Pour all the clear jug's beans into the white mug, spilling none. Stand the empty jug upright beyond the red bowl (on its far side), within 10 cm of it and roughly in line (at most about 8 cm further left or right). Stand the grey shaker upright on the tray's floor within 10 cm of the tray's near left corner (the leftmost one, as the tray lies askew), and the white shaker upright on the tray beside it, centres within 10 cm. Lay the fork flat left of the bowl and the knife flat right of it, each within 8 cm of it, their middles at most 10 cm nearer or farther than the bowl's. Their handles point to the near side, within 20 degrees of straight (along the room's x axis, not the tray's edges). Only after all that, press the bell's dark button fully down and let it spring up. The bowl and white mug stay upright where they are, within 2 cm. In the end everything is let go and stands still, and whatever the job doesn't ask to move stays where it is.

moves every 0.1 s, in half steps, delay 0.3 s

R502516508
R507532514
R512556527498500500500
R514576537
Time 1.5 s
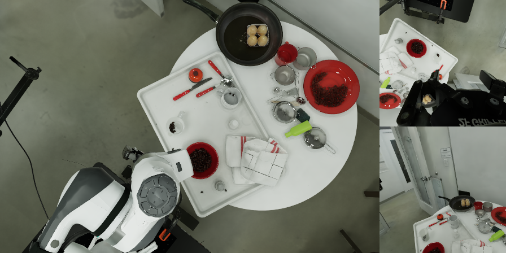C583 R473714256482596520413475543084e417645144

R514588543494498500500
R514594545492498502500
R515594547488498503500
R515592549488498503500
R515590551486498503500
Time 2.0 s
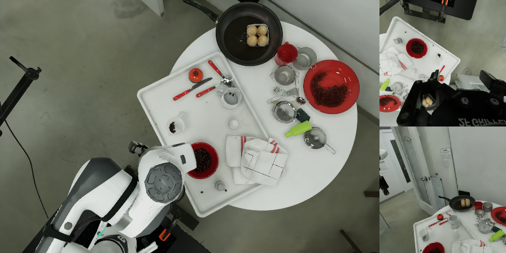C583 R475724260483597518413476544084e421643150

R517586553484498503500
R517584555482498503500
R519584555482500503500
R521586555482500501495
R523588555480502501495
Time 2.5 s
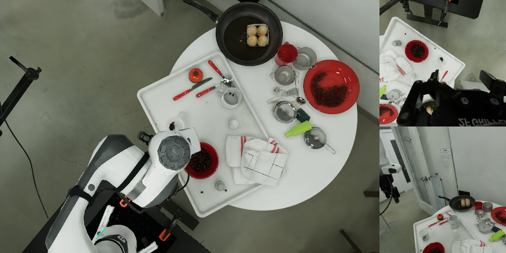C583 R477742267481598509413479545084e429639165

R525588553480502501493
R525588553480500499500
R527588553480500499493
R527588553478500499495
R525588553478500499492
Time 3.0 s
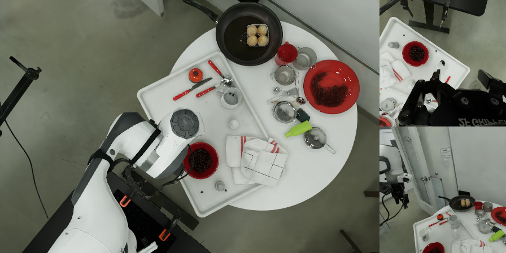C583 R479757274478597498414481547077e439639184

R525590555478500499500
R525590553478502499493
R523590551478502499500
R523590549478500501493
R523588547478500501500
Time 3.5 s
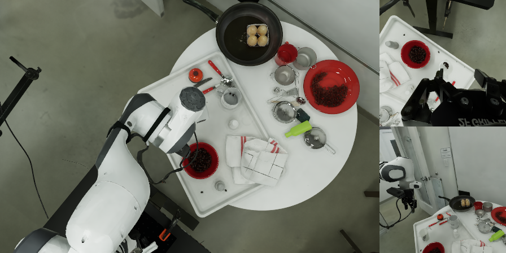C583 R483773282477596487414486549066e449645203

R523588547476500501493
R523588547476500501500
R523588547476500501500
R523590547476500501500
R525590547476500501500
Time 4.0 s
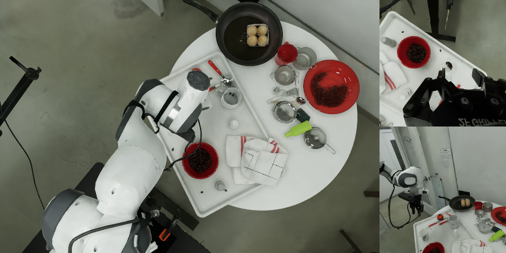C583 R486790290476594476414490550057e457657220

R527590547476500499500
R527590547476500499500
R527590547478500499500
R528588545482500497500
R528582541484500497500
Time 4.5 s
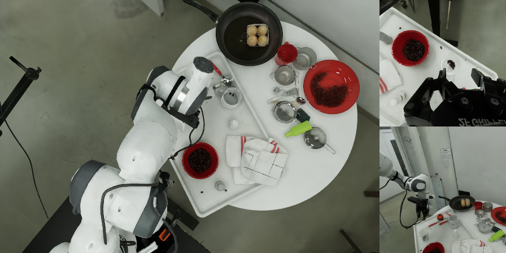C583 R488806297473590466414494551055e463673234

R526566533486500497500
R521554527490500497500
R521544523492500496500
R519534519492500496500
R517528513492500494500
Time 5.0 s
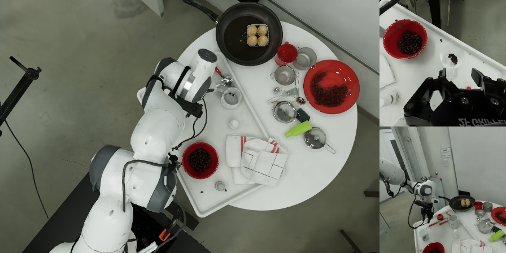C583 R491820304472587459414496551055e467692243

R515524511492500494500
R512518505494500494500
R510516503494500496500
R510516501494500496500
R510516501494500496500
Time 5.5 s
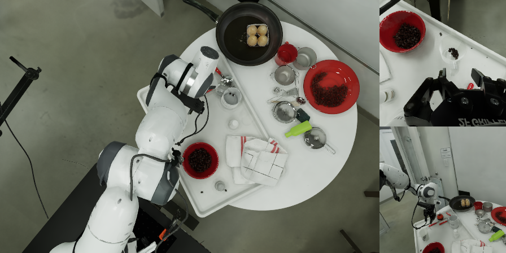C583 R493826308472586458414497551055e468702246

R510514501494500496500
R508510498494500496500
R508506496494500496500
R508502494494500496500
R506500494494500496500
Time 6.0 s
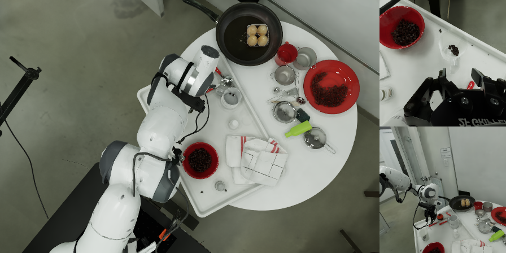C583 R493829309472586458414497551055e468706247

R506500492494500496500
R506500494494500496500
R504502496
hold
hold
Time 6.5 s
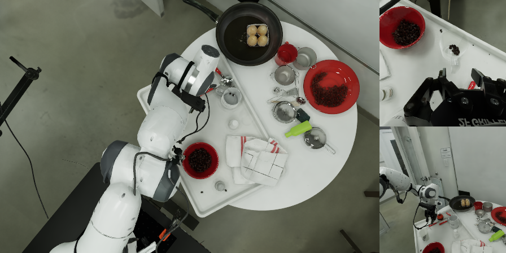C583 R494829309472586457414498551055e468708247

hold
hold
hold
hold
R496512494502496500500
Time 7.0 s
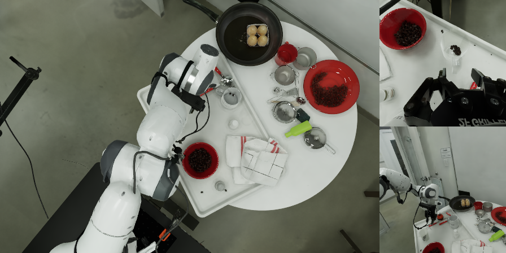C583 R494830309473585455414500551055e468709247

R493526488502490500500
R489540481502490500500
R485548479502492500500
R487548479504494502500
R489542481504494502500
R495526486504496502500
R498514492504496502500
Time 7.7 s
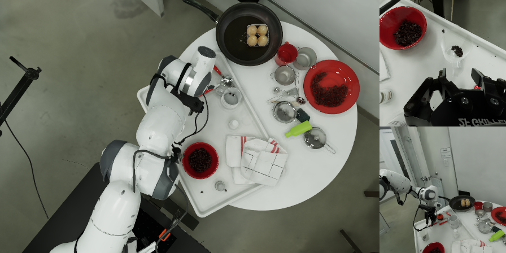C583 R493834307475585453413502549055e467710248

R500506498506496502500
R500502500506496502500
R500502498506496502460
R500502498506496502460
R498500496504496502460
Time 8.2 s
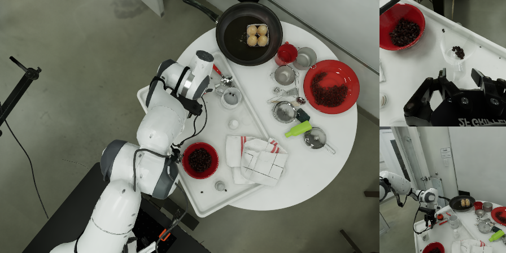C583 R492838305475585453413502549055e467712248

R498496496502498502460
R498492496500500500466
R498490498500500500474
R500492498500500500475
R500494500500500500475
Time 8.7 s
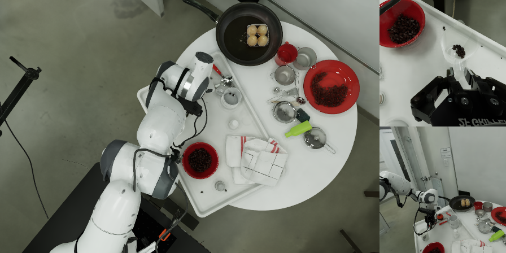C583 R492840305476585454412500547026e467711248

hold
hold
hold
hold
R500496502
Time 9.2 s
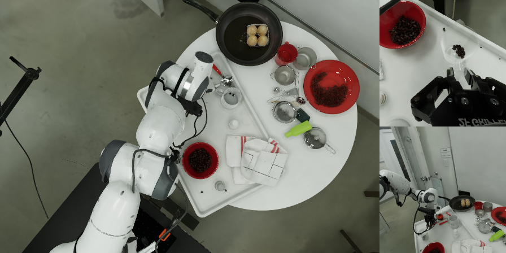C583 R492838305476586454412500547026e467709248

R500486502
R500472502
R500458504
R500446502
R500440500
R498446494
R496456492
R495472490
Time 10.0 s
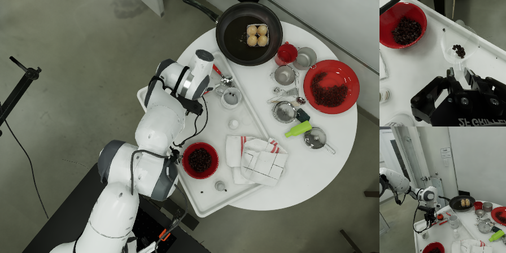C583 R493834306476586455412500547026e467706247

R495484490
R495492490
R495494490
R496494492
R498492494
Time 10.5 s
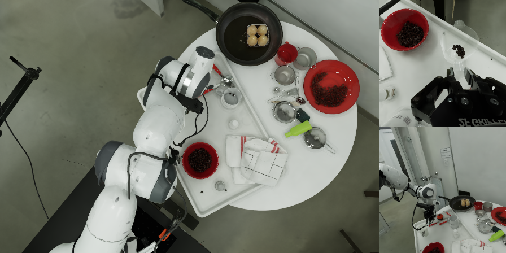C583 R493828306476586456412500547026e467702247

R498492496
R498494498
R500496500
hold
hold
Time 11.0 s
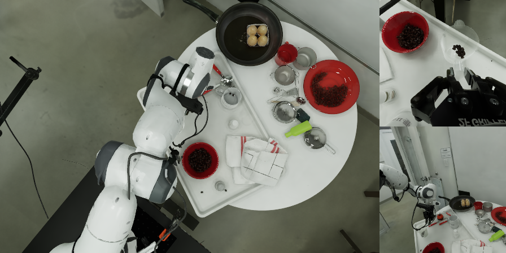C583 R492827305476586454412500547026e467702246

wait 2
R500486502
R500470502502500500490
R502444504508496500490
R504422506516494497490
R508410506526488497490
R512406505536484494490
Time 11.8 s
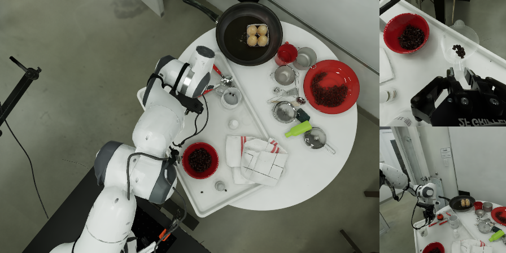C583 R492825306476586455412500547026e466699246

R516408503542480494490
R520414501546478495490
R526420503548476495490
R529428508548476495490
R533436518550478495490
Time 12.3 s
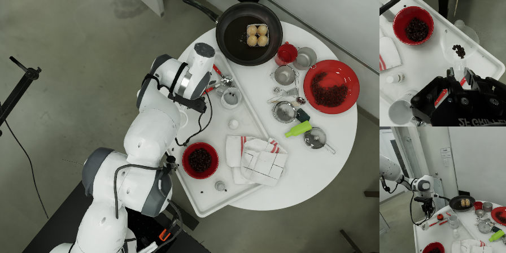C583 R496810310482593468408495539026e465684240

R538444528550478497490
R542454538552478497490
R548464543552478497490
R555474549552478497490
R559482551552478495490
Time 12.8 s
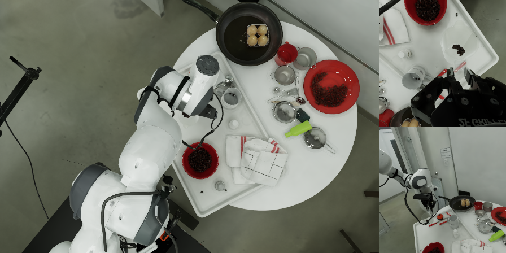C583 R505798313489599493403491522026e465669230

R563490555552478495490
R565494559552478495490
R568504562552478495490
R572512566552478495490
R574520568554478495490
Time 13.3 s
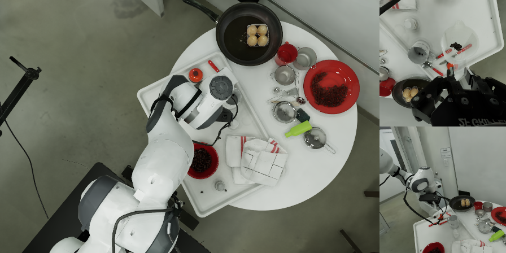C583 R516793321491597522401490505026e471666223

R580522574554480495490
R584522576550484495490
R582520574544488498490
R574516568536494498490
R566512563530498498490
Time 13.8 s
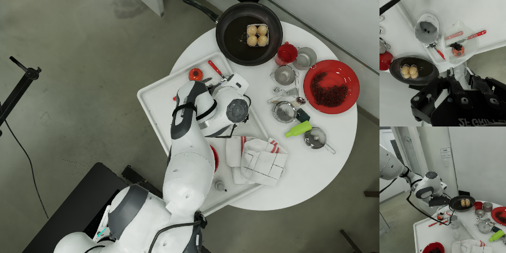C583 R526795328488588546401494485025e485673217

R557508557524502499490
R551504549518504499490
R546502544516504499490
R544500538514504501490
R538500530512504501490
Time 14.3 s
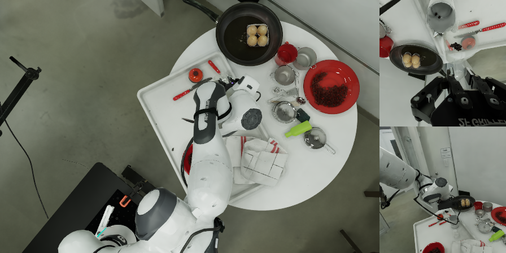C583 R535799335485580558403498477025e495685215

R538502528510504501490
R535502524508504502490
R535502524508504502490
R531502522506504502490
R525502521506502502490
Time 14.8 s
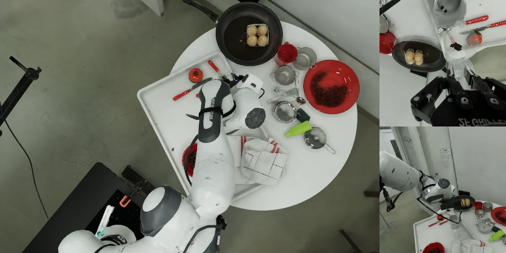C583 R539800338486578561403500477025e497689216

R523502517506502502490
R521502515
R521500513
R521500513
R517500511
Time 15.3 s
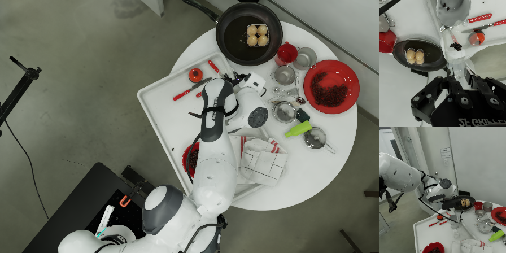C583 R540800340485578561403500477025e497692216

R512500507
R506500504
hold
hold
R498498496
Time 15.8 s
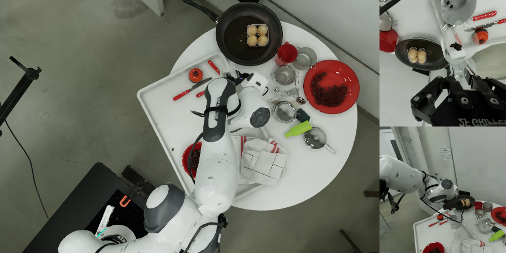C583 R543800341486576563402500478025e498694217

R498498496
R498498496
R498500496
R496500496
R496500496
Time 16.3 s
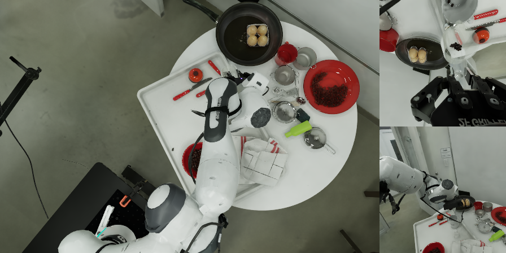C583 R543800342486576564402500478025e499694216

R496500496
R498500496
R499498490508500502490
R501494482516500503490
R508492468530502506490
R516494457540504508490
R519498451547504509490
R521502449551504509490
R520506457549506509490
R518508465544506508490
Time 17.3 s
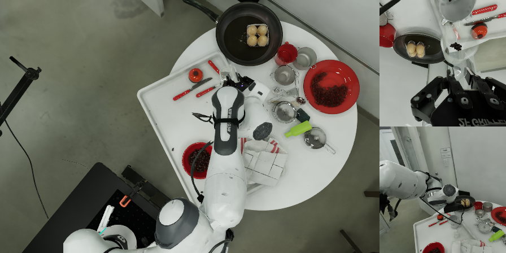C583 R543798337482566573403499477025e505697206

R515510477538508508490
R511510485532506506490
R507508490528506506490
R505506490524504505490
R505506486524502507490
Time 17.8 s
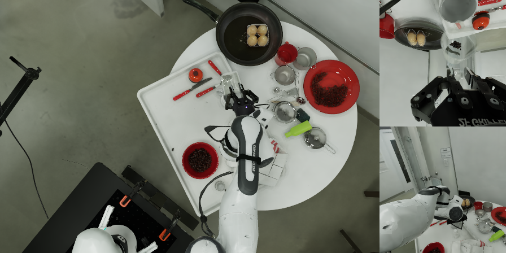C583 R545798328479542588403500477025e514713184

R507508484524502507490
R509510479524502507490e496548470
R509512479522502505490e497540478
R509512485516502505490
R511514489514502503490
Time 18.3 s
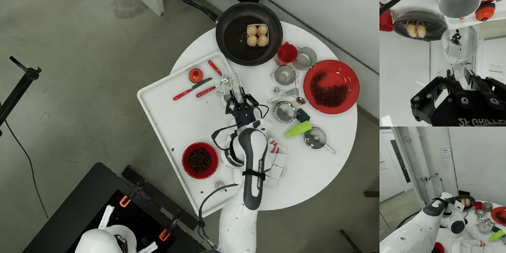C583 R546798325479527594402500478025e515725175

R511516489514502505490
R510516491512502505490e498512506
R512518491512502505490e498508508
R511522489512500503490
R509524489506500502490
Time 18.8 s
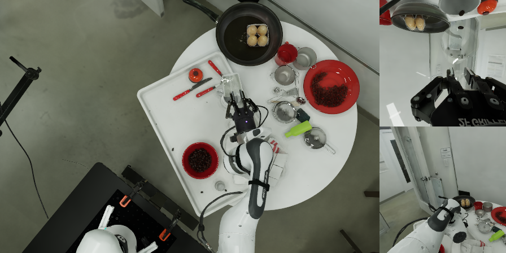C583 R546797322478515597402501478025e514730170

R508526494
R504526496e501498512
R502526496e501496514
R502526496
R504528496
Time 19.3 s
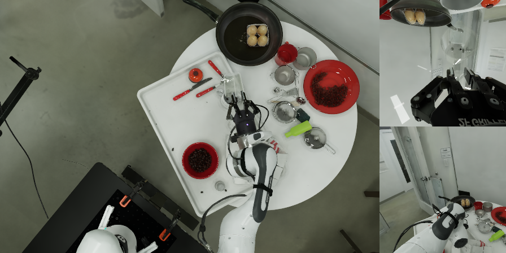C583 R547796321479507598402501479025e514732169

R504524498
R502516502
R500508504
R498502502
hold
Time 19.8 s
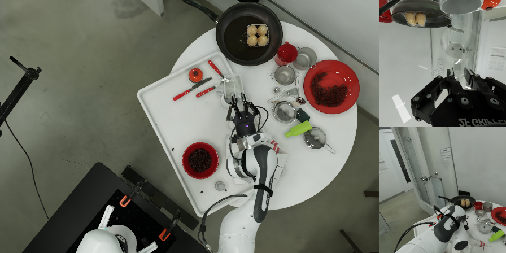C583 R548799320480507598402500480025e514732170

hold
R498500496
R498500496
R496500498
R496500498
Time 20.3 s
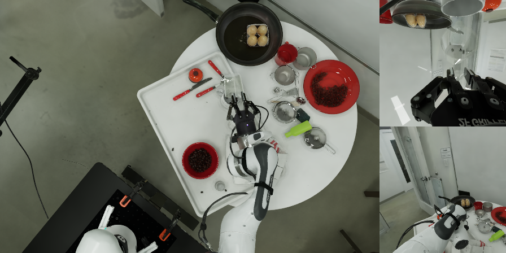C583 R548800321479508597402500479025e514732171

R496500500
R496500500
hold
hold
hold
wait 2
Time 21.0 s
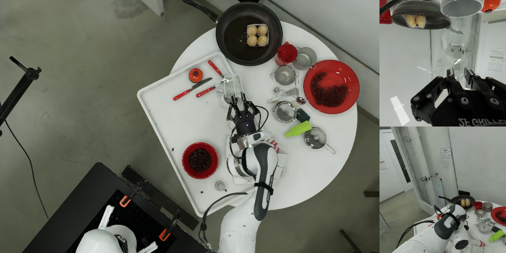C583 R547800321479508597402500479025e514731171

R494486494496500500490
R487472491490500499490
R475470483476498493490
R465470476461498488490e504372500
R461474474451498483490e499348514
R458482470445496481490
R458494468441494479490
R460502470439494479490
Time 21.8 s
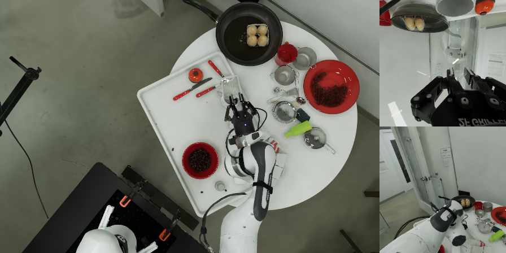C583 R544797319479517596402500478025e515723171

R464504470439494477490
R466502472441496477490
R469500474441496477490
R469498476441496477490
R469500476443496477490
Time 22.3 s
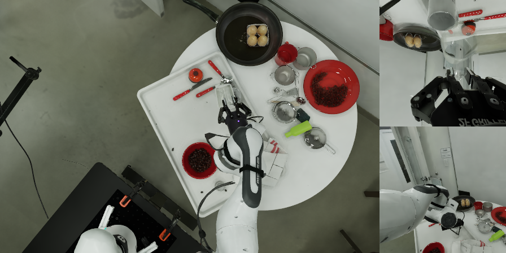C583 R537797315479549585403502475025e511698179

R467500478443494475490
R463506478445494477490
R459512478445494479490
R457520480445492481490
R455530480445492483490
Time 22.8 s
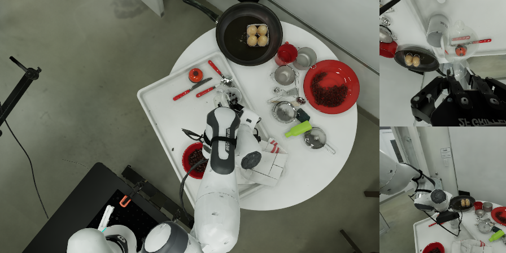C583 R534798310486577563404504473025e497675199

R457538482445492483490
R457548482445492485490
R461554486447490485490
R465560490447490485490
R472566494445490483490
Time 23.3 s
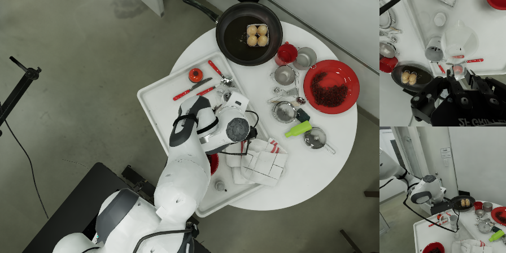C583 R530799306496594533405506470025e477665216

R476572495445490483490
R480580501443488483490
R482586503443488483490
R488590503443488481490
R492592504443488481490
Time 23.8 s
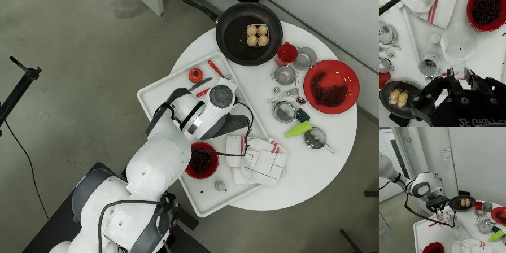C583 R526801303504600502406504467025e465667228

R494598504441486481490
R494604504441486481490
R496618504451486483490
R496632506461488484490
R498636504473488489490
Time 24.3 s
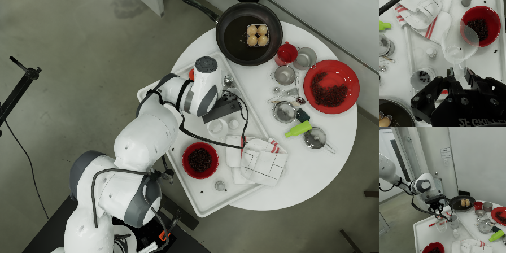C583 R523808301513594470407501464025e459678239

R500630500482490493490
R502604498488490497490
R500592498490490497490
R494584498492490498490
R490578499492492500490
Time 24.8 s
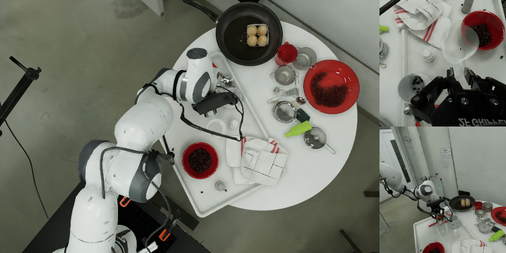C583 R523821302519587455407501463025e458695248

R490580497492492500490
R488580495492492500490
R488580493492492500490
R486572493492492500490
R486572493494492502490
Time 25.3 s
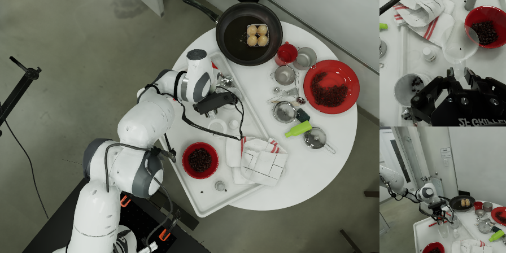C583 R524827302520586454407502462025e458700250

R486570493494492502490
R485572491494492502490
R484572493494492502490
R484570493494492502490
R482566493494492502490
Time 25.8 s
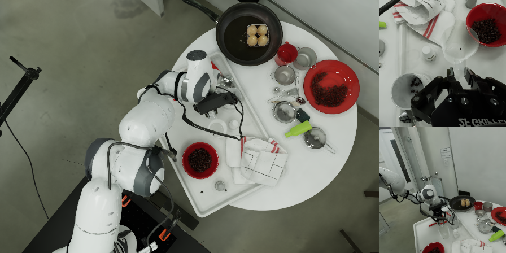C583 R524829302521586454408502462025e459703250

R482564493494492502490
R482560493494492502490
R482560493494492502490
R484556493494492502490
R490544493496496502490
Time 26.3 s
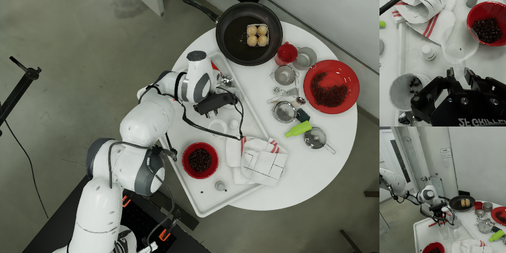C583 R524831302521586453408502462025e459705250

R496526496
R502506500502500500525
R504494504502500500525
R500490504502500500525
R496492500502500502517
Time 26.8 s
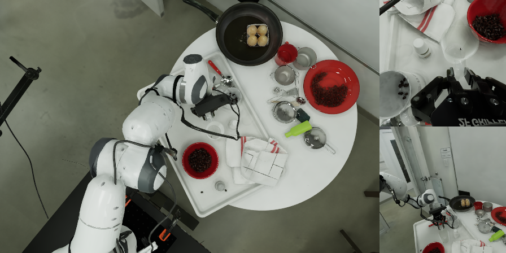C583 R522839301522585451409500459025e459710251

R494494496500500502509
R494496496
R496494496
R496496494
R496496494
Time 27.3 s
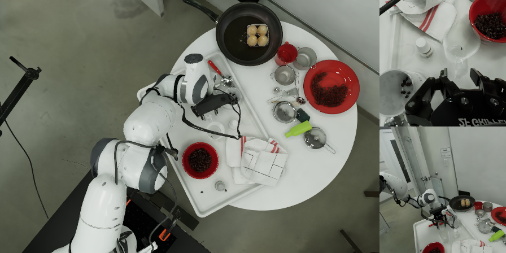C583 R523839302522585452409500459050e460711251

R496496494
R498498494
R498500496
hold
hold
hold
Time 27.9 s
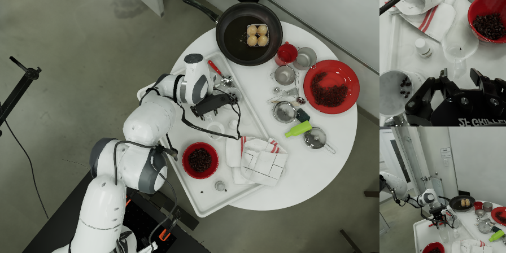C583 R522838301521585452409500459050e460710251

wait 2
R499484510
R493470518
R489444525
R485424527500502500500
R490424497502510498500
R494432466502516498500
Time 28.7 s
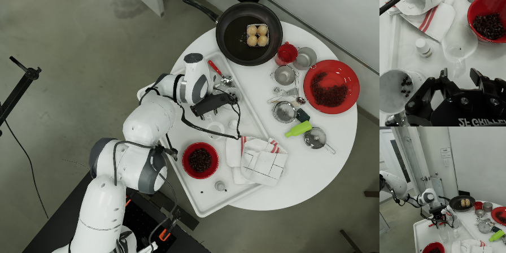C583 R522837303521586453409500459050e460708251

R502456428506530498500
R507476405512540495500
R512490395518548495500
R512496393520554495500
R510494393522556495500
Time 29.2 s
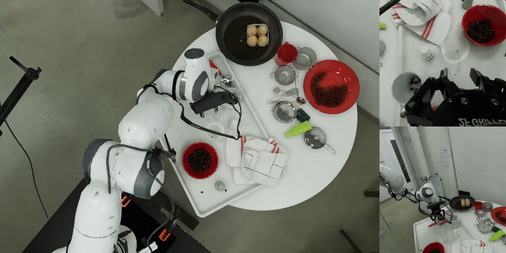C583 R522826301519587454406502465050e459698249

R509492399524558493500
R507490401524558493505
R507488403524558493505
R509488405524558493506
R513488407524558493500
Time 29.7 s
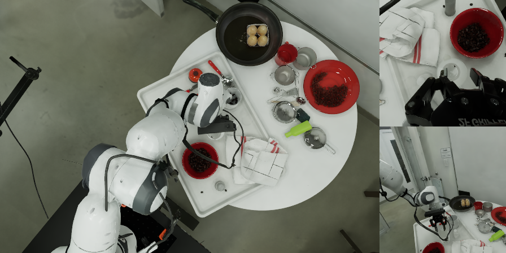C583 R525827283509592461400507495051e463686242

R515488407522558491505
R517488409522558491500
R519488409522560493506
R519488411524560493500
R523486411524560493500
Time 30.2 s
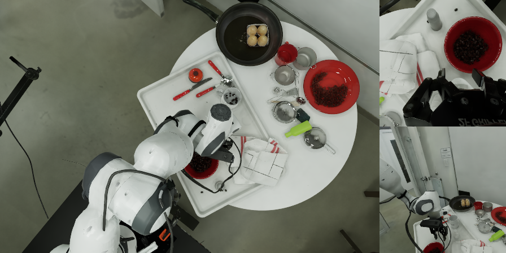C583 R527827266501596473405509529060e466676235

R523486413524558493500
R521488417524558493500
R522488419524556493500
R522490421522548495500
R522492427518540495500
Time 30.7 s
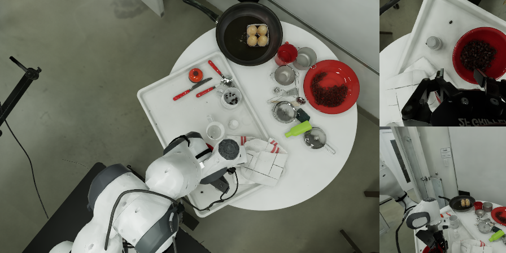C583 R530828247498599486420507560065e472670227

R521492441514530497500
R520500457510520497500
R518506471508514498500
R519510479506510498500
R519512483504508500500
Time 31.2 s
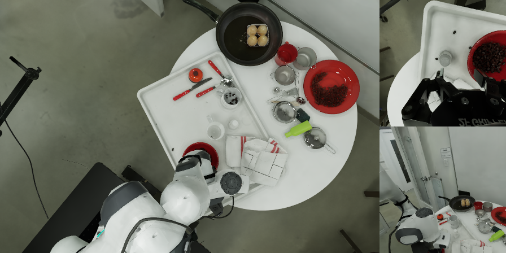C583 R532828232499600496439502579065e479667217

R519514485504506500500
R521514489504506500500
R522518491
R522522493
R520528495
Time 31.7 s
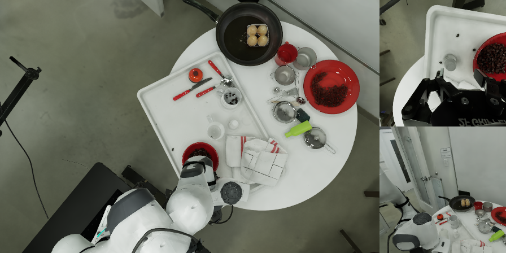C583 R532829228499600499442501581065e482666213

R520528497
R520524499
R522520501
R524516501
R526514503
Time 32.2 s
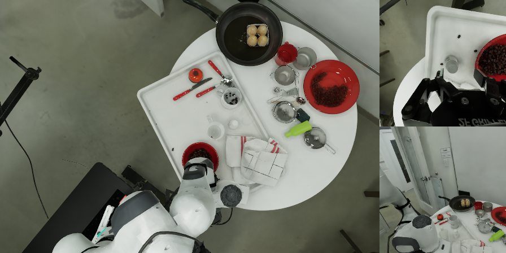C583 R532830226499600500442500582065e484667212

R524512503
R518512501
R508508502
R502504500
hold
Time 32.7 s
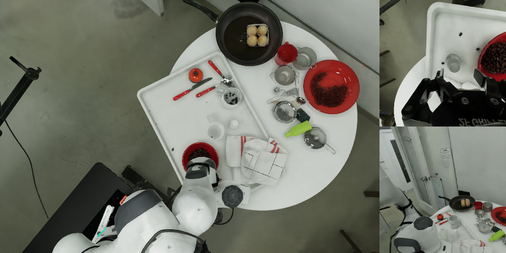C583 R534832226500600500444500583065e485669212

R496496500
R496496500
R496496500
R496496500
R496496500
R496496500
R496496500
R496496500
R496510498
R494526494
R496546492
R497562490
R503570490
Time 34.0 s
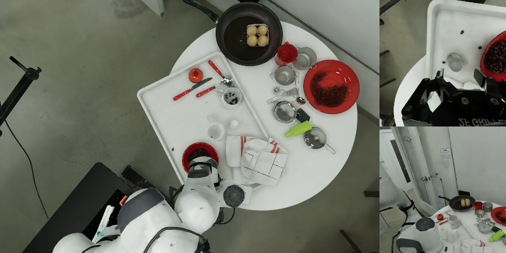C583 R535833226500600500444500583065e486671213

R512572493
R514564497
R516556501
R514540503
R514528503
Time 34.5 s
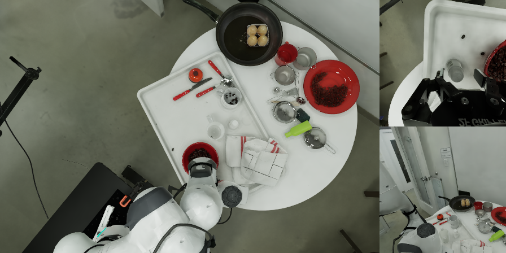C583 R533841225498600500444499583065e490676213

R514518501
R512514501
R512512499500500496460
R510512499500500496460
R508512498500500496460
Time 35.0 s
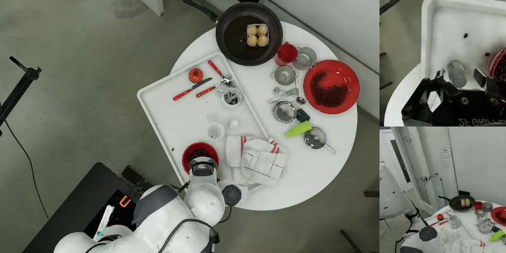C583 R533846225498600500444499583065e493680214

R506510498500500498460
R504508500500500498460
R502504500500500500463
R502504500500500500463
R502504500500500500463
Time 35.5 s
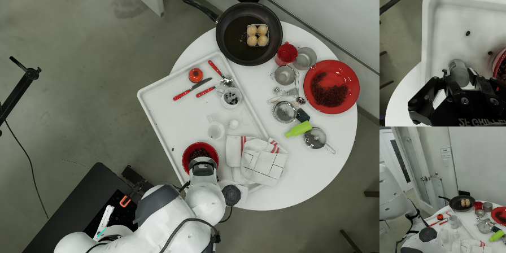C583 R534846225499600500444500583038e494681214

R502504500
R500504500
R500504500
R500504500
R500496500
R502488500
R502474500
R502458500
R502444500
R500430498
R494428498
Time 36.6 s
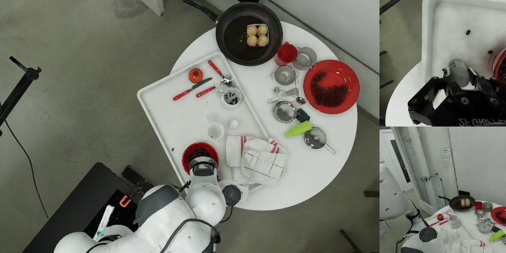C583 R535846226500600500444500583038e494681214

R486430499
R480442495
R476454493
R475462491
R477468491
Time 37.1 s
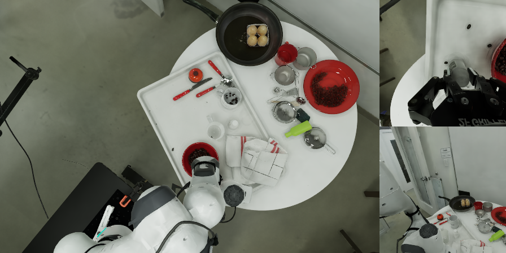C583 R538841226502600501443500582038e492678213

R478468493
R480468493
R484468497
R490472501
R494482502
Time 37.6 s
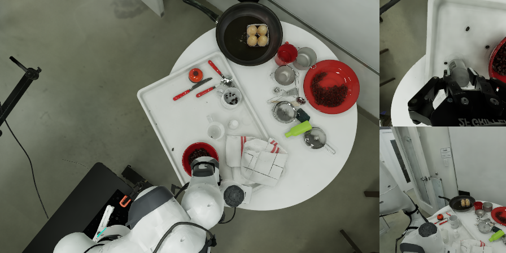C583 R537840226501600500443500582038e490676213

R498492502
hold
R504506498
R504508500
R504508500
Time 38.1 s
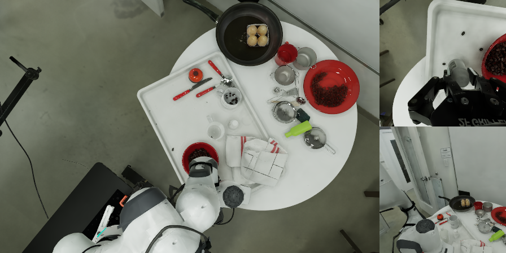C583 R535835226499600500443500582038e487672213

R504508502
R504508502
R504508502
R504508502
R506506502
R506506502
R506504502
R504502502
hold
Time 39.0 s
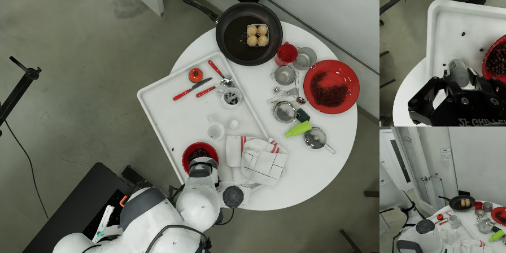C583 R535836225499600500444500583038e487672213

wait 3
R498482500
R498464502
R487438515
R475416525
R452410545
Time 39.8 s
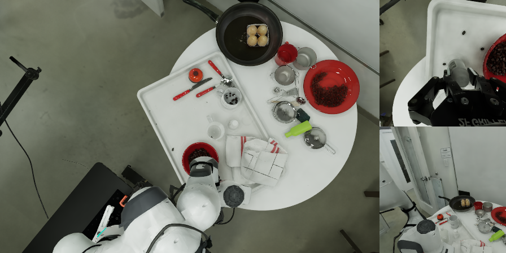C583 R536836226499600500444500583038e487672214

R437412556
R423428562
R419444562
R419460561
R423470558
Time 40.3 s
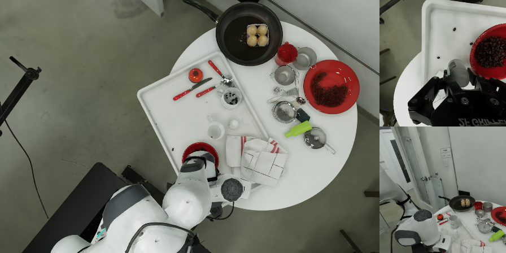C583 R533826233501600500444500583038e479666216

R425478558
R427484560
R429488562
R429490562
R431496564
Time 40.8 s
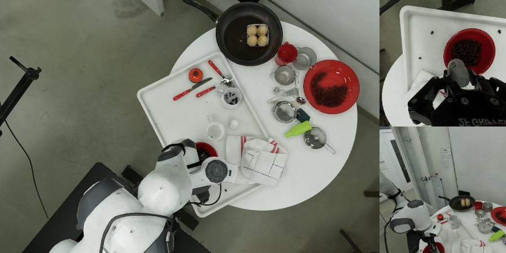C583 R521822248501600501444500583038e468662220

R433500564
R438504568
R440510569
R440516571
R440520571
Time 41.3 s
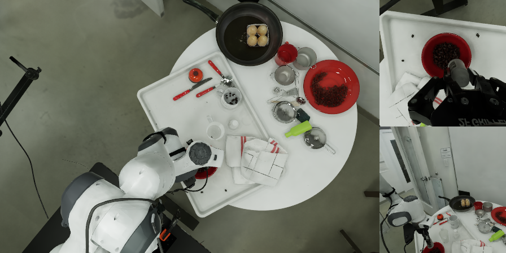C583 R508822261501600501444500583038e461662225

R440522573
R440522573
R440522573
R440522573
R440522573
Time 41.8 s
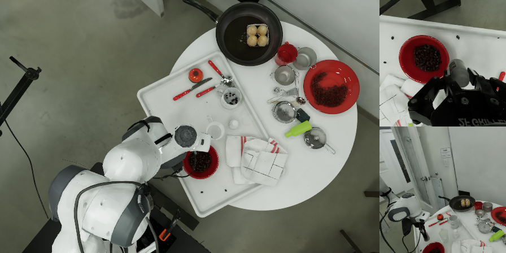C583 R497824275501600501444500583038e454665231

R442522573
R442522573
R444522573
R446522573
R448524573
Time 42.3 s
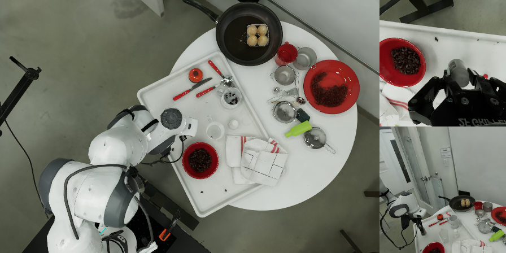C583 R485827289500600501444499583038e447669237

R448524573
R448524573
R448524573
R446524573
R448526571
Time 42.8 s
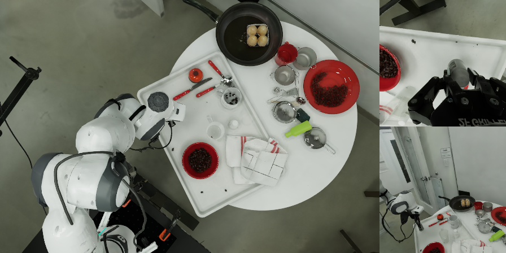C583 R474830303499600502444498583038e440675242

R448528571
R454532567
R459534560
R474528541
R482534531
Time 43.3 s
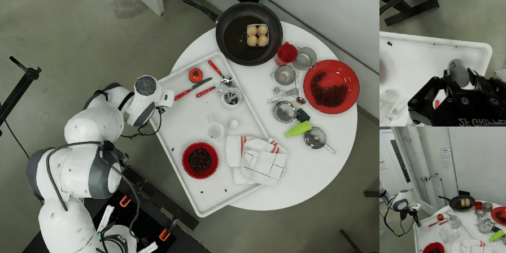C583 R463833317499600502444498583038e434682247

R487536523
R491532517
R493532510
R494532504
R496528500
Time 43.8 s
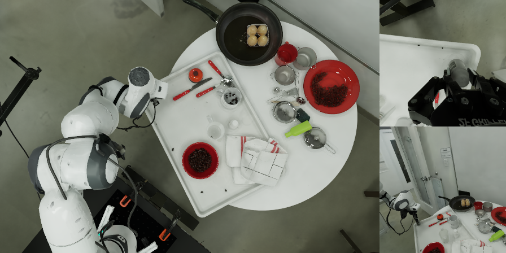C583 R457838325499600502444498583038e431689250

R496524498
R496522498
R494520498
R494518498
R494518498
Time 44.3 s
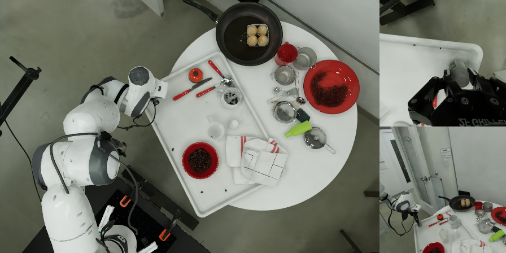C583 R457843326500600501444499583038e430694252

R494518500
R494514500
R494510500e510506501
R494506498
R494504498
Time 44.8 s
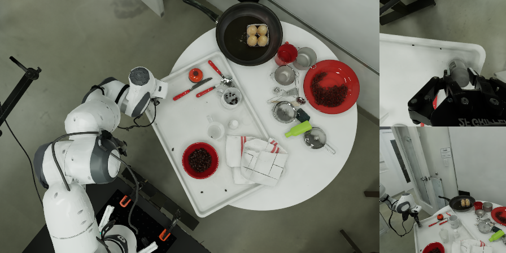C583 R457846326500600501444500583037e430696252

R494504498
R494504498
R494502498498500502519
R496502500498500500519
R498500500500500500519
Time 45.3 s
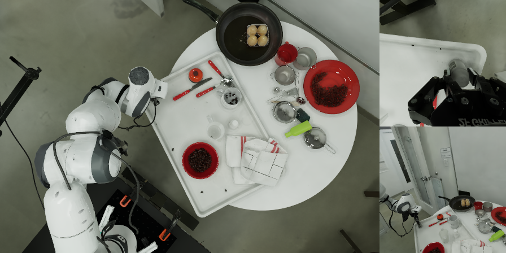C583 R457846326501600500444500583037e431697252

R498500498500500500512
hold
hold
hold
hold
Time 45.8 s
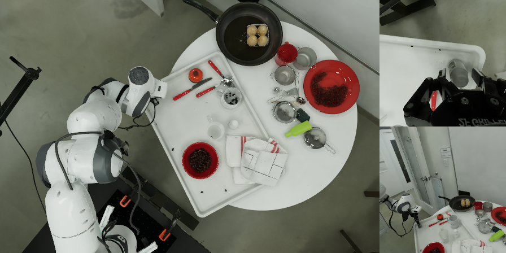C583 R456847326500600500444500583057e431696252

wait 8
R500482500
R500466500
R504438502
R510412501
R530404500498502500500
R548406495
R568436496496504500500
R580466498
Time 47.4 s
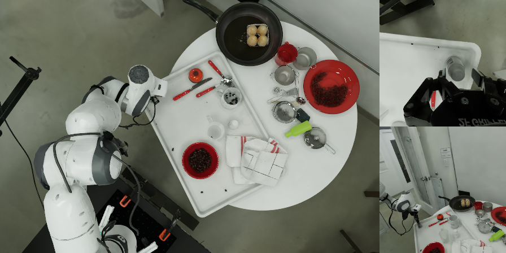C583 R457841328500600501444499583056e432694252

R586498499496502500493
R586518505496500500493
R585532515496500500486
R583542523496498500491
R580546526498498500489
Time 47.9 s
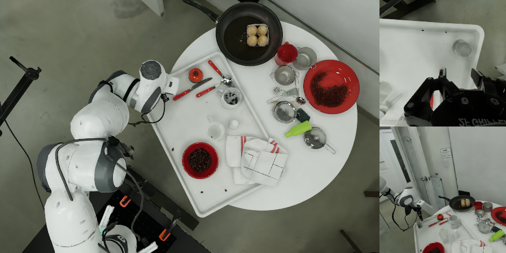C583 R470833328500600501448499585052e437689250

R574546528
R560538527
R547532525
R537526524498496500500
R529520522
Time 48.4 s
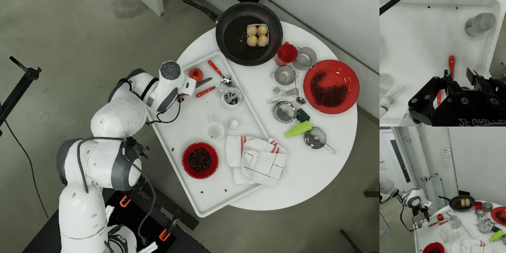C583 R485839329500600500451500587036e444696252

R525516519
R523514517
R519512513498494500500
R519512513498494500500
R519512511498494500500
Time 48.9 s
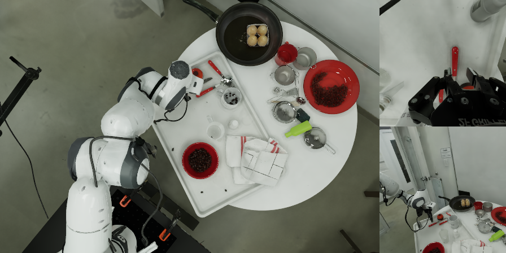C583 R492843331500600500452499588036e448702253

R521512511498494500500
R517510509498494500500
R511506509498492500500
R504504508498492500500
R500502508498492500500
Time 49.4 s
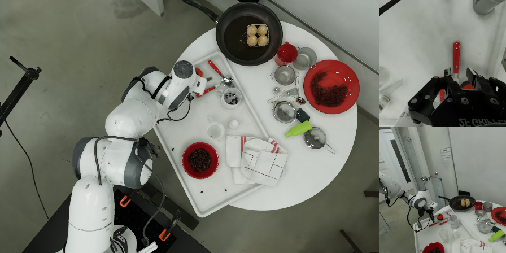C583 R495844332500600501452499588036e450705253

R500502508498494500500
R500502506498494500500
R502502506
R502504504
R504502502
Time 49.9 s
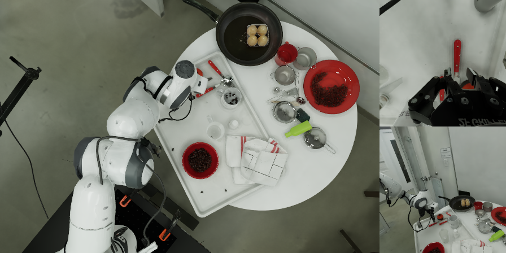C583 R496845333500600501451499587036e451706253

hold
hold
hold
hold
hold
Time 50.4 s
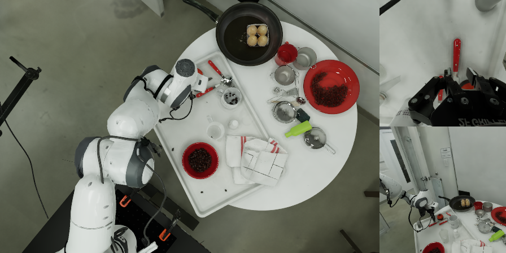C583 R496845333500600500450500586036e451707253

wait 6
R498512496
R498522496
R498534496
R498540500
R498540506
R499536512
R501530514
R501524516
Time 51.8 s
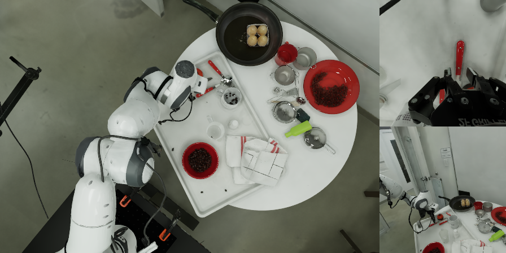C583 R496848331500600498449501586036e451709253

R501518516
R501516514
R503514514
R503514514
R503512514
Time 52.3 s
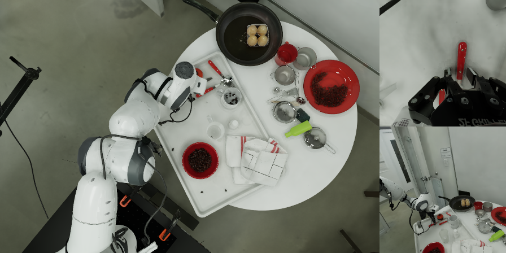C583 R495853331500600498448502586036e451713254

R503510512
R503508512
R503506512
R503506512504502500464
R498506508504502502464
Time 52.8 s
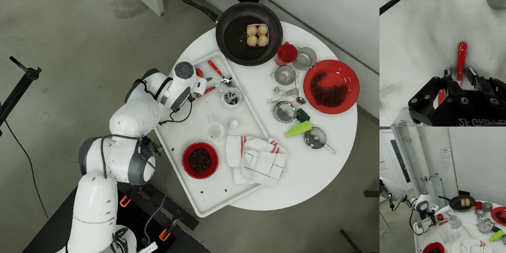C583 R495854332500600498448502585036e451714254

R496504506502502502467
R496502504502502502477
R498500502500500500486
R498500500500500500487
R498500500500500500487
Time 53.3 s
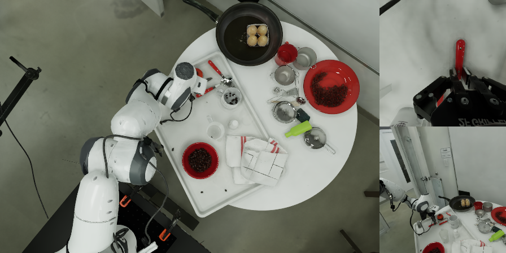C583 R496854333500600499449501586014e451715254

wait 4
R500492498
R500484496
R502468492
R501454490
R501440484
R501428480
R501432476
R501440474
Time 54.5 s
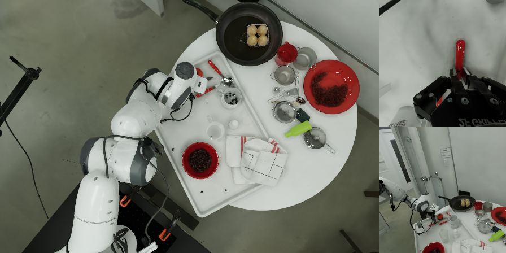C583 R496853334500600500450500586014e452714254

R498456472
R498470470496496500490
R496478472496496500490
R497482474496494500490
R497482478496494500490
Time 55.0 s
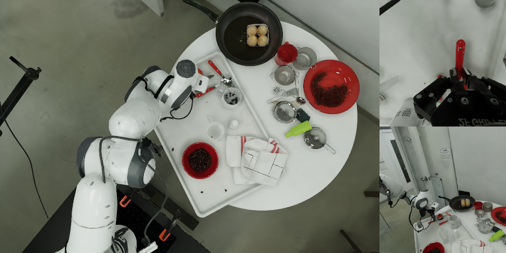C583 R497846334500600502451498587014e452708253

R497480480496494500490
R499480482
R499484486
R501492488
R500498492
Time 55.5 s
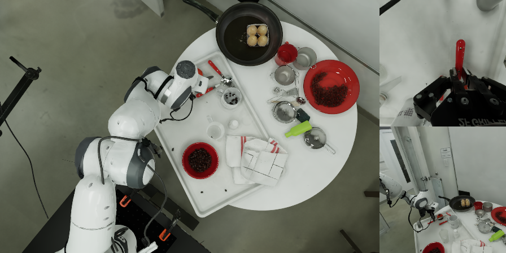C583 R496845332499600501450499586014e451706253

R500504496
R500504500
R500504502
R502504504
R502504504
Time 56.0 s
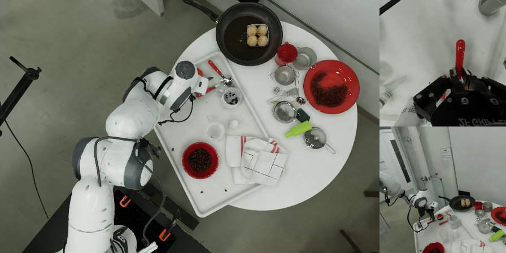C583 R496843330500600500449500586014e450703252

R502502506
R502502506
R502502506
R502504506
R502504506
R502504504
R502506502
R502506502
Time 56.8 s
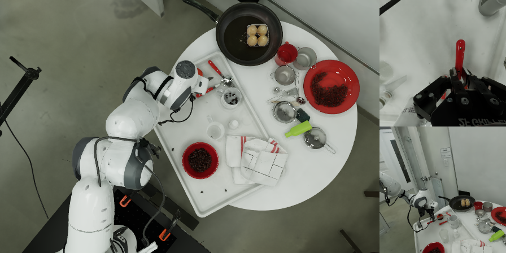C583 R496842330499600499449500586014e450703252

R502506502
hold
hold
hold
hold
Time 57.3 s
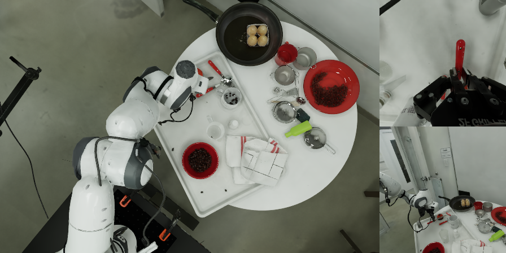C583 R496843331500600499449500586014e451704252

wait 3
R500482498
R498464496
R499436488
R499412478
R500400456500498500490
R499396436498494500490
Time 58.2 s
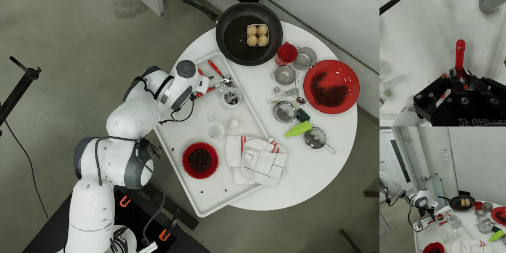C583 R497842331500600500449500586014e451703252

R497404414496490500490
R499414402496488500490
R500428392498488500490
R504438388498486500490
R506448386500484500490
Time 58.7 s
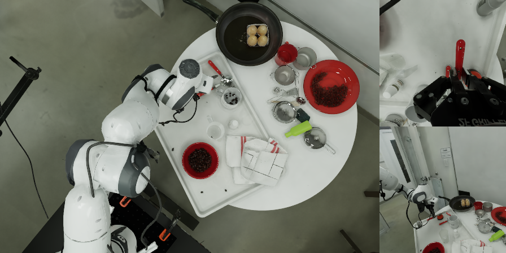C583 R500828327500600500448500586014e450692249

R508456383502484498490
R508462385502484498490
R508464385502484498490
R508468387502484498490
R508470389502484498490
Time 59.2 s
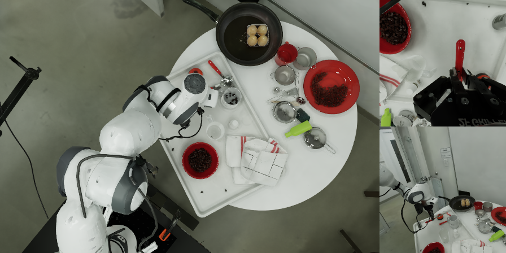C583 R504821310499600499443501582014e451678242

R508474391504484500490
R508476391504484500490
R508480395504484500490
R506482397506484500490
R505482402506484500490
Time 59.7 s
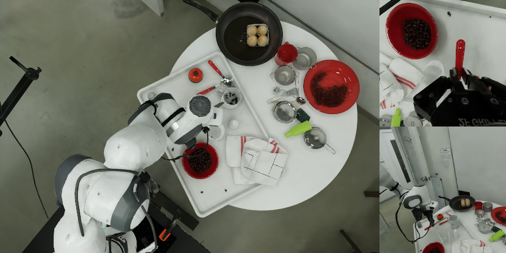C583 R509819291499600498438502578014e454670236

R505482404506484500490
R505482406506484500490
R505482408506484498490
R505484408506484498490
R505486408506486498490
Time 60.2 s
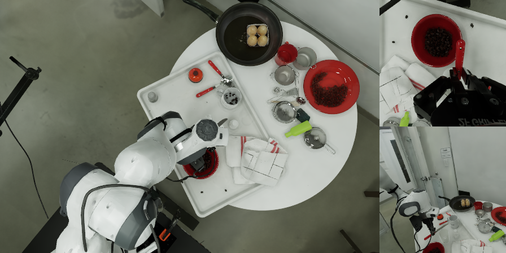C583 R514820272499600497432502574014e459665230

R505488410508486500490
R507490409508486500490
R509494411508484498490
R511496411506484498490
R509502413506484498490
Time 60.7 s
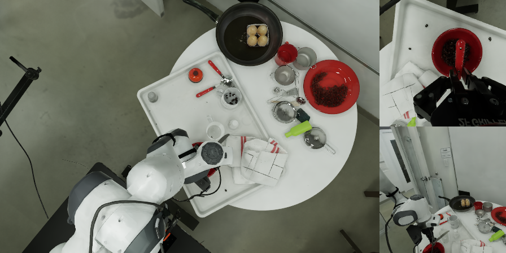C583 R517821255499600497428501569014e465663224

R510506417506486498490
R510514419506486496490
R512522421506486496490
R512536425504488496490
R512548429502490496490
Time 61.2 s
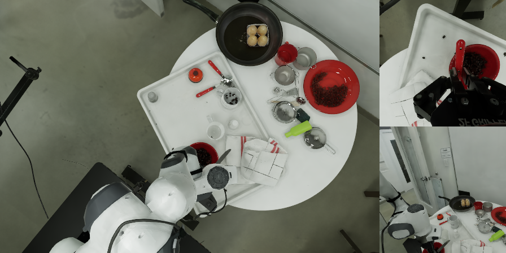C583 R521825237498600498423500564014e473662217

R513562441502490496490
R511572449502492496490
R510576467502492496490
R511576479504494494490
R512554495504494494490
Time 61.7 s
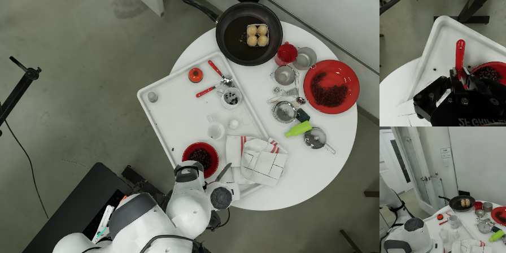C583 R523832222498600499421499561014e484667210

R510548503504494494490
R510540507502494496490
R511532509502494496490
R509530510504492494490
R509526510504492494490
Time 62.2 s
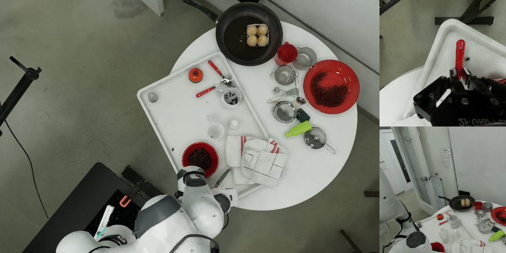C583 R524845217498600499421499561014e494677208

R506524508504494494490
R506516506502494496490
R506514508502494496490
R507514510502494496490
R506510508504494496490
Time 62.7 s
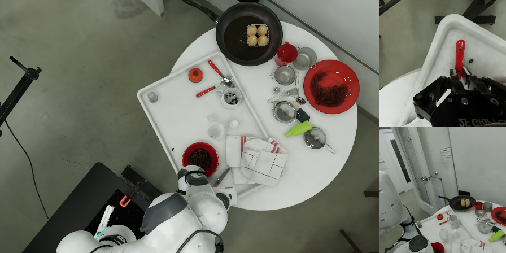C583 R524850217498600499420499561014e497683209

R506510508504492496490
R504510508504492494490
R506506508502494494490
R504502508502494494490
R505498510502494496490
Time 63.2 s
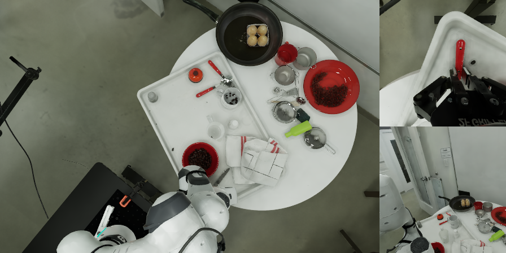C583 R524853217498600499420499561014e499685209

R505498510502494496490
R505496510502494496490
R502496508502494496490
R502496508502494496515
R500498504502496498515
R498498500502498498515
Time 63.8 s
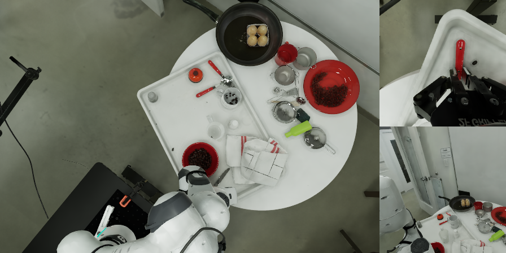C583 R525854217498600499420499560014e499686209

R498498496500500500507
R496498494
R496498496
R498498496
hold
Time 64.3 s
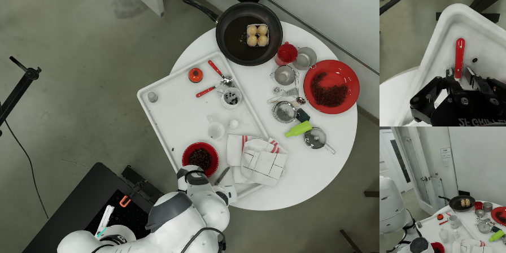C583 R525854219500600500419500558029e500687209

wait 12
R500480500
R500462500
R500434506
R501414510
R503402526500498500500
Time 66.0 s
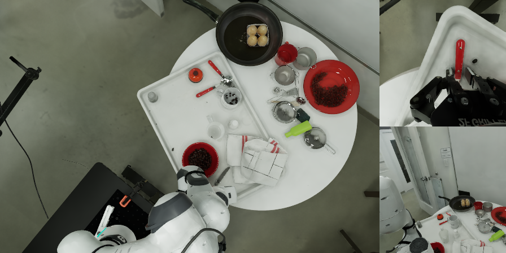C583 R525853218500600500419500558029e499685209

R504400540500498500500
R507408556500498500500
R510420568498498500500
R514434575498498500500
R518448581498498500500
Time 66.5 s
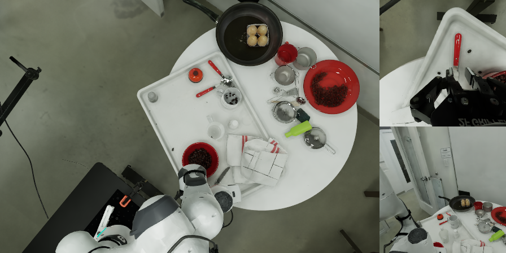C583 R528840222500600500417500556029e492674209

R525460589498498500500
R531470590498498500500
R535478594500498500510
R537484596500496498510
R539490596498496498516
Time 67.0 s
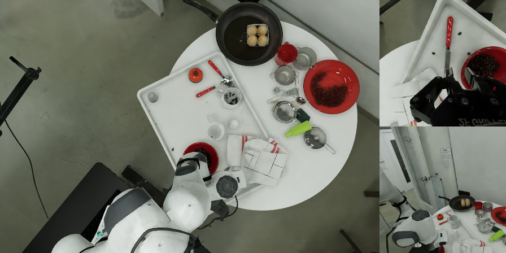C583 R530828235500600500415500553029e480666214

R541496598498498498508
R542504600498498500516
R542512602498498500509
R544518602496496498516
R544520602496496498509
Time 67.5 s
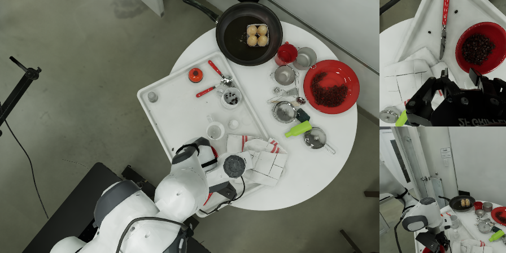C583 R535822252499600501413499549048e476666219

R544524604496496498507
R544526606
R544530606498498498500
R544536608498496498500
R542544602
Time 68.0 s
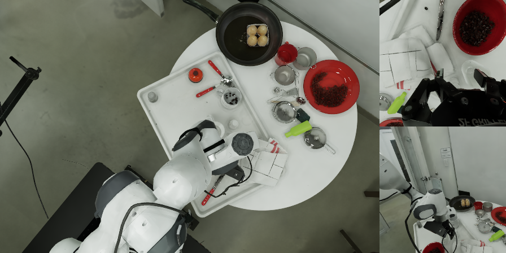C583 R541820269499600501411499546065e476671224

R537550594
R530552580
R524556567
R517558555
R512556545
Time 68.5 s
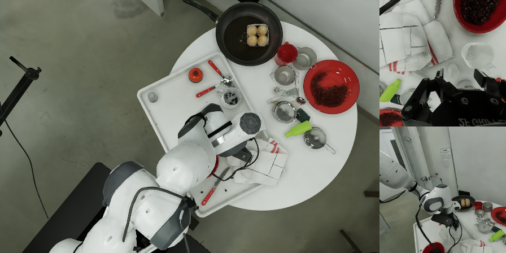C583 R547821284499600501410499543065e478679230

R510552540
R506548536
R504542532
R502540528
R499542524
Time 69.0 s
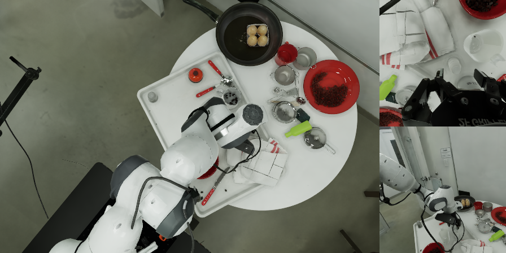C583 R550826291499600501410499543065e479687233

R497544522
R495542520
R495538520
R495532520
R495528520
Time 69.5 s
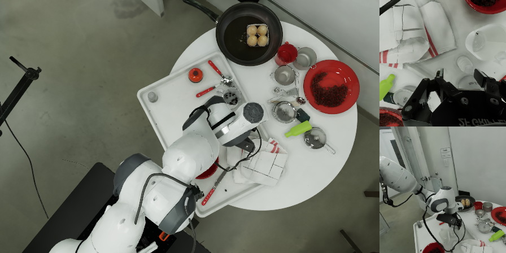C583 R551829292500600500410499543065e480690234

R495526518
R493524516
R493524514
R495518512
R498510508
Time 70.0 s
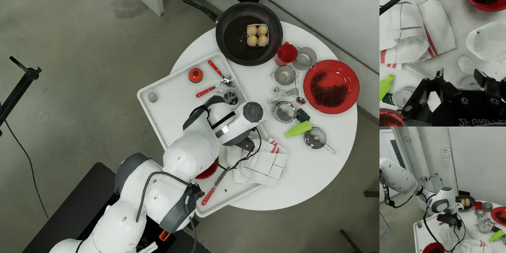C583 R551831293500600500410500543065e480692235

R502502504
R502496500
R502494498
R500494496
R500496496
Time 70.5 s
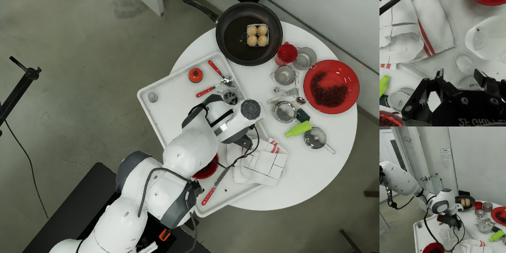C583 R550834295500600500410500544065e480695236

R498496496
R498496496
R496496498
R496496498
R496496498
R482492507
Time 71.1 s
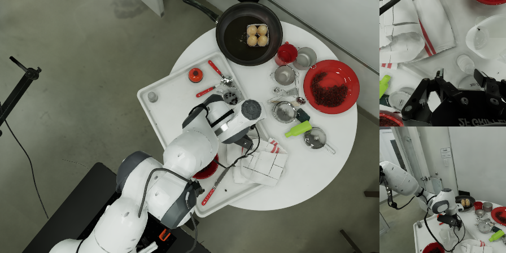C583 R551834295500600500410500544065e480695236

R471490514
R461506520
R457526518
R465544512
R478560507
R494566502
R506568504
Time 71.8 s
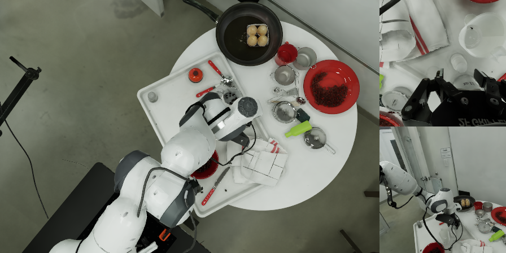C583 R546835298498600500410498543065e480696237

R512562507502500494500
R515554511502500494500
R515540513502500494500
R515528515
R515520513504500494500
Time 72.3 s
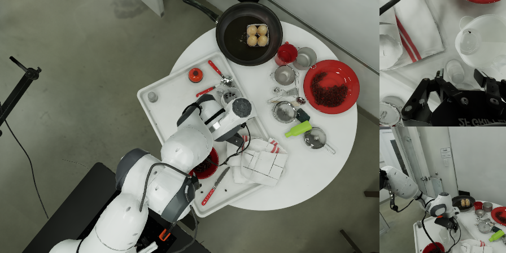C583 R542843297497600499410498543065e479700239

R513516513
R513514511502502496460
R511516509502502496460
R508514508502500496460
R506512506502500496460
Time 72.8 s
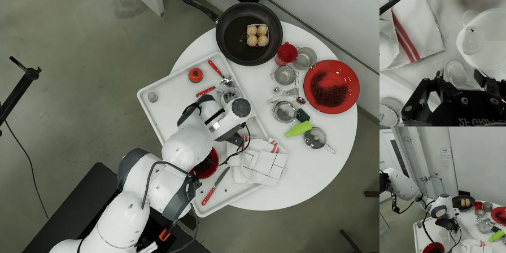C583 R543845298498600499410499543064e480703239

R504508502500500498460
R502504500500500500464
R500504498500500500464
R500504498500500500464
R500504498
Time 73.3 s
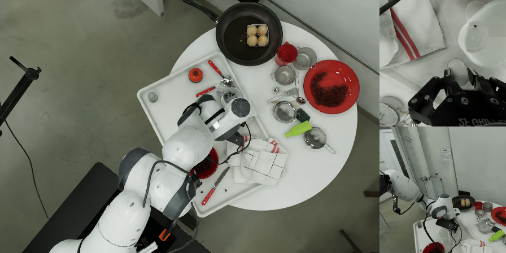C583 R544847299500600500410500543036e480704239

R500504498
R500504498
R500504498
R500496500
R502488502
R504474506
R509458510
R511444513
R509430516
R505430512
R498432506
R494444500496502504490
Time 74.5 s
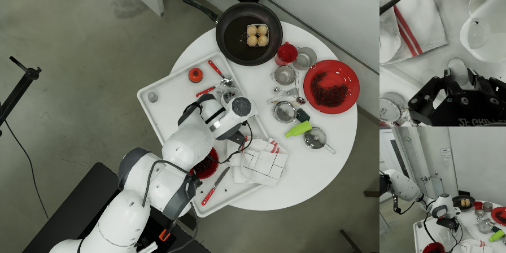C583 R546845301501600501410501543036e480704240

R490456495496502504490
R490464493496502504490
R487468491496500504490
R489468491496500504490
R489468491496500504490
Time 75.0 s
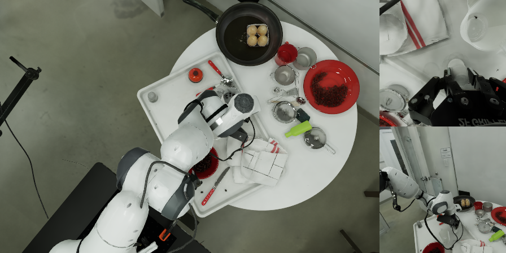C583 R548840303502600501410501543036e479702239

R489468491
R491474490
R491484490
R494494492
R498502494
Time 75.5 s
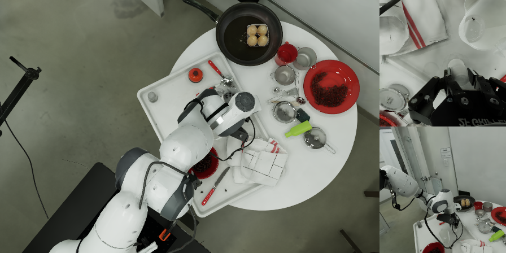C583 R547837303501600500410501543036e479701239

R500506498
R504506502
R506504504
R506502506
R506502506
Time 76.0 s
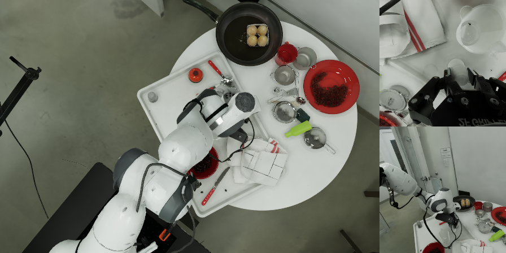C583 R545836301500600499410500543036e478698239

R506502506
R506502506
R504502506
R504504506
R504504504
R504504504
R502504502
R502506502
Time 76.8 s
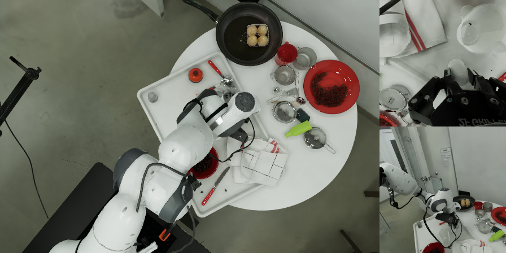C583 R546835301500600499410500543036e478698239

R502506502
R502506502
hold
hold
hold
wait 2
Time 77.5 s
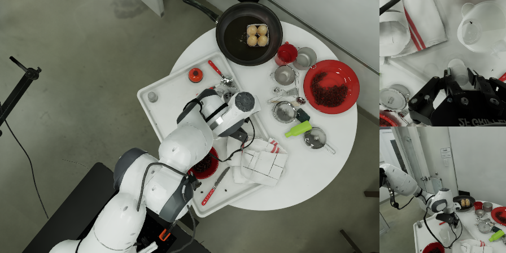C583 R546836302500600500410501543036e478699239

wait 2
R500480498
R498464498
R498436498
R494410496
R482392495
R467384490496500504490
R444394493496500506490
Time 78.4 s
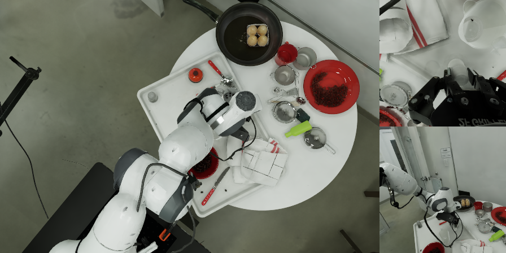C583 R548833303502600501410501543036e478697239

R424406498494500506490
R404438503494500504490
R392464508494500504490
R390492508494500504490
R394508508
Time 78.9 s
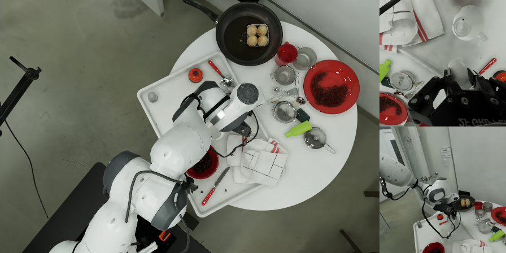C583 R545817307501600502410500543036e474687237

R400518509
R407520513
R407522517
R407524521
R407528525
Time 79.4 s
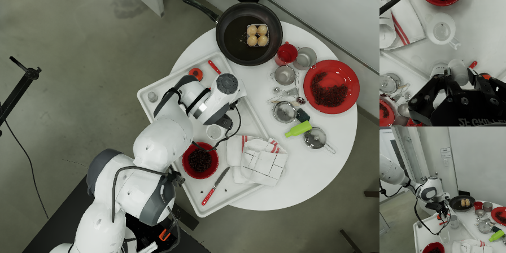C583 R527817312500600500410500543036e466683239

R409532527
R409534527
R411534529
R411534529
R411534529
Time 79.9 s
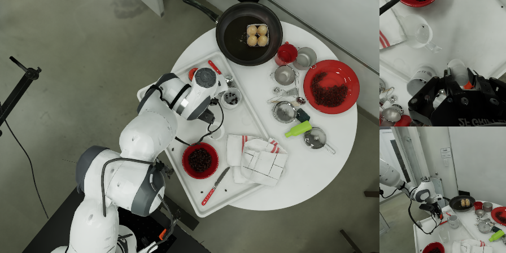C583 R511822318500600499410500543036e460684243

R412534531
R414536533
R414536535
R414536539
R418536539
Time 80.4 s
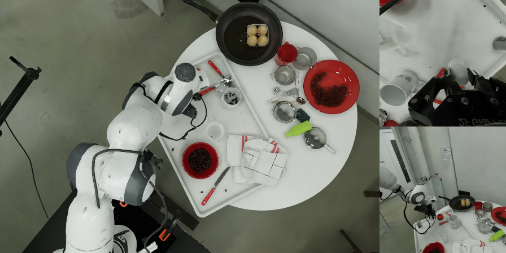C583 R495829324500600499409501542036e453687246

R420536538
R430536534
R438536529
R457528522
R469528518
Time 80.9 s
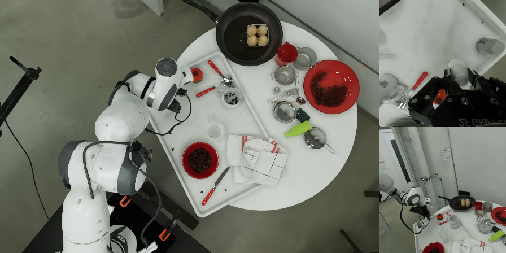C583 R480835330501600499409501542036e447692250

R477528513
R481526511
R484526509
R486526507
R488524507
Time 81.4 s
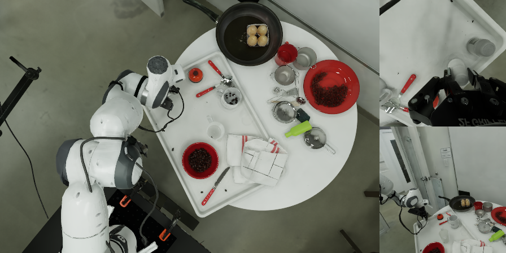C583 R474840333501600499409501542036e444697252

R488518507
R488516507
R488516507
R488516505
R488516505
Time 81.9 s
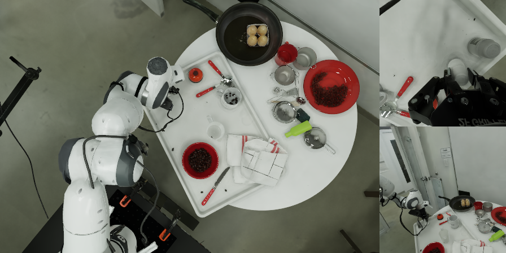C583 R474844333501600499409502542036e444700253

R486512505
R486508505
R488504505
R488502505
R488502503
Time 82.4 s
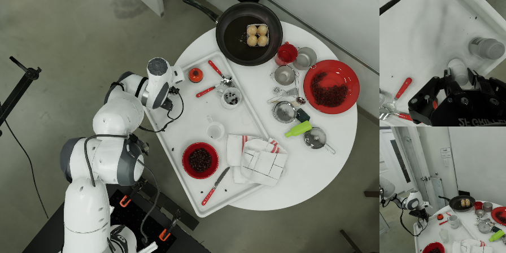C583 R474846333501600499409502542036e444702253

R490502503
R492502500502502502520
R496502500500500500520
R498502498500500500520
R500500498500498500513
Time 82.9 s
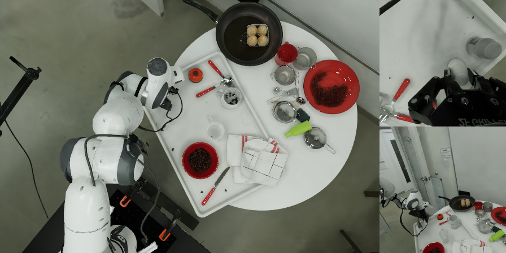C583 R472846334500600499410500543036e444702253

R500500498500498500505
hold
hold
hold
hold
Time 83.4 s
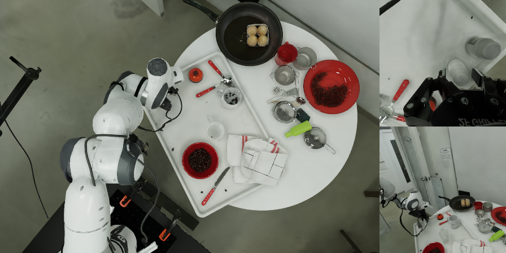C583 R472847334500600500410500544056e444703253

hold
hold
hold
hold
hold
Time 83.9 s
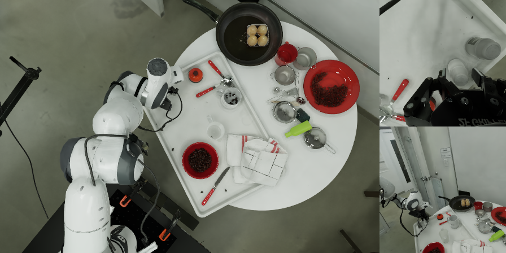C583 R472847334500600500410500543056e444702253

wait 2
R500482498
R500462500
R506434502502508500500
R512408499502516502500
R524398499504530506500
R534400496504544508500
R542418496505552510500
R546438493505556512500
R548458495505556514500
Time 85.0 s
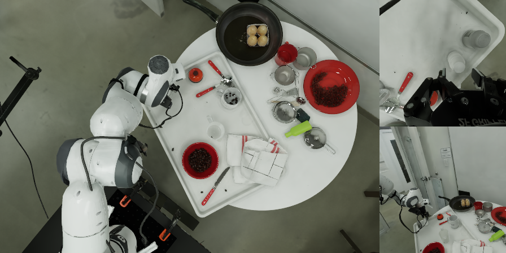C583 R474837337499600504413497550056e444697252

R550470499505558514500
R552478503507558512500
R553482511509558512500
R555486519509558512500
R555490523511558511500
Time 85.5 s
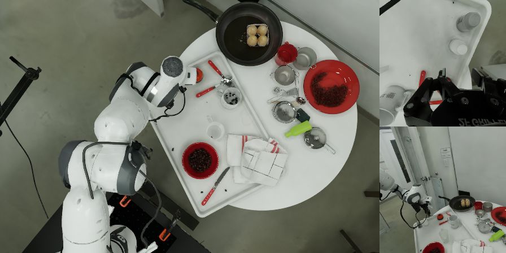C583 R484829338495599511434489575056e448692249

R558496527511558511492
R560502529511558511492
R560508531511558511489
R560510533511558511495
R560510535511558511491
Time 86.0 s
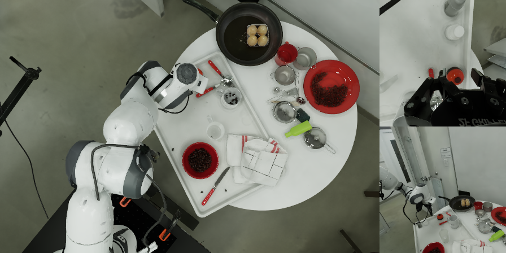C583 R494827340494598519465480591051e452692249

R560510535511558511495
R562510535513558511491
R562510535513558511495
R564510535513558511492
R564510535511558511500
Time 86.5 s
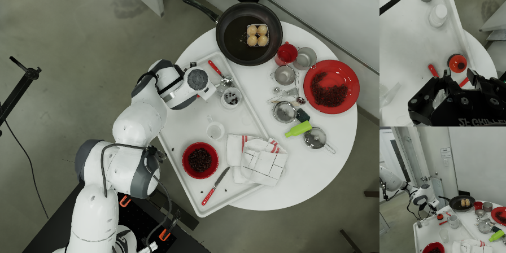C583 R505828343497596528500472596037e456696249

R564510537513556511500
R562512537513556511500
R562516537513558511500
R564520537513558511500
R566530538513554509500
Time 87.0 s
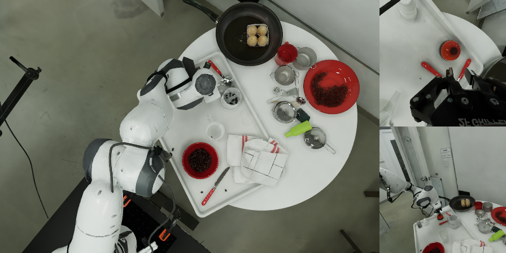C583 R516829346502594535534467588029e459702250

R564536539511546509500
R554538535508536508500
R544540532508526506500
R532540530506516506500
R523536527504512506500
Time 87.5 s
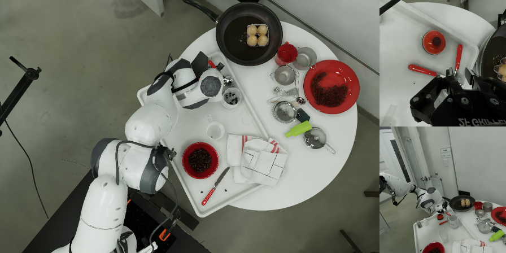C583 R527833350510592538562464570029e461712251

R517532525504508504500
R513526521502506504500
R509520520502504504500
R507518518502504506500
R505518514500502506500
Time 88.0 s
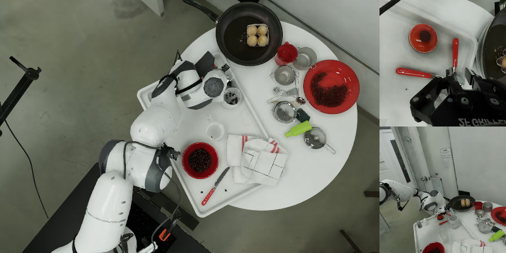C583 R532839352513591540568463563029e462722250

R503520512500502506500
R501518510
R501514510
R499508510
R498504508
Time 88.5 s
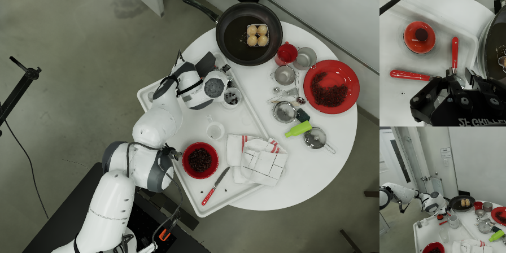C583 R533842353513590541568462562029e463727250

R498502508
R498502506498502506500
R500502504
hold
hold
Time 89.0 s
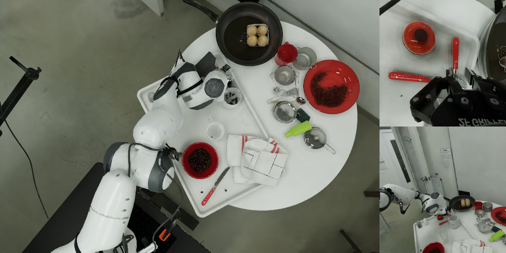C583 R533843354513590541569462562029e464729249

hold
hold
hold
hold
hold
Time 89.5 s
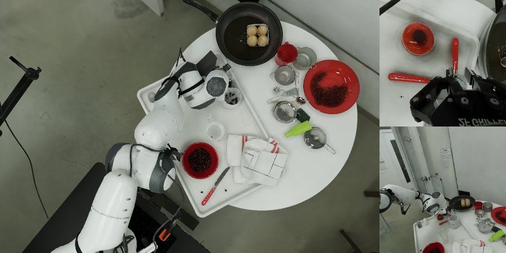C583 R533844354511591540570464562029e464730249

R498508508500500496500
R497518514500500492500
R497528520499502490500
R495536522499502488500
R497536522499500490500
R499534522502500492500
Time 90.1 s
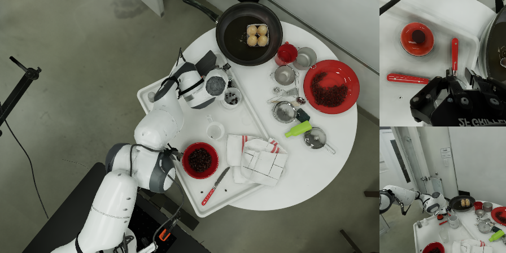C583 R534845355513591540570463562029e464733249

R503526518
R505518516
R505512514
R505506512
R507506510
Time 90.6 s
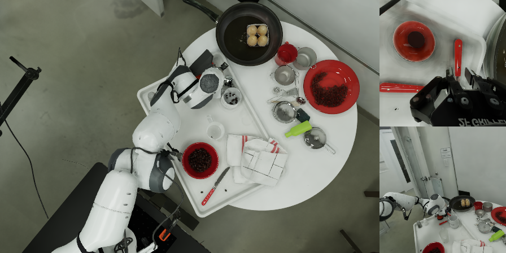C583 R533851357517591539568461562029e463743246

R505506510
R504506508
R504506508
R502504508
R500502508
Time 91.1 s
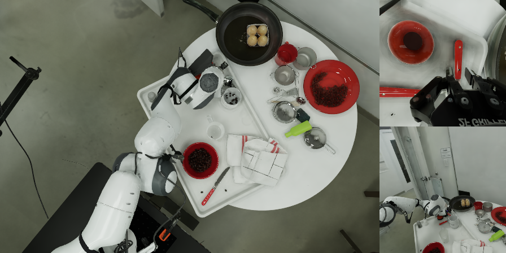C583 R533852358518590539568460562029e465749243

R500500506
R500500506
R498500506504500502472
R498500504502500500472
R498500504502500500474
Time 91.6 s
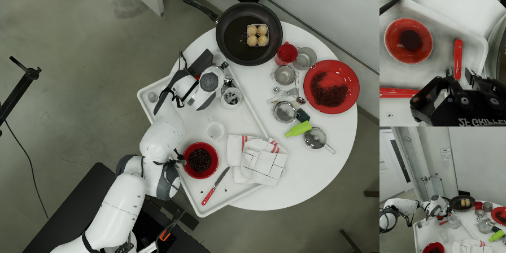C583 R534853359518590539568460562029e467753241

R498500504500500498483
R500500502500500498487
R498500502500500500487
R498500502500500500487
hold
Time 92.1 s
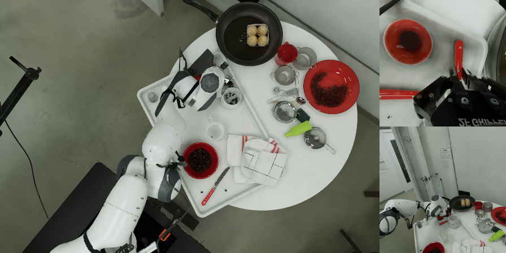C583 R534853359518590540568460562013e468754240

hold
hold
hold
R500492502
R502484504
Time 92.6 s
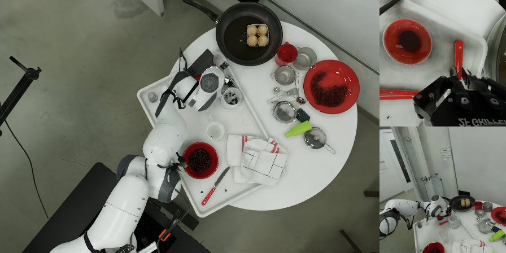C583 R534853359518590540568459561013e468754240

R506470504
R510456505
R512444503
R514440499
R512448493494498502490
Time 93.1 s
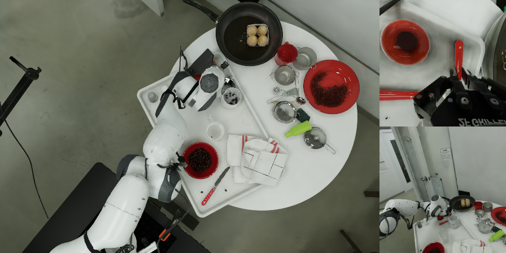C583 R535851360519589541568458560013e468753240

R507460490494498502490
R503478486494498502490
R499490484494496502490e509446512
R499496482494496502490e509456510
R501496482494498502490
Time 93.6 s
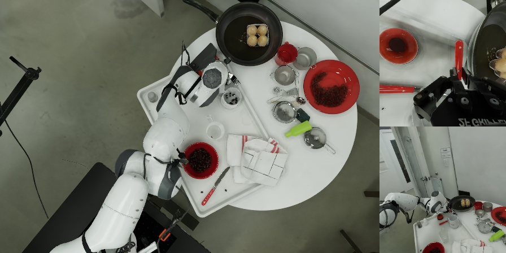C583 R537843363519589542568457560013e469744243

R505494482
R507492484
R505496484
R501506482
R499516480494498502490
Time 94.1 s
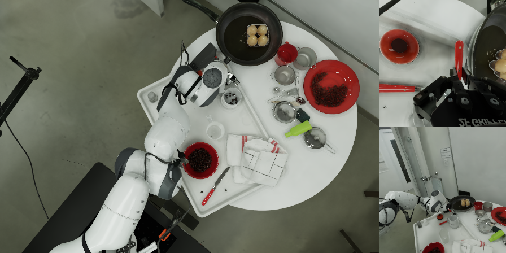C583 R537842363519589542568458560013e469741244

R495520482
R497516488
R498508496
hold
R502498504
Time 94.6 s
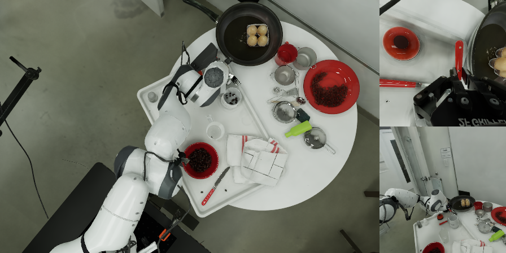C583 R537841361518590540568460561013e470738245

R502498504
R502498504
R502498504
hold
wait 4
R500504500
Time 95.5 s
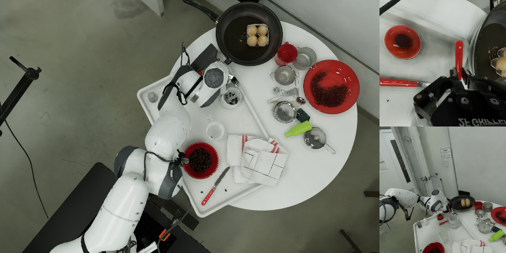C583 R537841360518590539568460561013e470737245

R500504500
R498486498
R498470498500498500490
R496440496498492500490
R491416490496488500490
R483402479492478500490
R472396465490472503490
R455408446484462503490
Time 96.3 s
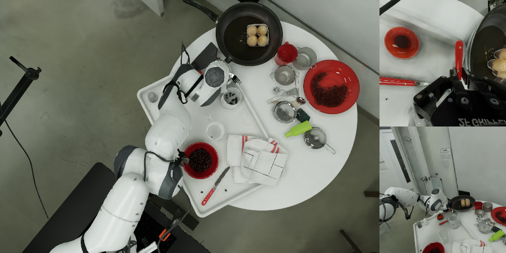C583 R537838362517590540566459563013e470734245

R440420429480456505490
R427442414478450505490
R419458404478448503490
R416480396478448503490
R416496394480448503490
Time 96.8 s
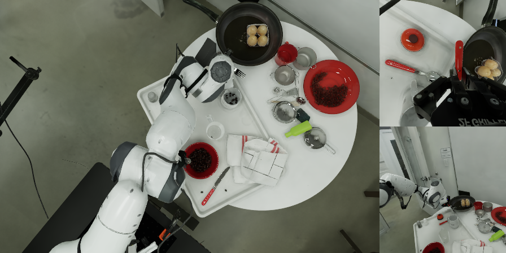C583 R534822360509591539551462577013e472715246

R418506392480448503490
R424512392480448501490
R430512392480448501490
R434512393480448501490
R440510393482448501490
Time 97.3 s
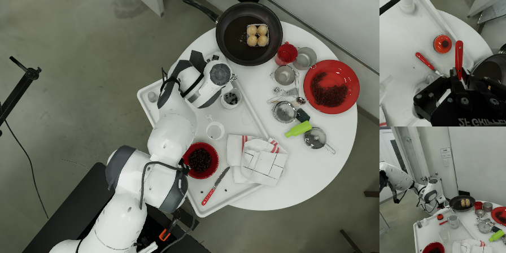C583 R521820348496595531521471593013e474699242

R446510393482450501490
R452510388482450501490
R454510388482450501490
R458510386484450501490
R462510386484450499490
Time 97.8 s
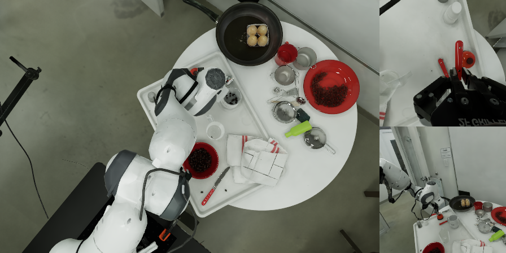C583 R509825334487598517488481597013e476692238

R468508386484450499490
R470508383482450499490
R474508385482450501490
R478508385484450501490
R482510385484452501490e487462487
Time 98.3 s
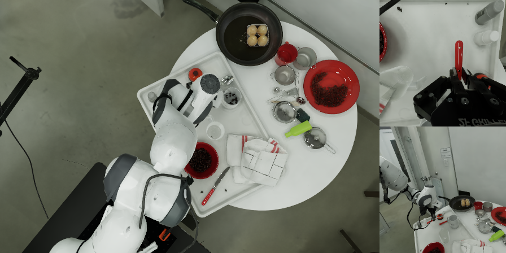C583 R501830318483598503455490589013e476688236

R482514385486454499490e485464489
R484520389486460499490
R488528390488466497490
R493536404492476494490
R499540416494482494490
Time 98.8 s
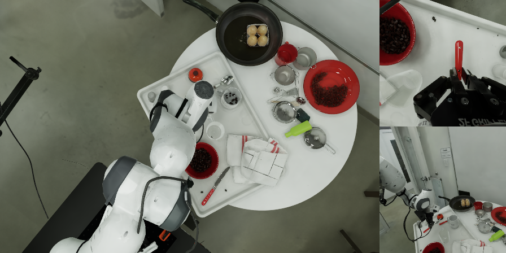C583 R496835301482598488429496570013e477685234

R505530442498490494490
R508534458500496494490
R510538471502500494490
R513538477502502492490
R515540481502502492490
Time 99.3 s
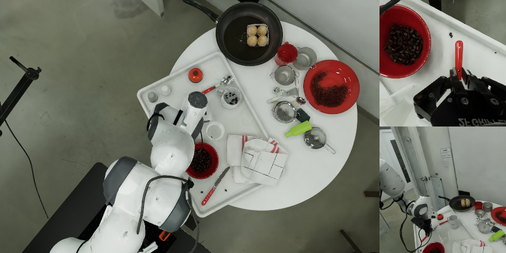C583 R492842287483597480419498558013e477685234

R515536483502502492490
R517532487500502492490
R518526491500502492490
R520524495500502492490
R522524497502502492490
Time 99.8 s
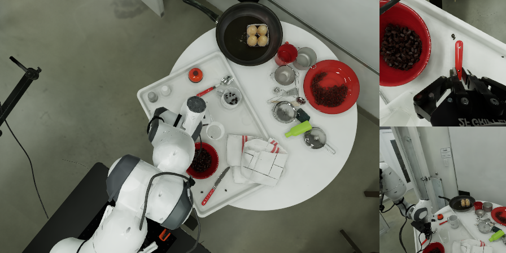C583 R491847285483597480418498558013e478688235

R522524495502502492490
R522524495502502492490
R522524493502502494490
R522520495500502494490
R522516495500502492490
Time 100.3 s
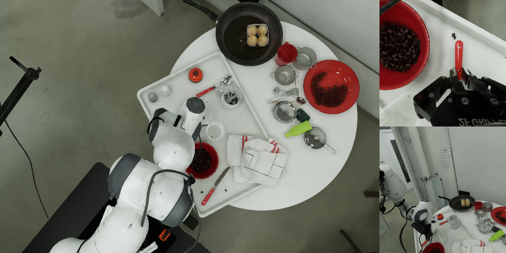C583 R491850284483597480418498557013e478691236

R522512495500504492490
R522508493500504492490
R520508493500504492490
R520506493500504492490
R516506493502504494515
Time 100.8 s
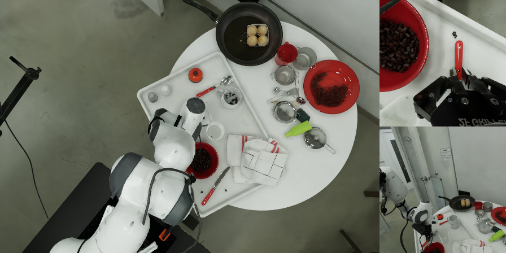C583 R491852285483597480418498557013e478692237

R508504496502504496515
R502502498500504498515
R498500496500502500507
R496498498
R496498498
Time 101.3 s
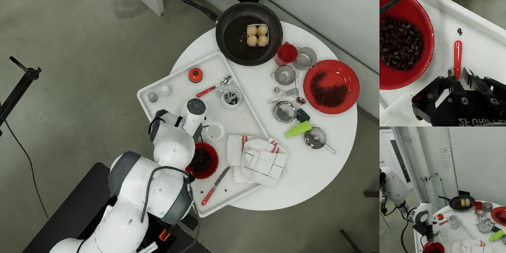C583 R494853284486597481418500558025e478693237

R496498498
R496498498
hold
hold
hold
hold
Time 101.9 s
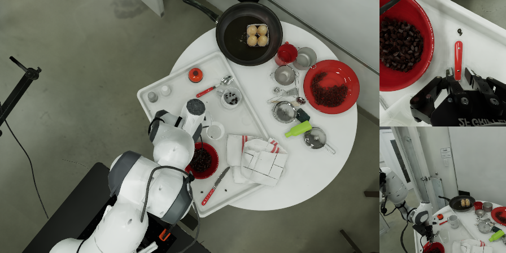C583 R494853284486597481419500558029e477693237

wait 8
R500482500
R500466498
R503444510
R503426518502498500500
R506426538504496498500
R509432550506494498500
R511448561508492496500
R514462569508490494500
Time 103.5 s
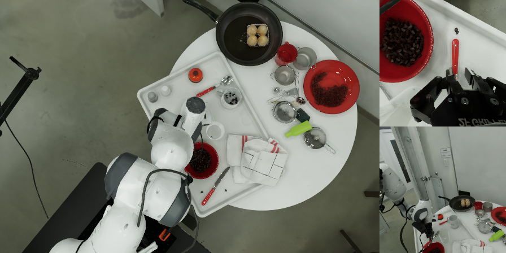C583 R495847287488598483419500558029e476688236

R516476577510490493500
R521486585512488491500
R523494591514486491494
R527502595513486489494
R529510599515486489488
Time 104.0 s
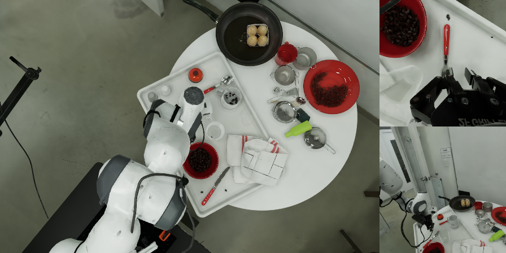C583 R496836299491599490417498556029e474684235

R532518600515484489493
R532524600515484487488
R534526600515484487494
R534528602515484487487
R534526602515484487493
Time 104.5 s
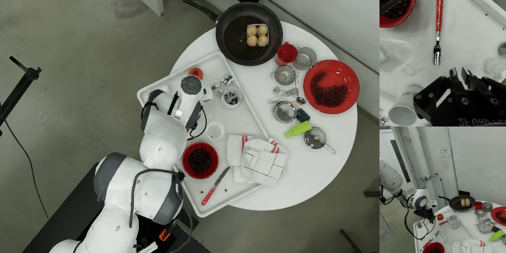C583 R499832315497600500414497551014e472686238

R534526604515486487494
R534526604515486485500
R534526600513486487500
R531526590511488487500
R530528576509488489500
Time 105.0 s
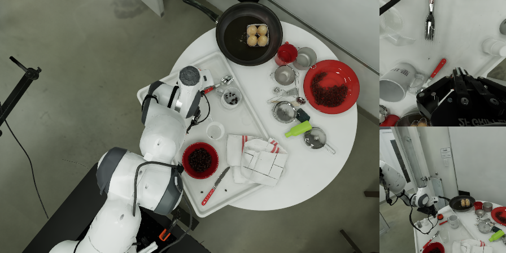C583 R502832332502599510411497545001e471693242

R528528565505490490500
R527528553504492492500
R522526545502494492500
R520526537500494494500
R518526529498494494500
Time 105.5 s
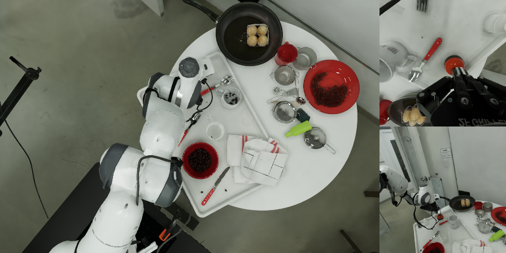C583 R504832346505598518409497541001e470701245

R517526521496494494500
R515524519496494496500
R515524519494494496500
R515524519494494496500
R513524515496494496500
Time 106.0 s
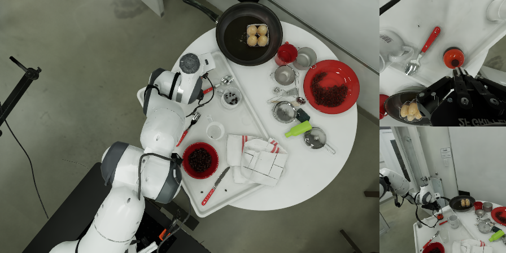C583 R506832352507598521409498540001e470706246

R509524510496496496500
R508526504496496496500
R508524502496496496500
R508522500496496496500
R508522500496496496500
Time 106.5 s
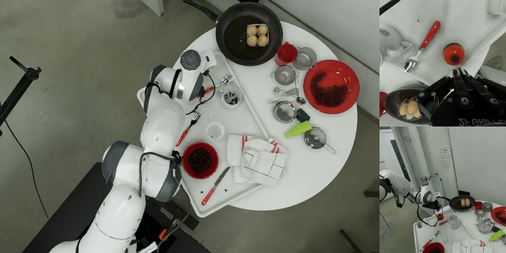C583 R507832354507598521408498540001e469709247

R508520500496496496500
R506514502
R504506504
R502500504
R502496502
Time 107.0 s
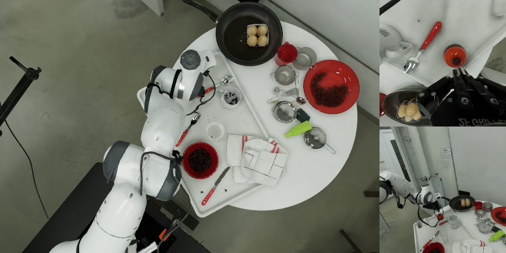C583 R507834354508598519408500539001e469711247

R502496498
R500498496
R500498496
R500498496
R500498496
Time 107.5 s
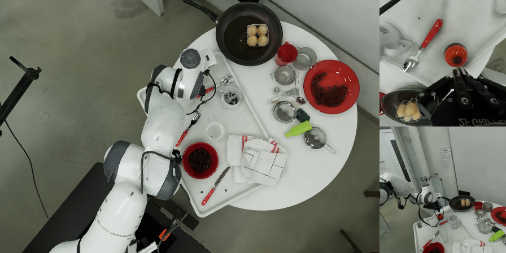C583 R508835355508598519408500538001e469713247

R500498496
R500498496
R500498496
R500510498
R498522502
R498532502
R500540506
R503540510
R505536512
R505530514
R505526514
R505522514
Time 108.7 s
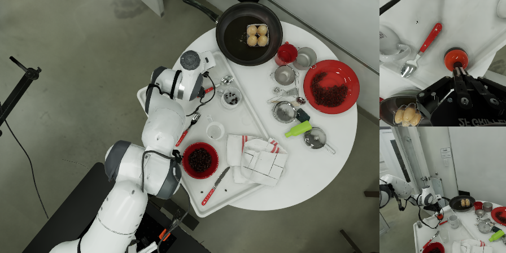C583 R507840354508598518408500538001e469716247

R505522514
R505522514
R505522514
R505518512
R505516510
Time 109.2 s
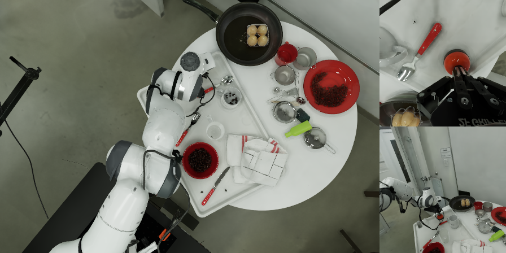C583 R507843354508598518408500538001e469720248

R504514508
R502514506
R502514506
R502514506
R502514504
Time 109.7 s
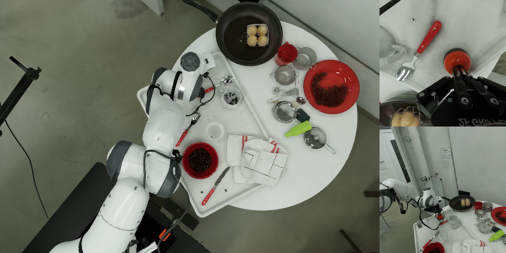C583 R507844355508598518407500538001e469722248

R500514502
R500514500
R498514498
R498514496
R498514496
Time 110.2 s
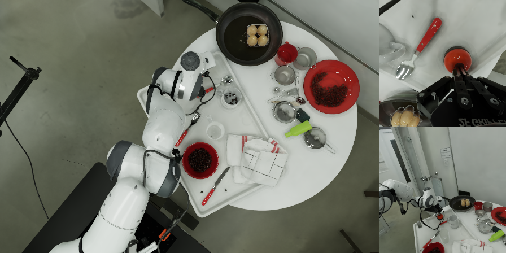C583 R508844356509598519407501538001e468723248

R498514494
R498502494
R498490494
R498468492
R495448490
R493426486500500502518
R491410478498500502518
R488402469498500502531
R484400459498500502522
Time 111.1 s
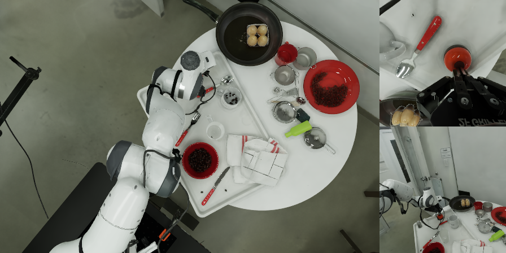C583 R508843356509598519407501538002e468722248

R481404447498502502529
R477408439498502504521
R474412433500502504529
R472414429500504504520
R468420428500504502526
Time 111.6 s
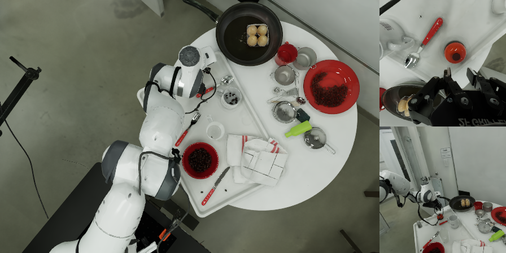C583 R508830355509598519407501537041e469709247

R464424428500504502517
R467434438502504502516
R471444446502504502507
R480456457502504502505
R484466467
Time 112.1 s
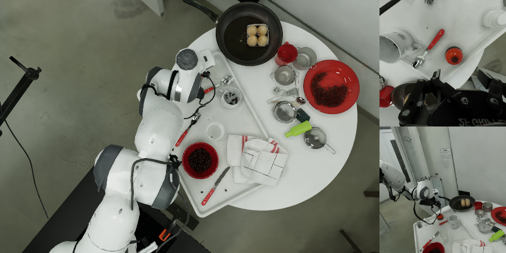C583 R505820348509598518407501536078e468694243

R487472475
R489474481
R489476485504504502500
R489480485
R487488483
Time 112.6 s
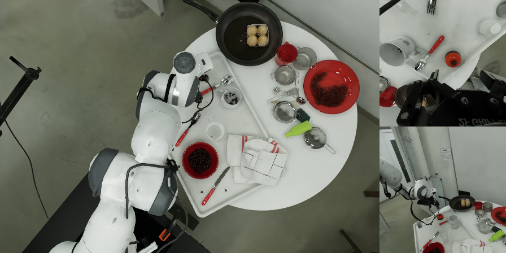C583 R503816343508598517407501536084e468687241

R487498485
R489506491
R496508496
R500508502
R502504504
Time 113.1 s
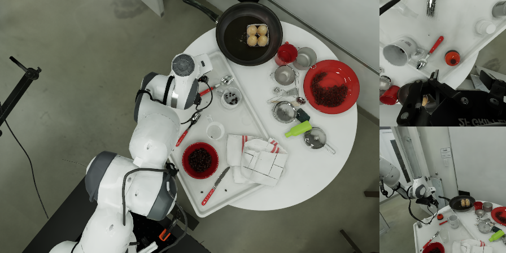C583 R502812342508598519408500538084e467683239

R502504506
R502504508
R502504506
R502504506
R502504506
R502504506
R502504506
R502504506
R502504506
R502502504
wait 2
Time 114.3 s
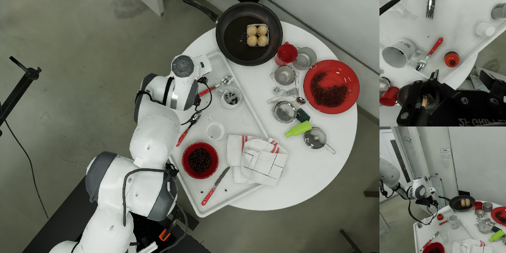C583 R502813341508598519407500538084e468683239

hold
hold
hold
hold
hold
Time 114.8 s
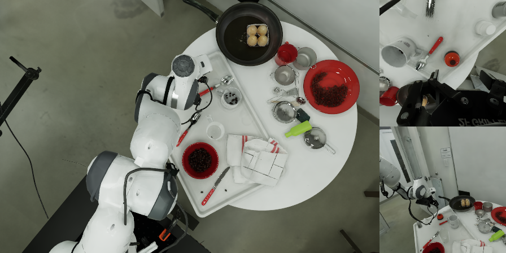C583 R502813342508598519408500538084e468684239

hold
hold
hold
hold
hold
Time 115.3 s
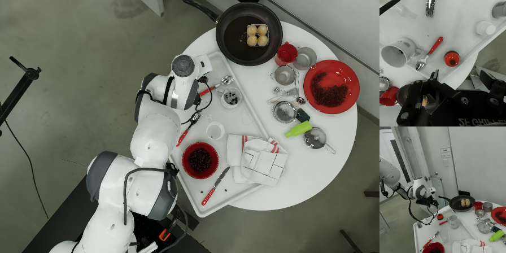C583 R502813342508598519408500538084e468684239

hold
hold
hold
hold
hold
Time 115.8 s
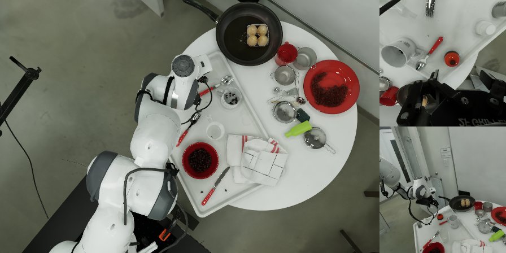C583 R502813342508598519408500538084e468684239

done
